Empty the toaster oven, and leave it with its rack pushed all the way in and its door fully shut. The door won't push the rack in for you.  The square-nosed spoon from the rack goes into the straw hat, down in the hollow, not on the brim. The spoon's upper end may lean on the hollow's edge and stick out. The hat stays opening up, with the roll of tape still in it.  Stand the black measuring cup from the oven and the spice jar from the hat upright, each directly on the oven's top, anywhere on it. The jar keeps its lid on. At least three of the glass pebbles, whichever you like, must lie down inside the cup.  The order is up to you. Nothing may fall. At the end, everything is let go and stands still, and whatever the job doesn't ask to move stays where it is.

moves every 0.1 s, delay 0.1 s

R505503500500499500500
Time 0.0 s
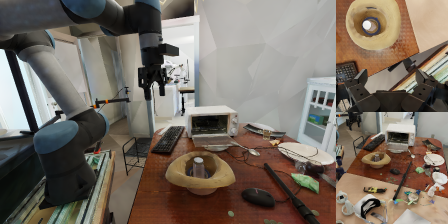C516 R490518374500600499453500412085

R517513501500495500500
R534527502500490500500
R548544505500484501500
R556559508500480501500
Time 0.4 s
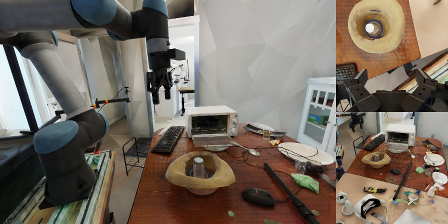C516 R501526375501600499462500407085

R558573513500477501500
R555583516500476501500
R548589519500475501500
R538590521500476501500
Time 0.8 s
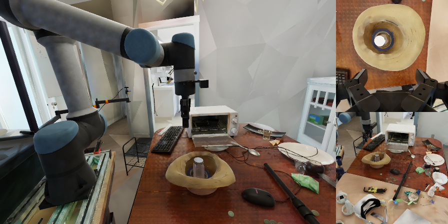C516 R522553379501600499491499400085

R527586521500477501500
R517576519500481501500
R509561515500485501500
R503539510500491501500
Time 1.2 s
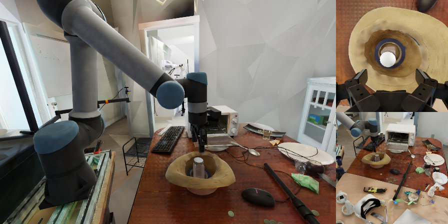C516 R531581386501600499516499401085

R499519505501495501500
R497506502
R496503501
R497502501
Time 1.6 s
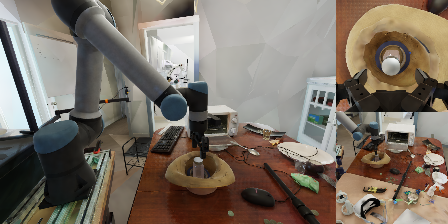C516 R531585387501600500520500402085

R497502501
R498501500
hold
hold
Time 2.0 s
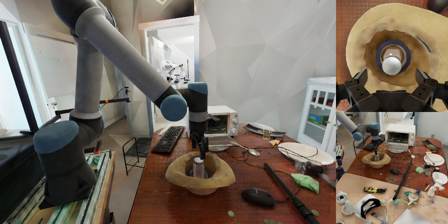C516 R530586387500600500520500402085

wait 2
R502516500
R502546500
R501559500
R499540500
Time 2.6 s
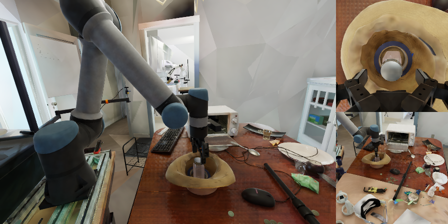C516 R531598387500600500520500402085

R500513500
hold
hold
hold
R501500500500500500460
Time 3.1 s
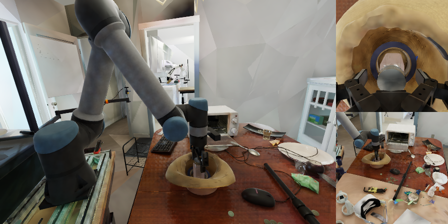C516 R531601387500600500520500402085

R501500500500500500460
R501500500500500500460
R500500500500500500460
R500500500500500500460
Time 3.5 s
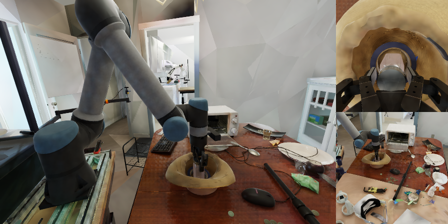C516 R531601387500600500520500402043

R500500500500500500460
R500500500500500500461
R500500500500500500461
R501492500500500500461
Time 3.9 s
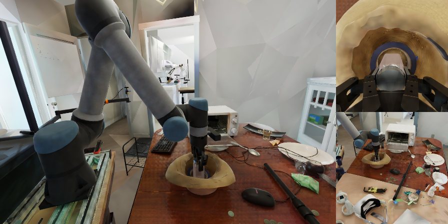C516 R531601387500600500520500402039

R503471500
R505445500
R503426500
R499427500
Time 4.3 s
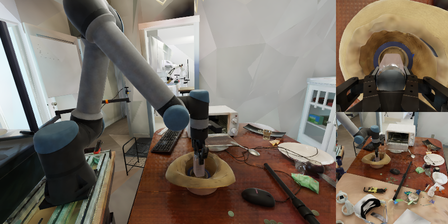C516 R532586387499600500520500402039

R497445500
R499473500
R500491500
R501498500
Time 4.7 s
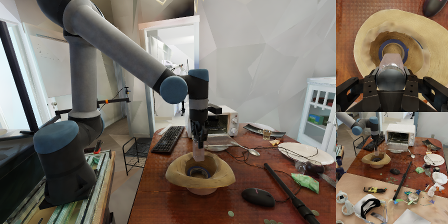C516 R531573387499600500520500402039

R501498500
R501498500
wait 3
R502498502
R509495508500497500490
R519491517499494500490
R529488527499490500490
R535485538500487500490
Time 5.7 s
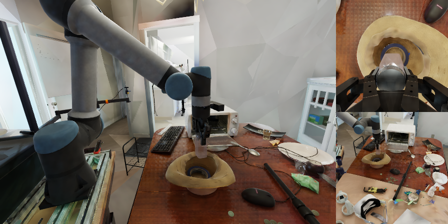C516 R537570392500600500526500403039

R540483548500484500490
R542480559500482501490
R542479569500481501490
R539478579500479501490
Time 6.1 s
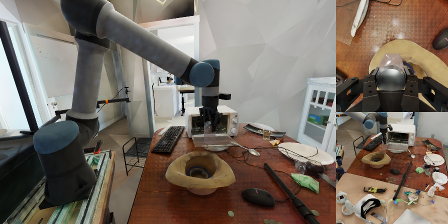C516 R552562412500600500546500411039

R535479587500478500490
R528480593499477500490
R519481597500477500490
R510482599500476501490
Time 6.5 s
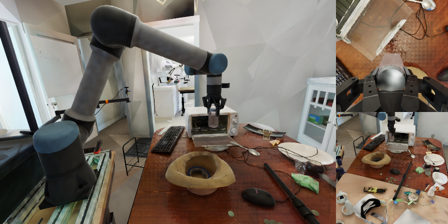C516 R564553444500600500568500427039

R501484598500477501490
R492486595499478500490
R484489589499479500490
R479491582499480500490
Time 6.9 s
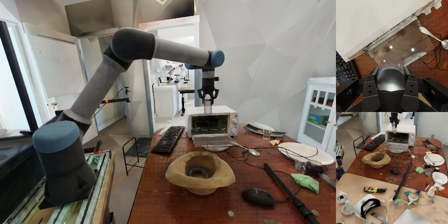C516 R563546479501600500586500449039

R477494572500483501490
R476496562500485500490
R477498549500488500490
R481499536499491500490
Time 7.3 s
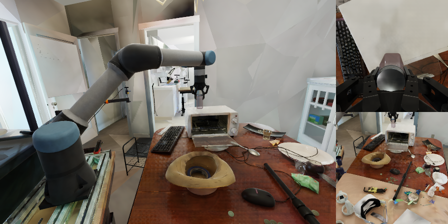C516 R555543502501600500594500467039

R488501522499495501490
R494503510
R498504503
R499504500
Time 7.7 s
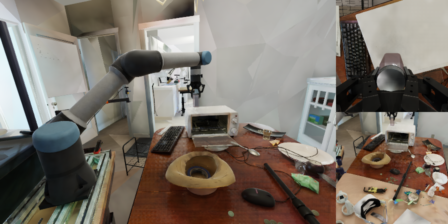C516 R552543508500600500596500471039

R499502500
R499503500
R499502500
R500501501
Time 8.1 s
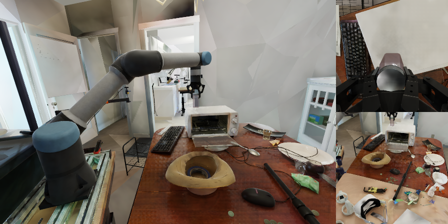C516 R552543508500600500596500471039

hold
R500509500
R500524500
R500530500
R500518500
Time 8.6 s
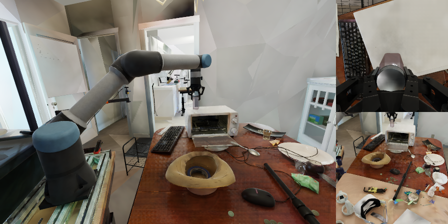C516 R552550508500600500596500471039

R500507499
hold
hold
hold
R500500500500500500540
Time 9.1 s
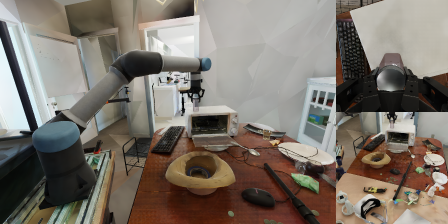C516 R552551508500600500596500471039

R500500500500500500540
R500500500500500500540
R500500500500500500539
R500500500500500500527
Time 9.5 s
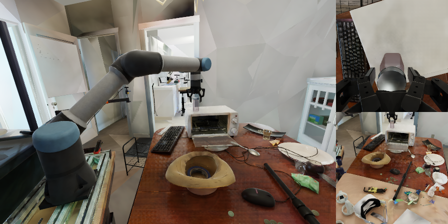C516 R552551508500600500596500471070

R500500500500500500515
hold
hold
hold
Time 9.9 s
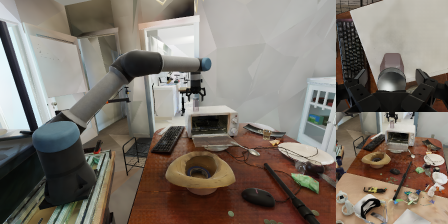C516 R552552508500600500596500471085

R500499498
R500497493503500499500
R500493485505500499500
R498489478508500498500
R496487473508500498500
R492489470509500497500
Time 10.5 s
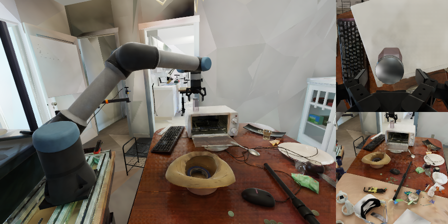C516 R551550501502600507596500472085

R490490471508500497500
R490492475507500498500
R493493483505500498500
R498496492
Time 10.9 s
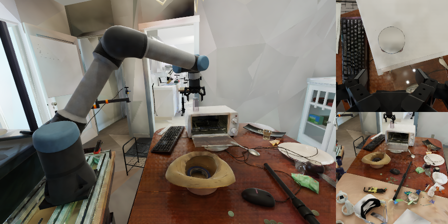C516 R547547492504599515596500472085

R500497498
R501497500
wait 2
R503501499
R508508498503501501500
R515519495507501501500
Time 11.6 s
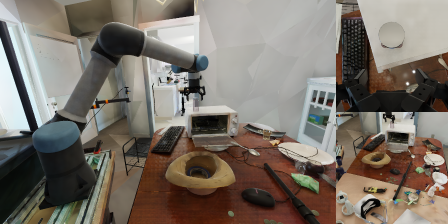C516 R548547491505598517596500472085

R522530491512501501500
R527538487515501500500
R531543482517502500500
R531545477518502499500
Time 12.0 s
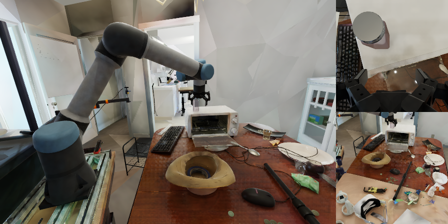C516 R557558487506594534595505470085

R529545471520501498500
R525542467521501496500
R520538463522501495500
R514532460521501494500
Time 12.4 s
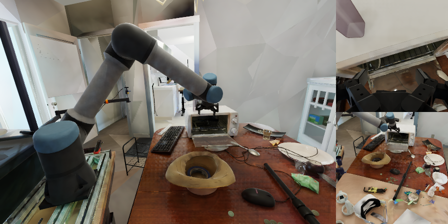C516 R566572476511581557595508470085

R508527459520500493500
R502521459518499492500
R497515462516499491500
R493510466514499492500
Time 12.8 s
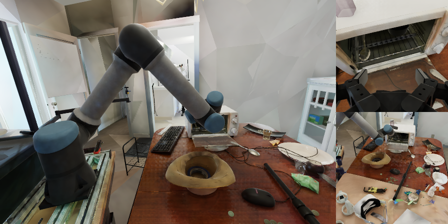C516 R568579461518564575596504473085

R492507472511500493500
R492506478508500495500
R494504486505500497500
R497504494
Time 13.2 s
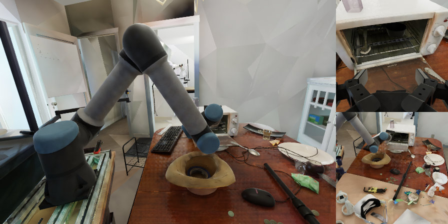C516 R565580453523553581596500473085

R499503499
R499504500
R499503500
R499503500
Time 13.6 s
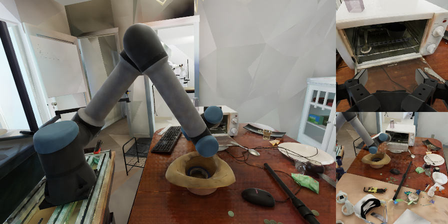C516 R565580453523553582596500473085

hold
hold
hold
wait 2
R500500501500500500467
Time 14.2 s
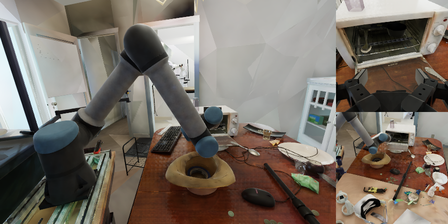C516 R565581453523553582596500473085

R500501502500500500467
R500501502500500500468
R501500501500500500483
hold
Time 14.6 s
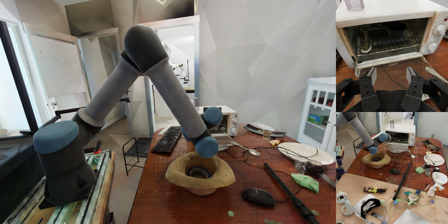C516 R565581453523553582596500473052

hold
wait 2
R502502505499499500500
R509509518497497501500
R516518536494493501500
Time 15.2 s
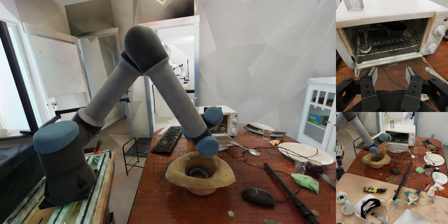C516 R566582455522554581597500474052

R520525553492490501500
R518529564491488501500
R514530569491487501500
R508528566491488501500
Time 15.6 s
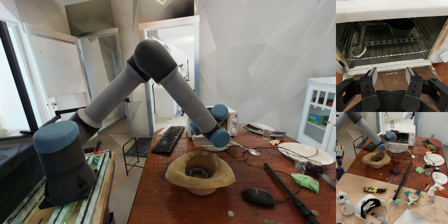C516 R573591476510563577599500488052

R502522555492489501500
R499515536495493501500
R499507516498497500500
R499503504
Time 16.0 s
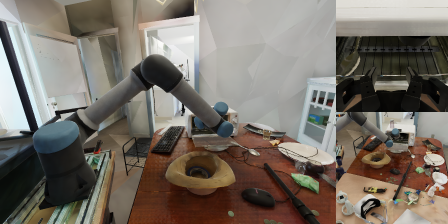C516 R574597491502568573600500498052

hold
hold
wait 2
R499505504
R500509509
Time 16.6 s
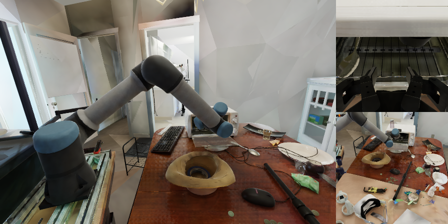C516 R574598491502568573600500497052

R500509509
R501506507
R500505505
R501504500
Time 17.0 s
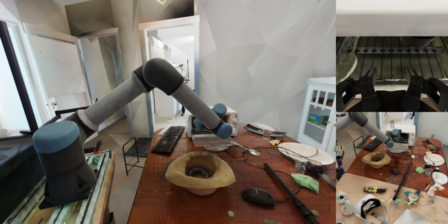C516 R574600494502568573600500498052

R500502493
R500501486
R501499484
R501499486
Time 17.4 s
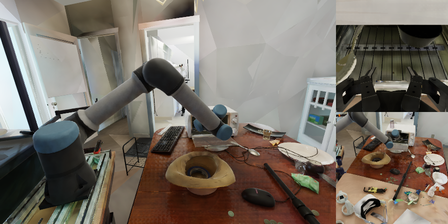C516 R573601491502568573600500498052

R501499486
R501499484
R501499486
R501499485
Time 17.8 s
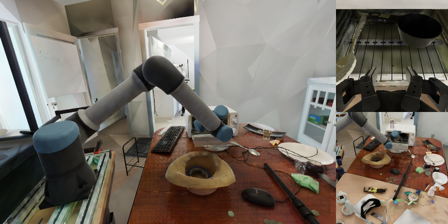C516 R573601486502568573600500498052

R501499484
R501499485
R501499485
R501499484
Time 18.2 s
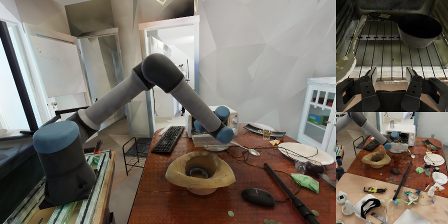C516 R573601482502568573600500498052

R501499485
R501499485
R501499484
R501499485
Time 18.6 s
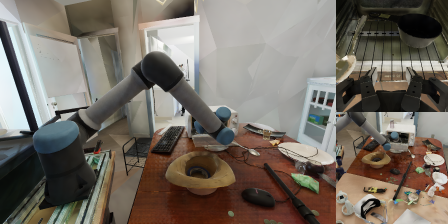C516 R573601477502568573600500498052

R501499485
R501499484
R501499484
R502499488
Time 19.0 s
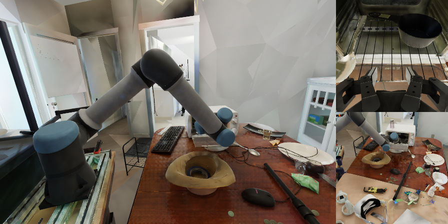C516 R573601473502568573600500498052

R502499490
R502497493
R501496496
R501492494
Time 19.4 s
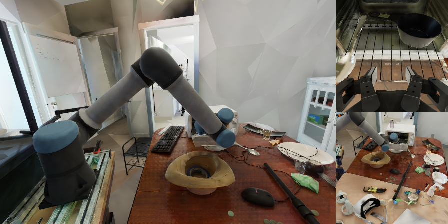C516 R573601471502568573600500498052

R501488489
R501489490
R502489492
R502488494
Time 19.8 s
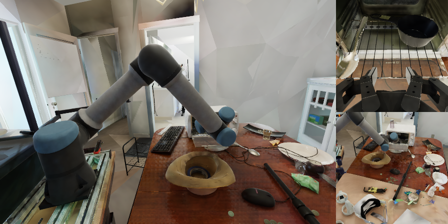C516 R573599468502568573600500498052

R502483494
R501481496
R501485498
R502485498
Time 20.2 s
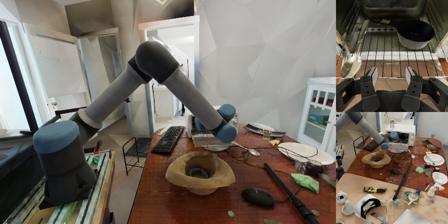C516 R573594467502568573600500498052

R502484498
R502484498
R502484499
R502483499
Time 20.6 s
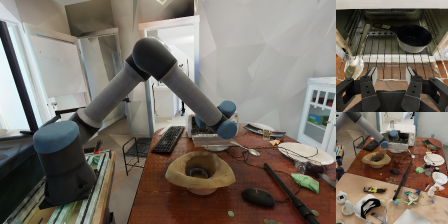C516 R573590467502568573600500498052

R502484499
R502490499
R502495499
R502496499
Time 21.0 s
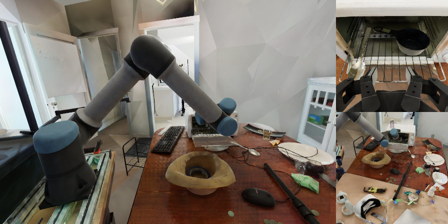C516 R573587467502568573600500498052

R502496499
R501497499
R501498499
hold
hold
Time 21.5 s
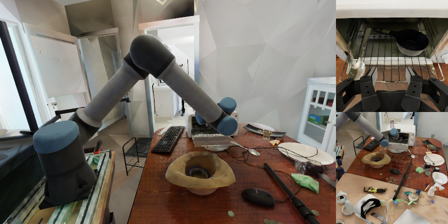C516 R573587467502568573600500497052

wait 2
R500498500500500500472
R500497500500500500472
R500498500500500500473
R500499500500500500488
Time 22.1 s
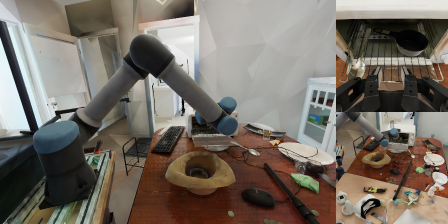C516 R573586467502568573600500497024

hold
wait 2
R502501506501497499500
R507503519504490495500
R513506536507482490500
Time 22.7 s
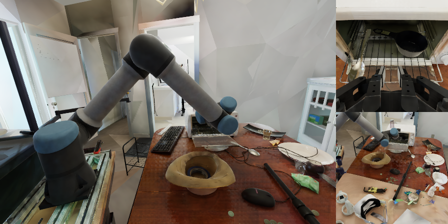C516 R574585469501567574600498501024

R514510547510477487500
R511511546510479487500
R506510533508485491500
R501507517504493496500
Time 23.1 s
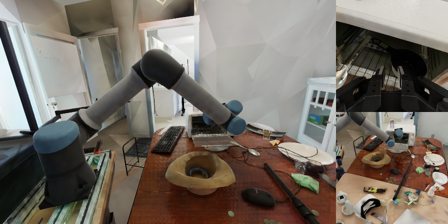C516 R580587483491558581595480525024

R498505506
R497505502
R497505501
R497505502
R497504502
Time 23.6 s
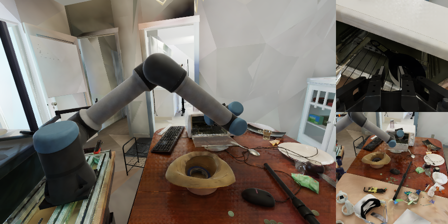C516 R580588485490558581594479526024

R498503501
hold
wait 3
R499507509
R497518525
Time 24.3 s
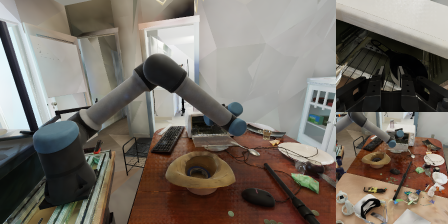C516 R579589485490558581594480526024

R495523532
R496515522
R499505507
hold
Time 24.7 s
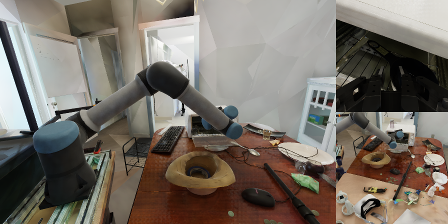C516 R578595493489557581594480526024

hold
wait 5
R500500500500500500476
R500499500500500500476
R500500500500500500477
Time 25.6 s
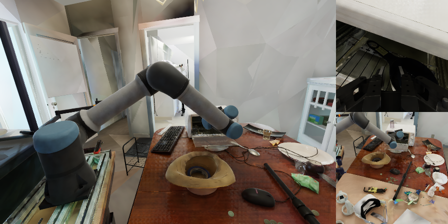C516 R578595493490558581594480526009

R500500500500500500491
R500494500500500500491
R500488500500500500491
R500489500
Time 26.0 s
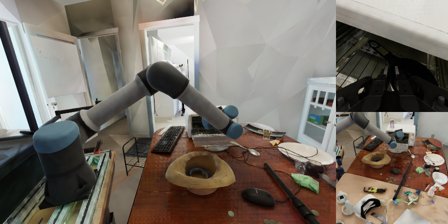C516 R578593493490558581594480526009

R500493500
R500497500
R500497500
R500498500
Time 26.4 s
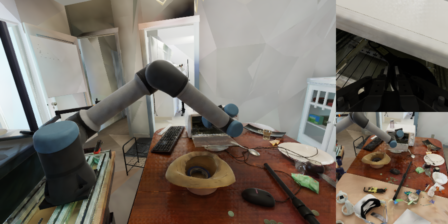C516 R578592493490558581594480526009

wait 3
R504494473500501499491
R506486424500502499491
R504483404
R501488436
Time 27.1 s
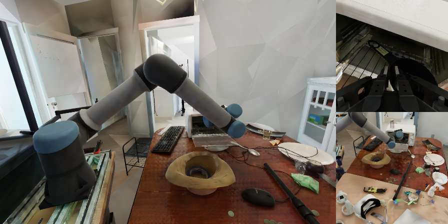C516 R579589473491558581595479525009

R500495481
hold
hold
hold
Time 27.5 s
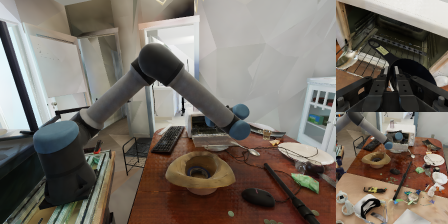C516 R579587468492558581595479525009

R503480499
R505437496500501500491
R505398493
R502403493
R501446496
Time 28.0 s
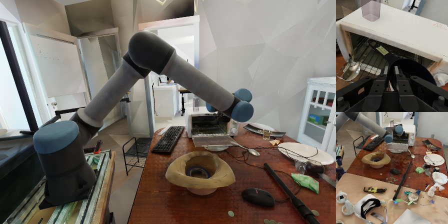C516 R580560466492558581595479524009

R500484498
hold
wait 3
R504501512
R509502546
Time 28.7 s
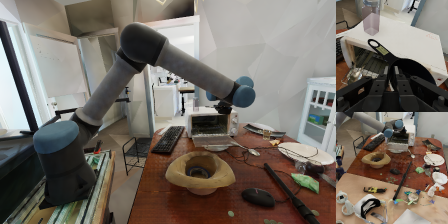C516 R580556466492558581595479524009

R511504588
R504507617
R494508617
R489508587
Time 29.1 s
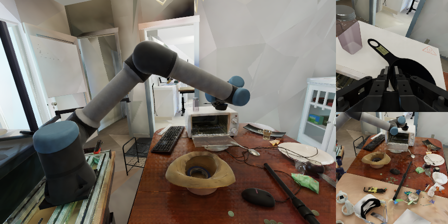C516 R583556502493558581595478524009

R492506543
R497505512
R499505501
R499504501
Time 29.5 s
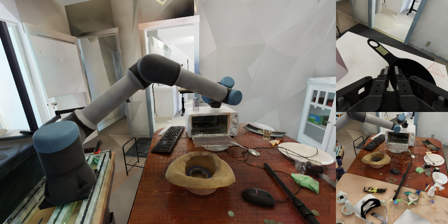C516 R581557512493558581595478524009

R499505500
R499505500
R499504500
R499503501
R499502501
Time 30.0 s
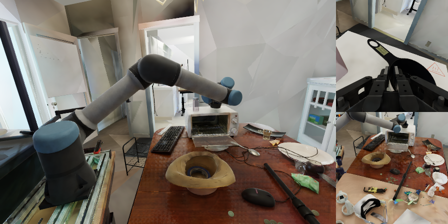C516 R581557512492558581595479524009

hold
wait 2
R500504500
R500512500
R500516500
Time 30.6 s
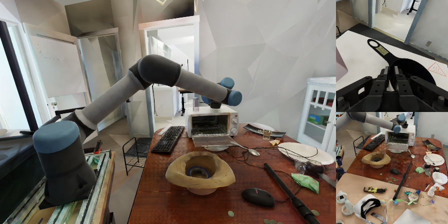C516 R581559513492558581595479524009

R500511500
R500504500
hold
hold
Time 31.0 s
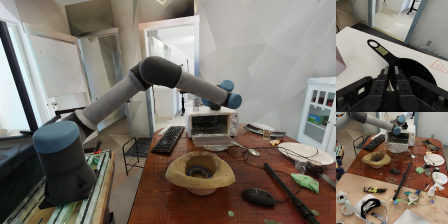C516 R581561513492558581595479524009

hold
R500501500500501501515
R500501500500501501515
R500501500500501501515
R500500500500500500506
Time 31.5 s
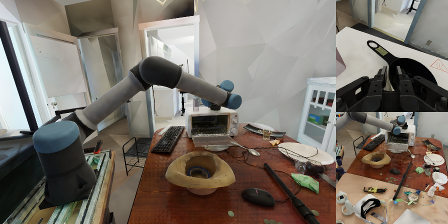C516 R581562513493558581595480523024

R500494496
R501489492
R501485490
R502482490
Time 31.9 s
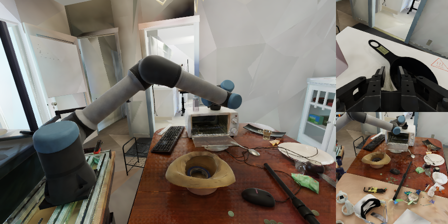C516 R581561511492558581595480523024

R502481489
R503479489
R503479489
R503482492
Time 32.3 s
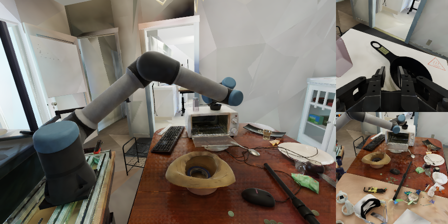C516 R581556507492558581595480523024

R502487495
R502491498
R501492498
R502492498
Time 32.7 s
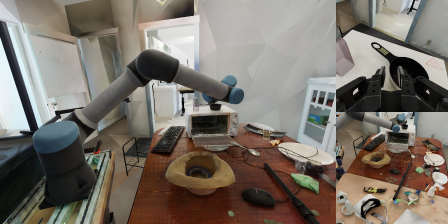C516 R581555506492558581595480523024

R501494499
R501496500
R500498500
hold
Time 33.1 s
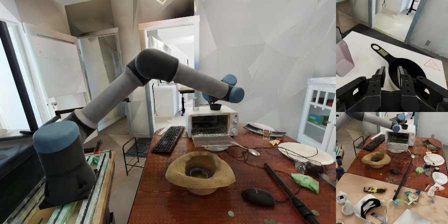C516 R581553506493558581595480523024

hold
hold
R500498500500500500532
R500497500500500500532
R500498500500500500531
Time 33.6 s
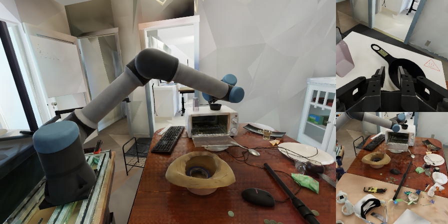C516 R581553506493558581595480523037

R501499500500500500519
R501500500500500500507
hold
hold
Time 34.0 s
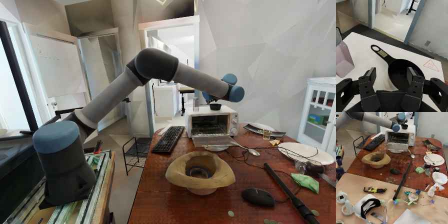C516 R581553506493558581595480523056

hold
R498501496
R491501485498503502500
R481502471495507504500
R472502460493510506500
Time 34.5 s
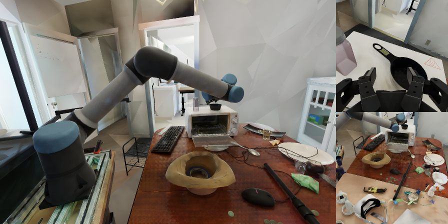C516 R579553501494559580596482520056

R467504456492510506500
R467504460493509505500
R476503472495506503500
R488501487498503501500
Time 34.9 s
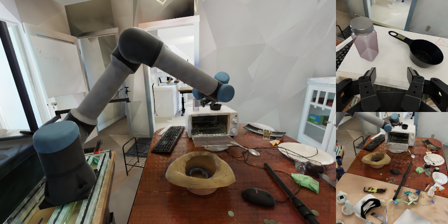C516 R567555488498566575599490511056

R498500496
hold
hold
hold
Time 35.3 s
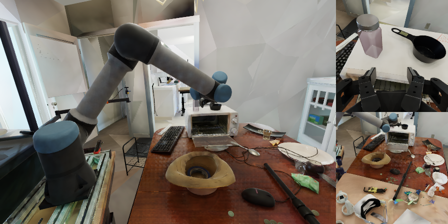C516 R567555487499566575599490510056

hold
R497512494499501501500
R489542480496505503500
R477576463493509505500
R465595452491511507500
R460589452492511507500
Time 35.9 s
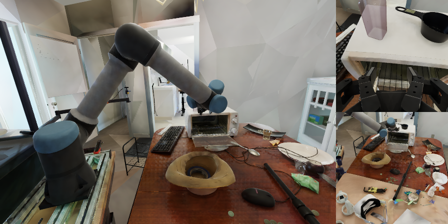C516 R560576476502571570600495502056

R468562464494508505500
R483531482497504503500
R495510495
R499504500
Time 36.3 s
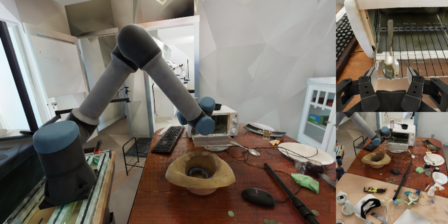C516 R551590467503574567600500495056

R499504500
R499504500
R499502500
hold
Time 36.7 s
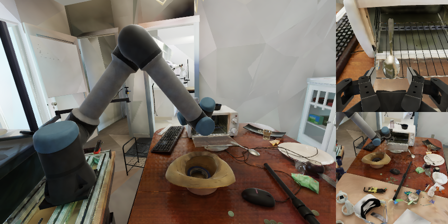C516 R551591467503575567600500495056

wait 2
R500509507
R501524521500501500500
R501530527
R500519519
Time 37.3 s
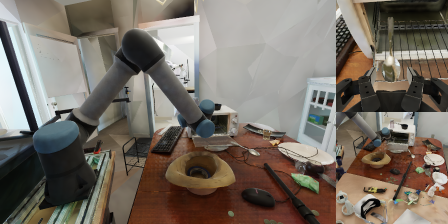C516 R552598473504575567600500494056

R499505507
hold
hold
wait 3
R501499500500500500460
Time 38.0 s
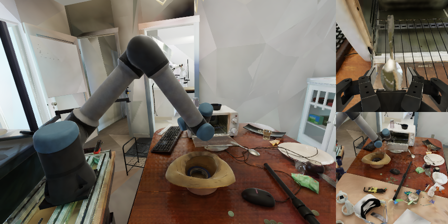C516 R551599474503575567600500494056

R501499501500500500460
R501499500500500500460
R500500500500500500460
R500494499500500500462
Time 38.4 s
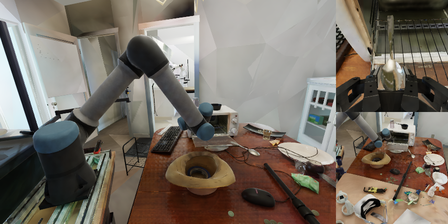C516 R552599475503575567600500494038

R500488500500500500462
R500487500500500500462
R500493499
hold
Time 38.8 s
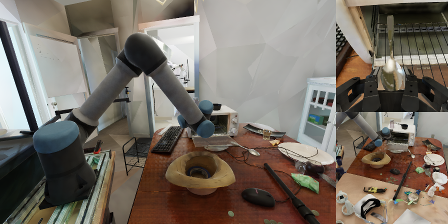C516 R552595475504575567600500494038

hold
hold
R504497490499501499490
R514489465494501497490
R525476427488502494490
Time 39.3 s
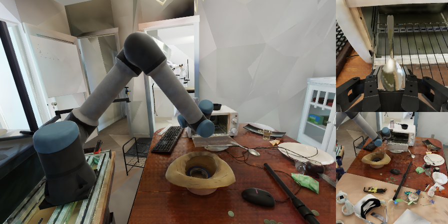C516 R553594471505576565600499494038

R529464389481502492490
R521455360476501493490
R510469403483500496490
R496467395482499498490
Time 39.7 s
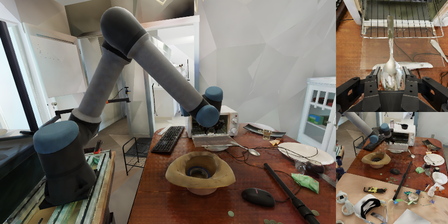C516 R560580428512589544599489494038

R480465380480498500490
R480468394482498500490
R468470402483497503490
R455470404484496506490
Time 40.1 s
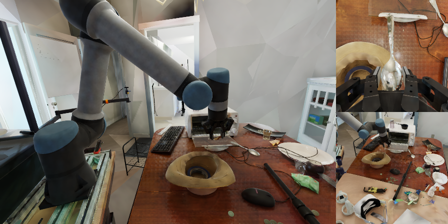C516 R554571396511596525599489499038

R438462383481494508490
R444471413486495508490
R462483448491496505490
R482493477496498503490
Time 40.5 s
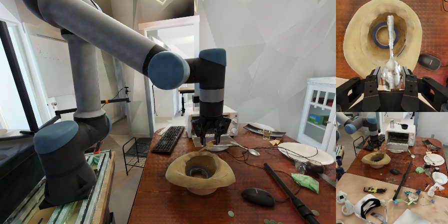C516 R533559361500600506600499506038

R495499494
hold
hold
hold
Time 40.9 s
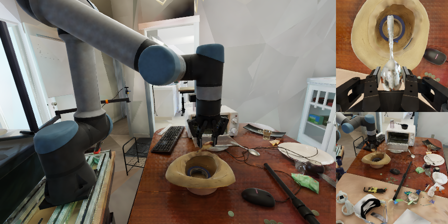C516 R532558360500600505600500507038

hold
R501510499
R504533499
R505561498
R502577499
R497574500
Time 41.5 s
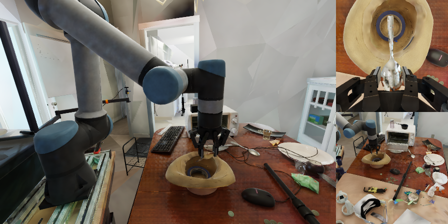C516 R534575359500600505600500507038

R495553501
R497526501
R499508501
R499501500
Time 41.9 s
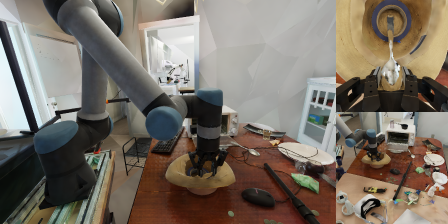C516 R532588359500600505600500507038

hold
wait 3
R500501501500500500518
R500501501500500500518
R500501501500500500518
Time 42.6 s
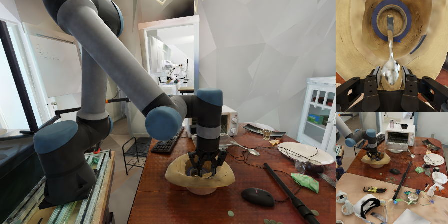C516 R532589359500600505600500507043

R500500500500500500513
R500494500
R500488500
R500483500
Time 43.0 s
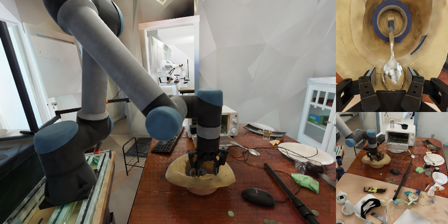C516 R532587359499600506600500507056

R501482500
R501481500
R502485499
R502491499
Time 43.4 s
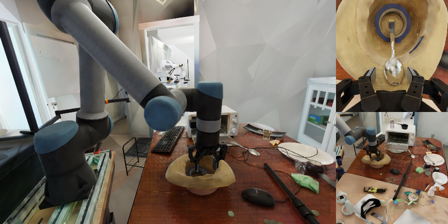C516 R532582360499600506600501507056

R502496500
R502497500
R502497500
R501498499
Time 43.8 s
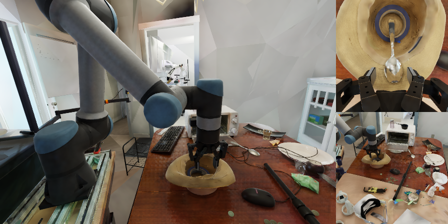C516 R532581360499600505600500507056

hold
hold
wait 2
R508501506501501499500
R528503524505502497500
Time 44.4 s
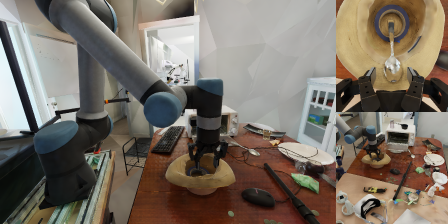C516 R533581360500600506600500507056

R555508551512503495500
R578514581518504494500
R588521608523504494500
R587526631527504496500
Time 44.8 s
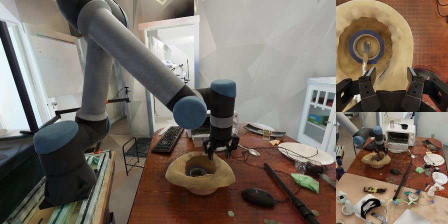C516 R558584384508597524600492501056

R553519591519502499500
R543521598520501501500
R535525612521500503500
R530522599518500503500
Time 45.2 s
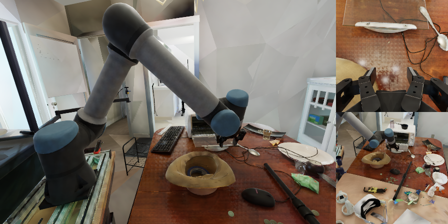C516 R578592423510586550600491496056

R515522592517499505500
R506522588516498506500
R504526603519498507500
R497518566512498505500
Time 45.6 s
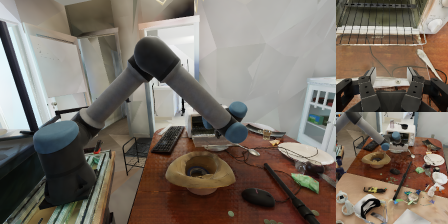C516 R583599458504574567600498497056

R497510530505499502500
R498505508
R499503501
R499503501
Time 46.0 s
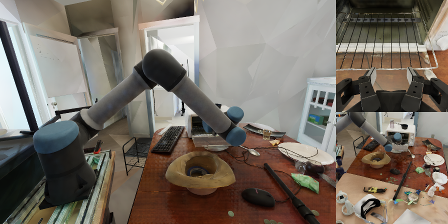C516 R583601465502571570600499498056

R498503501
R499502501
hold
hold
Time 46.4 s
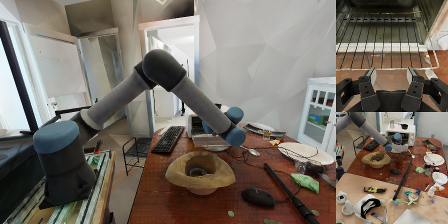C516 R583601465502571570600500498056

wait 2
R501501525
R502502572
R500501593
R498501562
R498501519
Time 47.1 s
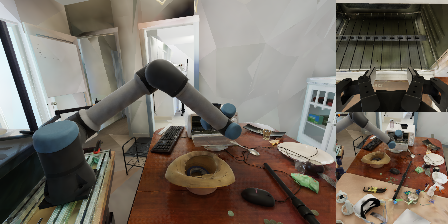C516 R583601490502571570600500498056

hold
hold
hold
R506502488501500501500
R520502457503499501500
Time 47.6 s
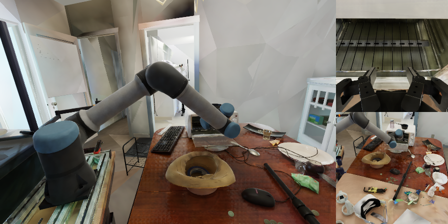C516 R583602489501571571600500498056

R536502416507498502500
R545499384510499501500
R544494374513500500500
R536490386512502498500
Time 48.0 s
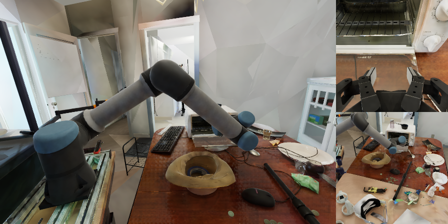C516 R596603454499563578600502499056

R524490420509502497500
R511492461504502498500
R504495488
R501496498
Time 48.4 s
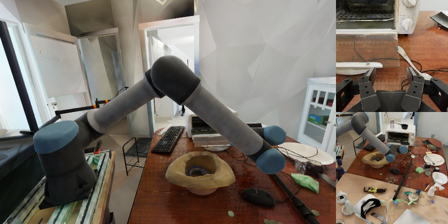C516 R602601434502556583600501498056

R502496498
R502496498
R502496498
R501497498
R501498499
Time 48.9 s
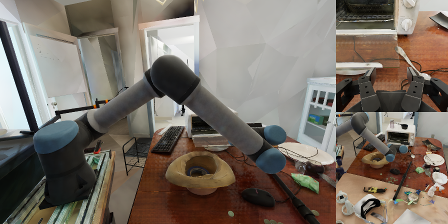C516 R602600434502556583600500498056

hold
hold
hold
hold
R500506500500500500460
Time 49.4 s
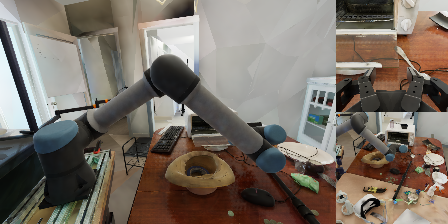C516 R602600434502556583600500498056

R500512501500500500460
R500512501500500500460
R500514502500500500460
R499516503500500500475
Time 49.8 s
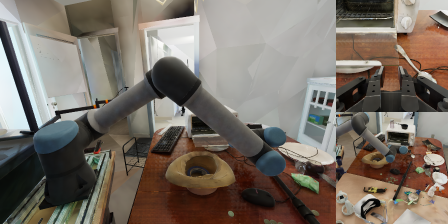C516 R602603434502556583600500497014

R499516503500500501486
R499516503
R499517504
R498517504
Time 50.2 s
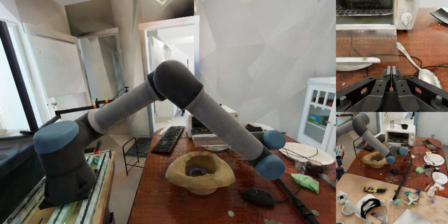C516 R603607434502556583600500497001

R498516506
R498515508
R498516513
R498515515
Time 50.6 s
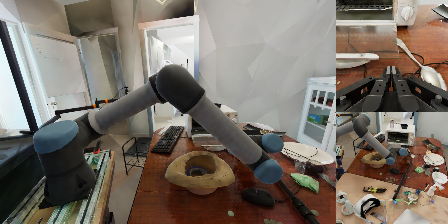C516 R603611436502556583600500497001

R498512513
R498511510
R498510509
R498509508
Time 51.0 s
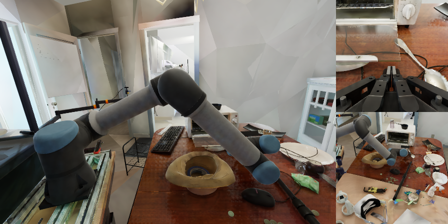C516 R603614440502556583600500497001

R498507506
R498502505
R498498506
R498492507
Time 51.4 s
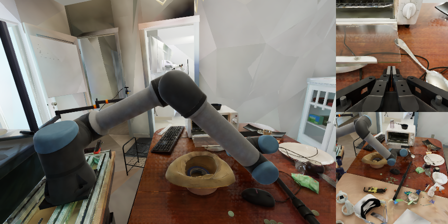C516 R603614441502556583600500497001

R498488507
R498489505
R498488506
R498486507
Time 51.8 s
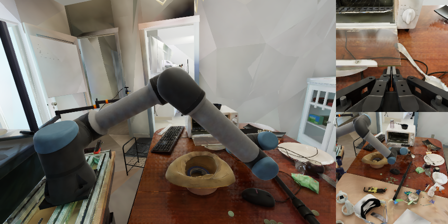C516 R603610442502556583600500497001

R498487507
R498486507
R498485508
R498486508
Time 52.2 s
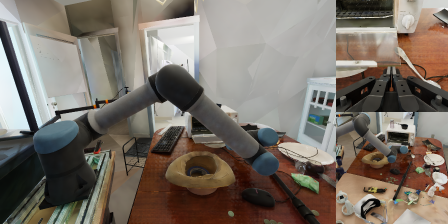C516 R603606443502556582600500497001

R498487509
R498486510
R498487510
R498487511
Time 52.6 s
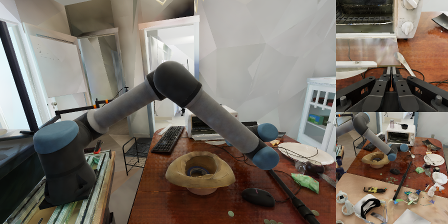C516 R603601444503557582600500497001

R498486512
R497486512
R498486512
R498486512
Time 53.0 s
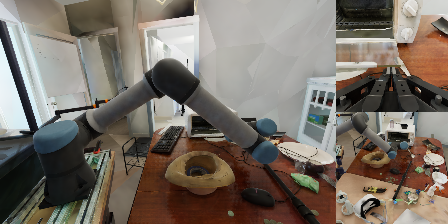C516 R603598446502557582600500497001

R499487511
R498487511
R499487512
R499487512
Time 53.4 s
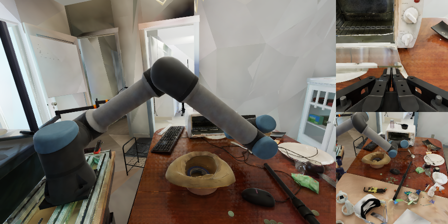C516 R603594449502556582600501497001

R499487512
R499486512
R499487511
R499492508
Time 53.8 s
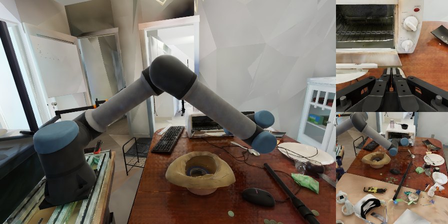C516 R603590452502556583600501497001

R499496505
R499497504
R499497504
R499497504
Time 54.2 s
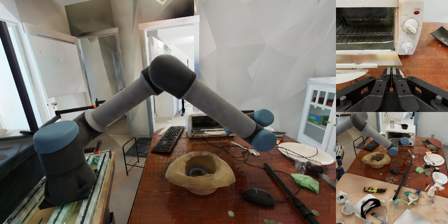C516 R603589453502556583600501497001

R499498503
R499499502
hold
hold
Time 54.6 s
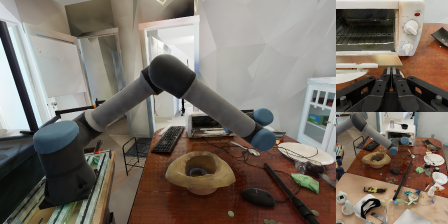C516 R602589453502556583600500497001

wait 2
R502492519
R505474561
R503457600
R498461595
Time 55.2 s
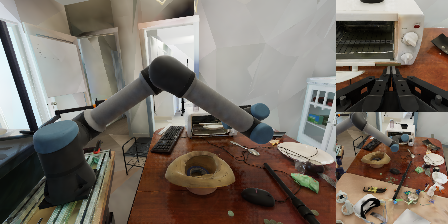C516 R604580471502556583600500497001

R496482552
R498500514
R500507499
R501509501
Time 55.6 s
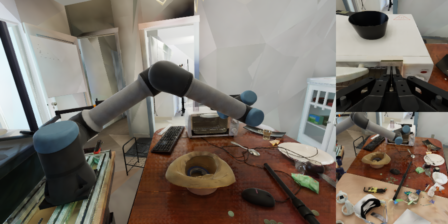C516 R603573484502556583600500497001

R500507499
R500507499
R500507499
R500507499
R500506499
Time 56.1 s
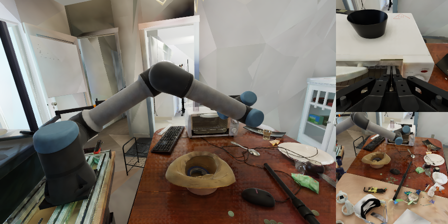C516 R603574484502556583600500497001

R500504499
R500503499
hold
hold
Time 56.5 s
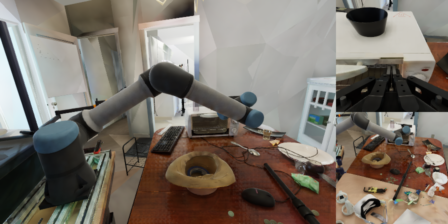C516 R603575484502556583600500497001

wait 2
R503503492499502501499
R510510470495507504499
R519519437490516509499
R524526402485524514499
R522531372481532518499
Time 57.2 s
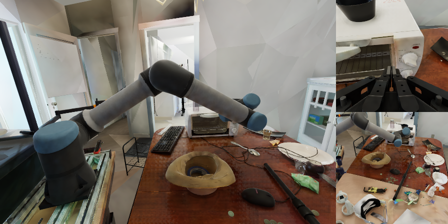C516 R608583466508565575598509481001

R512534349478537521499
R505519397485526514499
R494518389485528514499
R481520370483533516499
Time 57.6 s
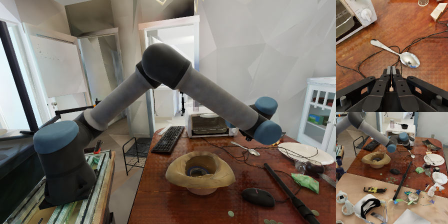C516 R610593425516582555581520445001

R481518385485529515499
R471513388485530514499
R457512382484532515499
R460510395486529513499
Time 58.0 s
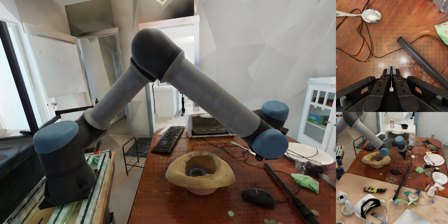C516 R597602378514595528546519413001

R456506407487526511499
R449504412486526511499
R433504395483531514499
R446499422487524510499
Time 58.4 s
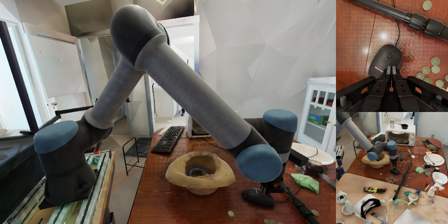C516 R577606344504600507511507401001

R465497453492515505499
R484496478496507502499
R497496494
R501496498
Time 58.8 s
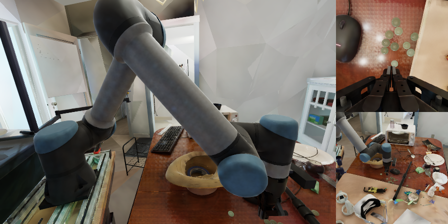C516 R568606332499600500498500400001

R501496498
R501496498
R502496499
R501497499
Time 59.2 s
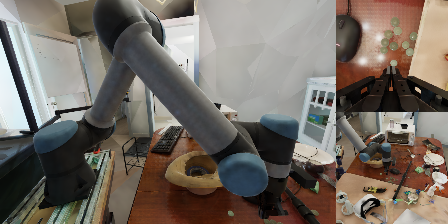C516 R568605332499600500498500400001

R501498499
hold
hold
R500501500500500500528
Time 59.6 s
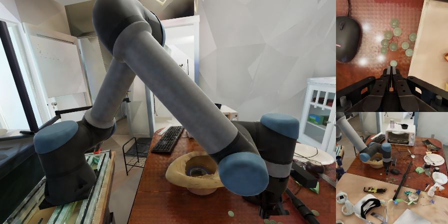C516 R568605332499600500498500400001

R500502500500500500528
R500502500500500500527
R500502500500500500515
R500502500
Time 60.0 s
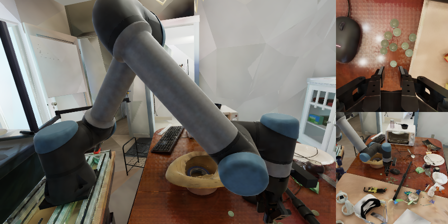C516 R569605332500600500498500400029

R499502500
R499502500
hold
hold
hold
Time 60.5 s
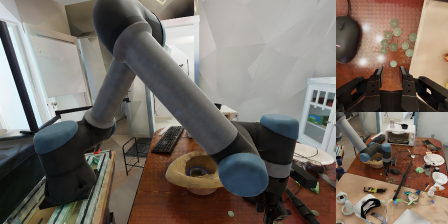C516 R568605332500600500498500400029

hold
R500513499
R498537496
R497547495
R497532497
R498510499
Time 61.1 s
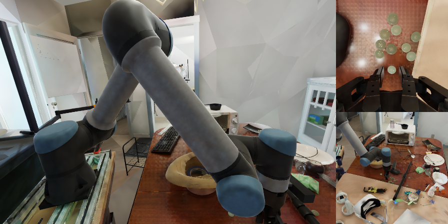C516 R568618331500600500498500400029

hold
hold
hold
hold
R500500501500500500471
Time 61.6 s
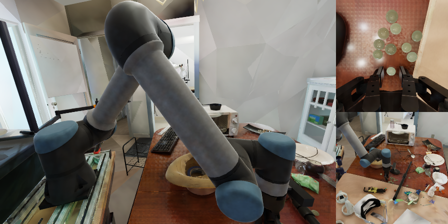C516 R568618330500600500498500400029

R501500500500500500471
R500500500500500500472
R500500500500500500485
R500494501500500500485
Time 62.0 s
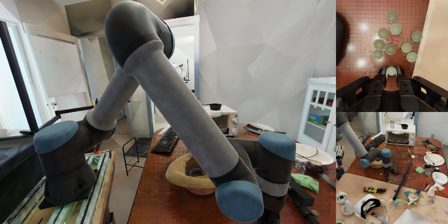C516 R568618331499600500498500400015

R500488500500500500485
R500483500
R501484500
R501490500
R501495500
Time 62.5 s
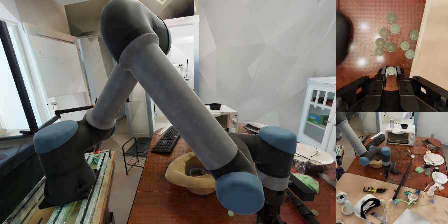C516 R567613331499600500498500400015

R501498500
R501498500
R501498500
R501498500
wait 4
R506498505
R522492520499497498490
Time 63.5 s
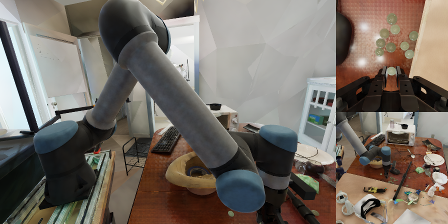C516 R568612331500600500498500400015

R544484543499494495490
R564475572498491492490
R576467600498490490490
R580458630498488489490
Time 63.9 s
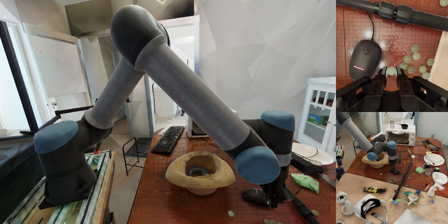C516 R589603353509600498507497400015

R550473592499491493490
R543467610500490492490
R537458637501489491490
R533462623501490492490
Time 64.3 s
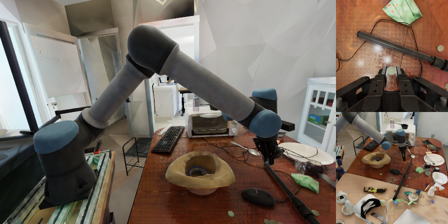C516 R609587396522598499520495402015

R516461631502490492490
R501453650504489491490
R500459634504490492490
R484461629504490493490
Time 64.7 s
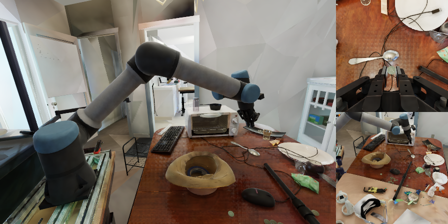C516 R613569448532594507532496405015

R470458634505490493490
R472462618504491494490
R464469600505492495490
R460471592504493496490
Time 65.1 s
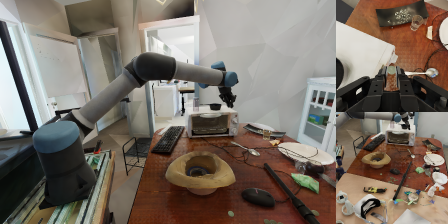C516 R605556484538591515541497409015

R452465605505492495490
R467481564503495498490
R484496527502497499490
R496504507
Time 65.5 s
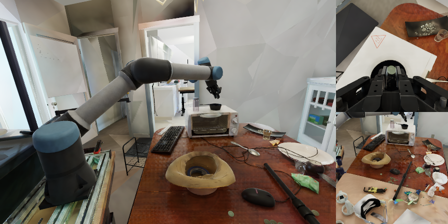C516 R592545513541588523548500412015

R499506501
R500504501
R500505500
R500504500
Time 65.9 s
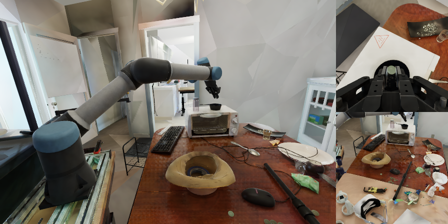C516 R592545513541588523548500412015

R500503500
R500503500
R500502500
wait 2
R501518500
R501549500
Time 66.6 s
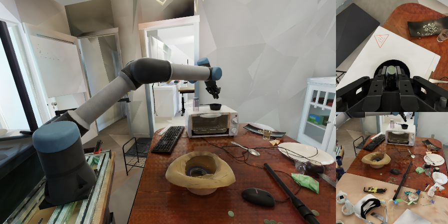C516 R592547513541588523548500412015

R500562500
R499542499
R499513500
R500501500
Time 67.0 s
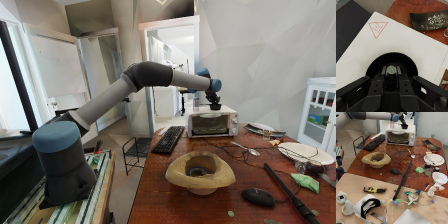C516 R592563513541588523548500413015

hold
hold
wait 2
R500499500500500500514
R500499500500500500514
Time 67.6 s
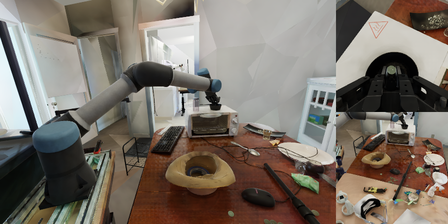C516 R592563513541588523548500413015

R500493500500500500514
R500487500500500500507
R500482500
R500480500
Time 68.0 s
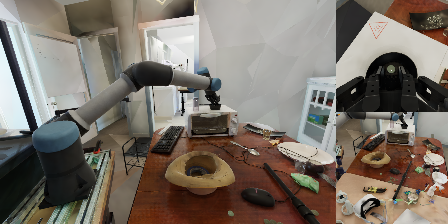C516 R592560513540589523548500413029

R500483500
R500482500
R500480500
R501476500
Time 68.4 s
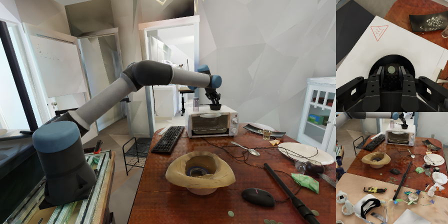C516 R592556513540589522548500413029

R501476500
R500481500
R500487500
R500492500
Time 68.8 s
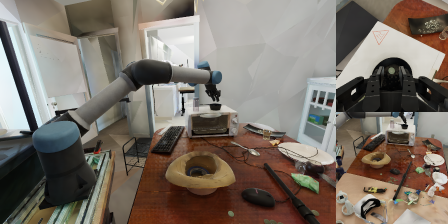C516 R592551513540589523548500413029

R500493500
R500495500
R500495500
R500496500
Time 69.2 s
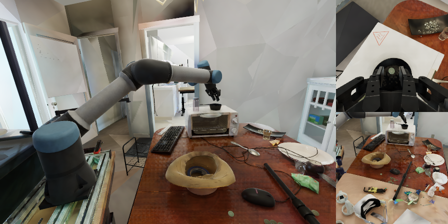C516 R592550513541588523548500413029

R500497500
hold
hold
hold
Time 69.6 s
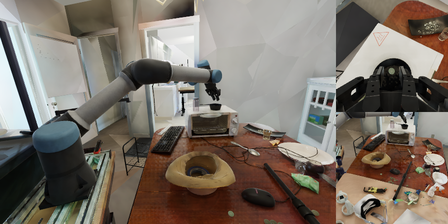C516 R592550513541588523548500413029

hold
R507504489499501501500
R527516460497504503500
R553533415495509506500
R572551369493513509500
R550541402495509507500
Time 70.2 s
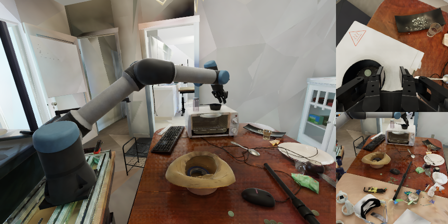C516 R607557488538591515540498408029

R549548381494510509500
R549558349494513512500
R542553365495512511500
R529554356497513512500
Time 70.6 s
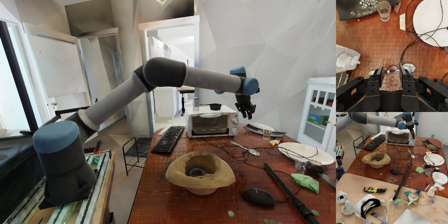C516 R625574438527596504526496404029

R517559338498514514500
R513552356498512512500
R499548366499511512500
R488548366500512512500
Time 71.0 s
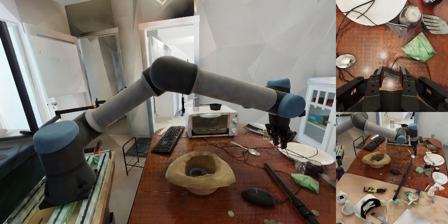C516 R629588394516599499514497401029

R488542382501511511500
R482535405501509509500
R480531422502507508500
R479530422501507507500
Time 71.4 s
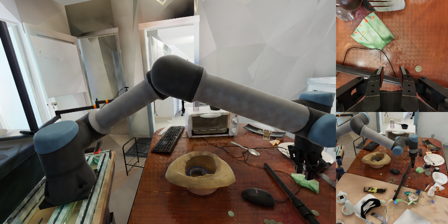C516 R623600351503600499500499400029

R488518466501503504500
R495510492
R498506499
R498506499
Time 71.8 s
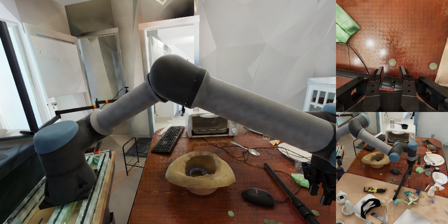C516 R621603343500600500498500400029

R498506499
R498506500
R499505500
R499503500
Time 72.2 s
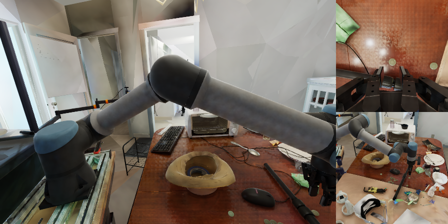C516 R620604343500600500498500400029

R499502500
hold
hold
hold
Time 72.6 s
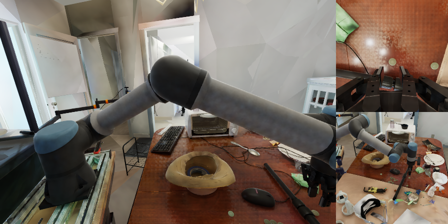C516 R620605343499600500498500400029

R501513499
R501538498
R501549498
R500533499
R500511500
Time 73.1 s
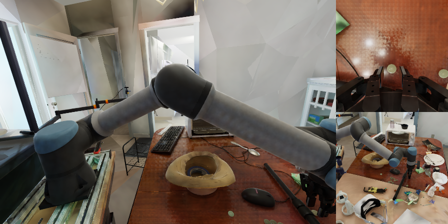C516 R620618342499600500498500400029

hold
hold
hold
R500500500500500500471
R501500500500500500471
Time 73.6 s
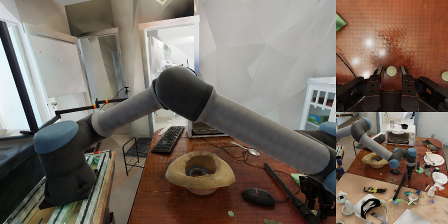C516 R620618342499600500498500400028

R500500500500500500472
R500501500500500500484
R499495500500500500483
R500488500500500500483
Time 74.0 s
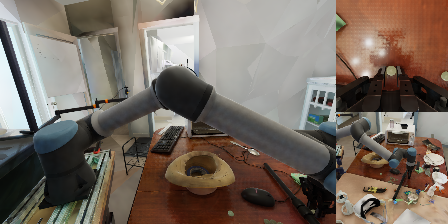C516 R620618342500600500498500400017

R499483500
R500483500
R501488500
R501493500
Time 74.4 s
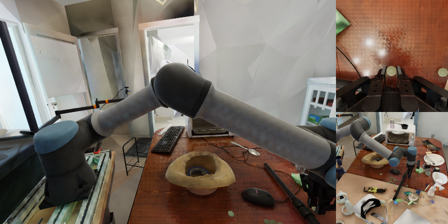C516 R620614342499600500498500400017

R502495499
R501496500
R502495500
R501496500
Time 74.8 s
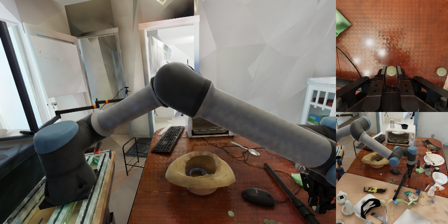C516 R620613342499600500498500400017

R501496500
R501498500
hold
hold
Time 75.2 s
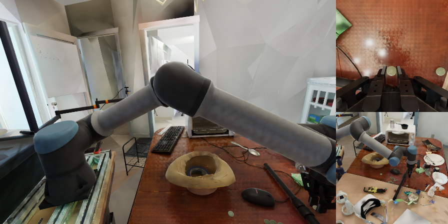C516 R620612342500600500498500400017

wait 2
R504495513500498499490
R514483548500493497490
R525465601501486494490
R529446654501480491490
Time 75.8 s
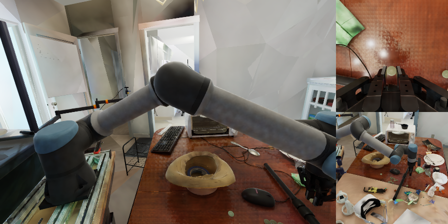C516 R625607357503600500505500400017

R518460615501485493490
R507452638502483492490
R491441673503478491490
R490446654503481492490
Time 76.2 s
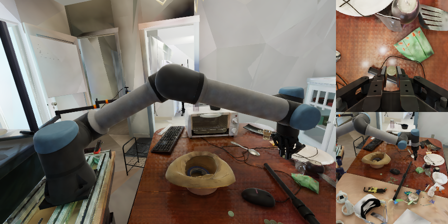C516 R630588411513599504529500404017

R471444658503480492490
R449439670504478492490
R454445651504481492490
R442452633504482494490
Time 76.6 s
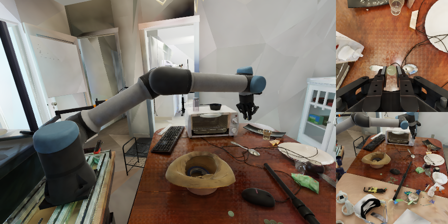C516 R616565471522597513553499415017

R433453624505483495490
R441457608504485495490
R450472576503489497490
R467481547502493498490
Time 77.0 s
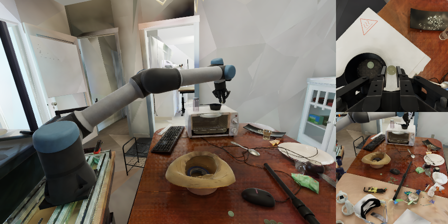C516 R599552503524595521565500424017

R472484539502494498490
R492499510
R499502501
R499501501
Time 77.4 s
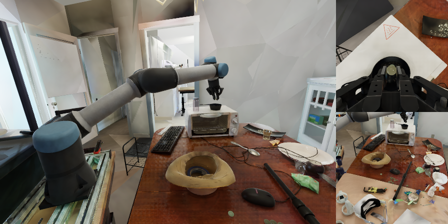C516 R592548513525594524569500428017

hold
R499501501
hold
hold
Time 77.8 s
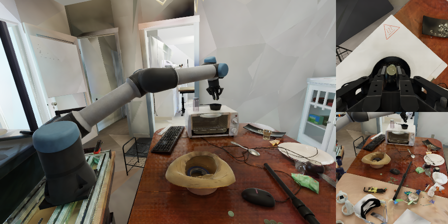C516 R592548513525594524569500428017

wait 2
R500515501
R500542501
R500553500
R499535500
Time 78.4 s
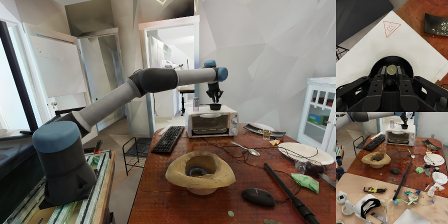C516 R592560514525594524569500428017

R500511500
R500502500
R500502499
R500503499
R500502499
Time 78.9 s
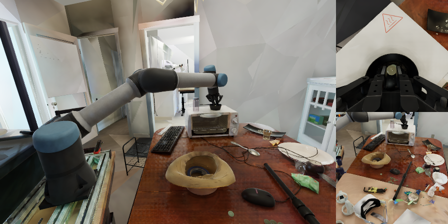C516 R592562514525594524569500428017

hold
hold
hold
R501500500500500500514
R501500500500500500512
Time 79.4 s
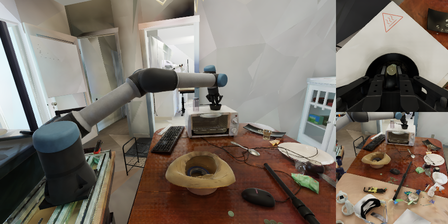C516 R592562514525594524569500428017

R501495500500500500512
R500489500500500501505
R500484500
R500483500
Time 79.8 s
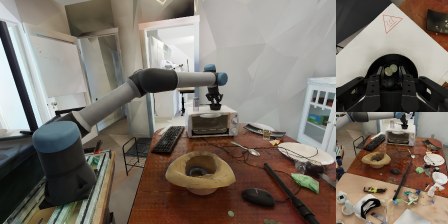C516 R592559514524594524570500428029

R500484499
R501482499
R501481499
R501482500
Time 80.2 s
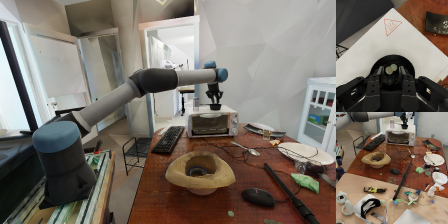C516 R592553514524594524570500428029

R501490500
R501495500
hold
hold
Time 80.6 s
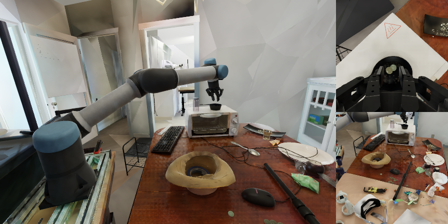C516 R592551514524594524570500428029

hold
R507503491499502500500
R525512465498505501500
R550524426497510502500
R571537383496514504500
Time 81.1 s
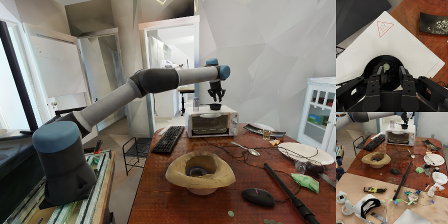C516 R600555503524595521566500424029

R551525413497510503500
R553529391496512504500
R556537358496516506500
R548534373496515505500
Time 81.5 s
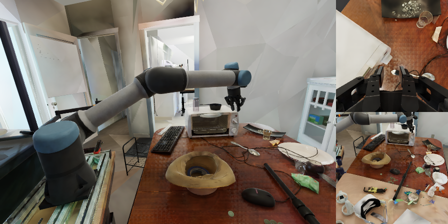C516 R621568460521597512552499414029

R539534360497516505500
R530540336496518506500
R525535354497515506500
R510533355497515506500
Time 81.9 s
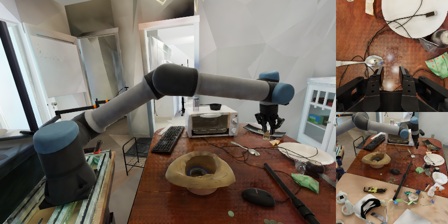C516 R632583404514599504532499405029

R497536343498517507500
R495532361498515506500
R484527375499514506500
R475527378499514506500
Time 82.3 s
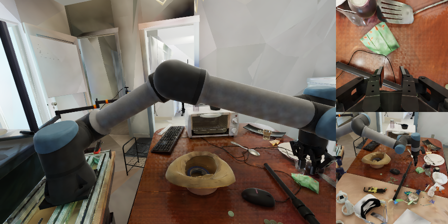C516 R630594361508600501517499401029

R477523393500512505500
R476517416500510503500
R477513433500508503500
R476513433500508503500
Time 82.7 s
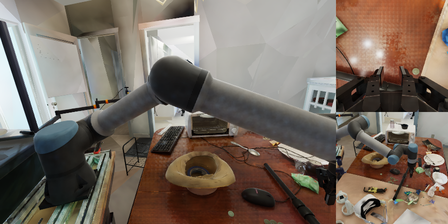C516 R619604323501600500501500400029

R490503470500503501500
R497499492
R501497499
R500497500
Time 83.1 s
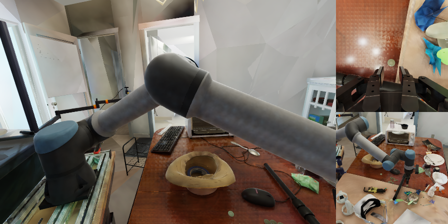C516 R617605315500600500498500400029

R501497500
R500498500
R501498500
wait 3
R501512500
R501537501
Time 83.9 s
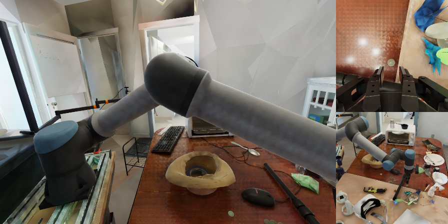C516 R617606315500600500498500400029

R500549501
R499535501
R498514501
R498505501
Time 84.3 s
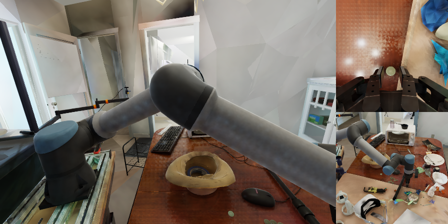C516 R617617315500600500498500400029

R498505501
R499504501
R499504501
R499504501
R499503501
R499502501
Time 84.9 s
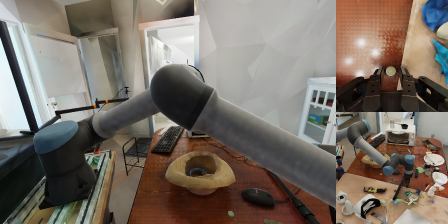C516 R617617315500600500498500400029

R499502501
R499502501
R499502501
R499502501
R499502501
R499502501
R499502501
R499502501
R499502501500500500471
R499502501500500500471
R499502501500500501472
R497502500500500501484
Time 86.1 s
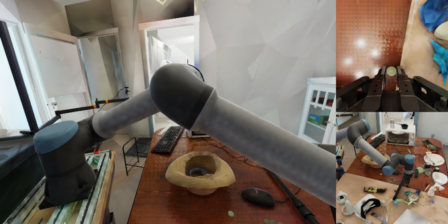C516 R617617315500600500498500400017

R498495501500500500483
R500500500500500500483
R500500500
hold
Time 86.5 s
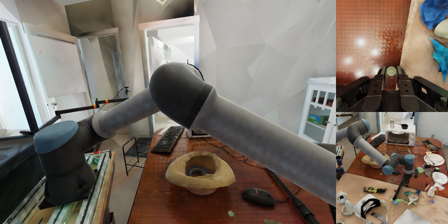C516 R617617315500600499498499400017

hold
hold
hold
R504496509500499499490
R515487535500496498490
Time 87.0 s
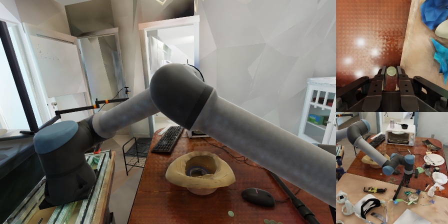C516 R617617315500600500498500400017

R529474574500491496490
R540459617500486494490
R540448655500482492490
R525463610500488494490
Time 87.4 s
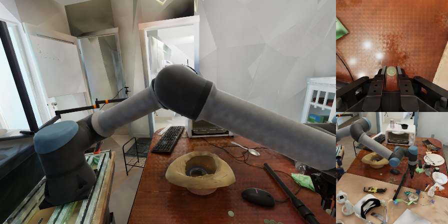C516 R629605351506600500513499401017

R516457628501486493490
R506447658502483492490
R505451641502485493490
R489448648503484493490
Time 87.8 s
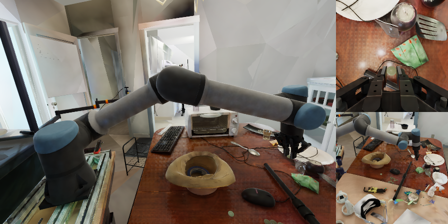C516 R633589403515599503532498405017

R471441667504482493490
R472449648504484493490
R458450640504485494490
R442448643504484494490
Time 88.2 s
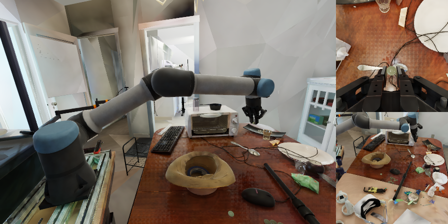C516 R625573449520597510548499412017

R448452626504486495490
R444460607504488496490
R441461597504488496490
R449465584503490496490
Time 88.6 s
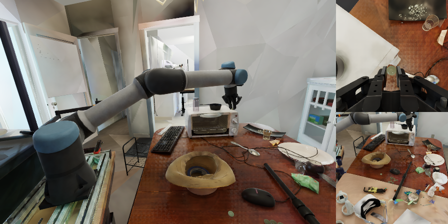C516 R604555497524595519564499423017

R459476558503493498490
R474483536502496499490
R477486530502496499490
R494495508
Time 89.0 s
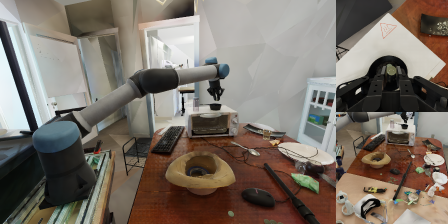C516 R592549513525594523569500428017

hold
R500498501
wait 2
R501513501
R501541501
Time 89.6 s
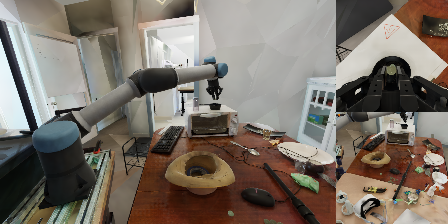C516 R592549514525594524569500428017

R500552500
R499536499
R499511500
hold
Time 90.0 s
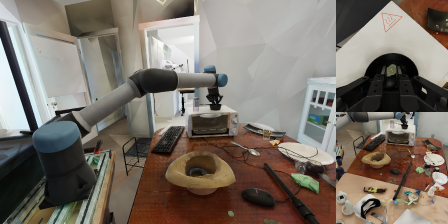C516 R592562514525594524569500428017

hold
hold
R500500500500500500514
R500500500500500500512
R500494500500500500512
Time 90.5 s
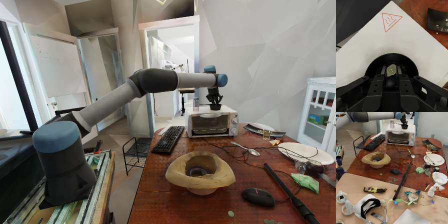C516 R592562514525594524569500428023

R500488500500500500505
R500483500
R500481500
R500480500
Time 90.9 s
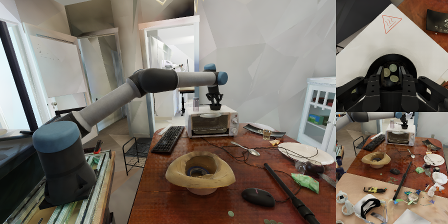C516 R592559514524594523569500428029

R500480500
R500482500
R500488500
R501493500
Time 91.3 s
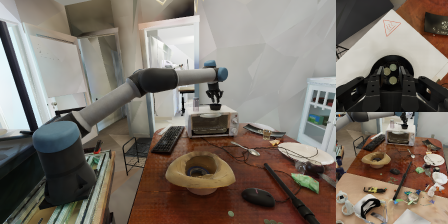C516 R592554513524594523569500428029

R501496500
R501496500
hold
hold
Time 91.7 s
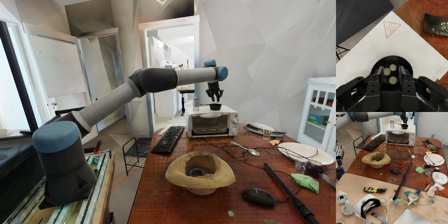C516 R592553514525594524569500428029

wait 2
R500494500500500500540
R500488500500500500540
R500483500500500500540
R500485500500500500540
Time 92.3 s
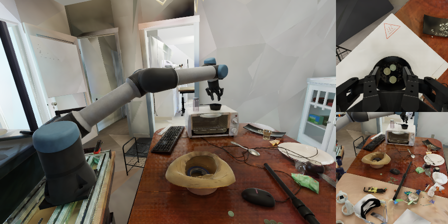C516 R592548514525594524569500428053

R500486500500500500531
R500488500500500501520
R500488500499500501508
R500491500
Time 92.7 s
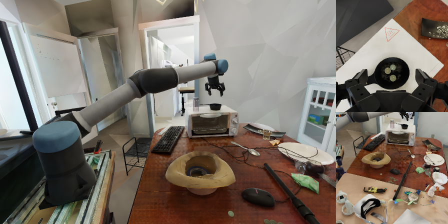C516 R592542514525594524569500428085

R501497500
R500503500
R500505500
R500505500
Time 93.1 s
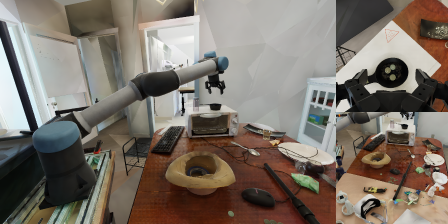C516 R592541513524594523569500428085

hold
R500503500
R500503500
hold
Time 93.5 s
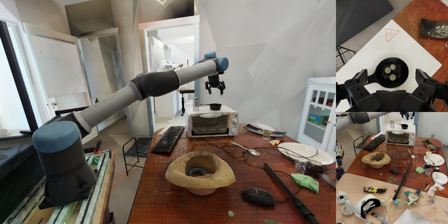C516 R592541514524594523569500428085

hold
hold
hold
hold
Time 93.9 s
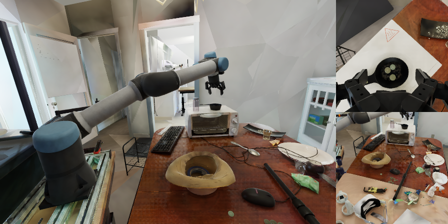C516 R592541514524594523569500428085

hold
hold
hold
hold
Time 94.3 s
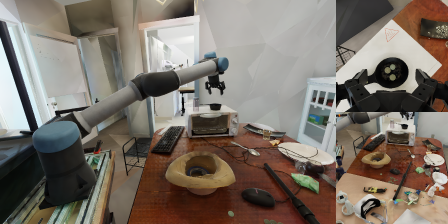C516 R592541514524594523569500428085

hold
hold
hold
hold
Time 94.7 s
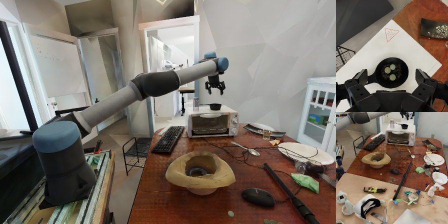C516 R592541514524594523569500428085

hold
hold
hold
hold
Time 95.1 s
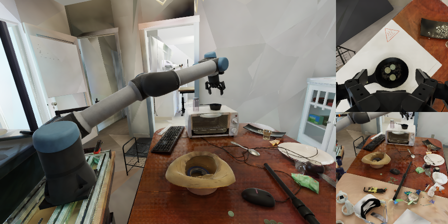C516 R592541514524594523569500428085

done
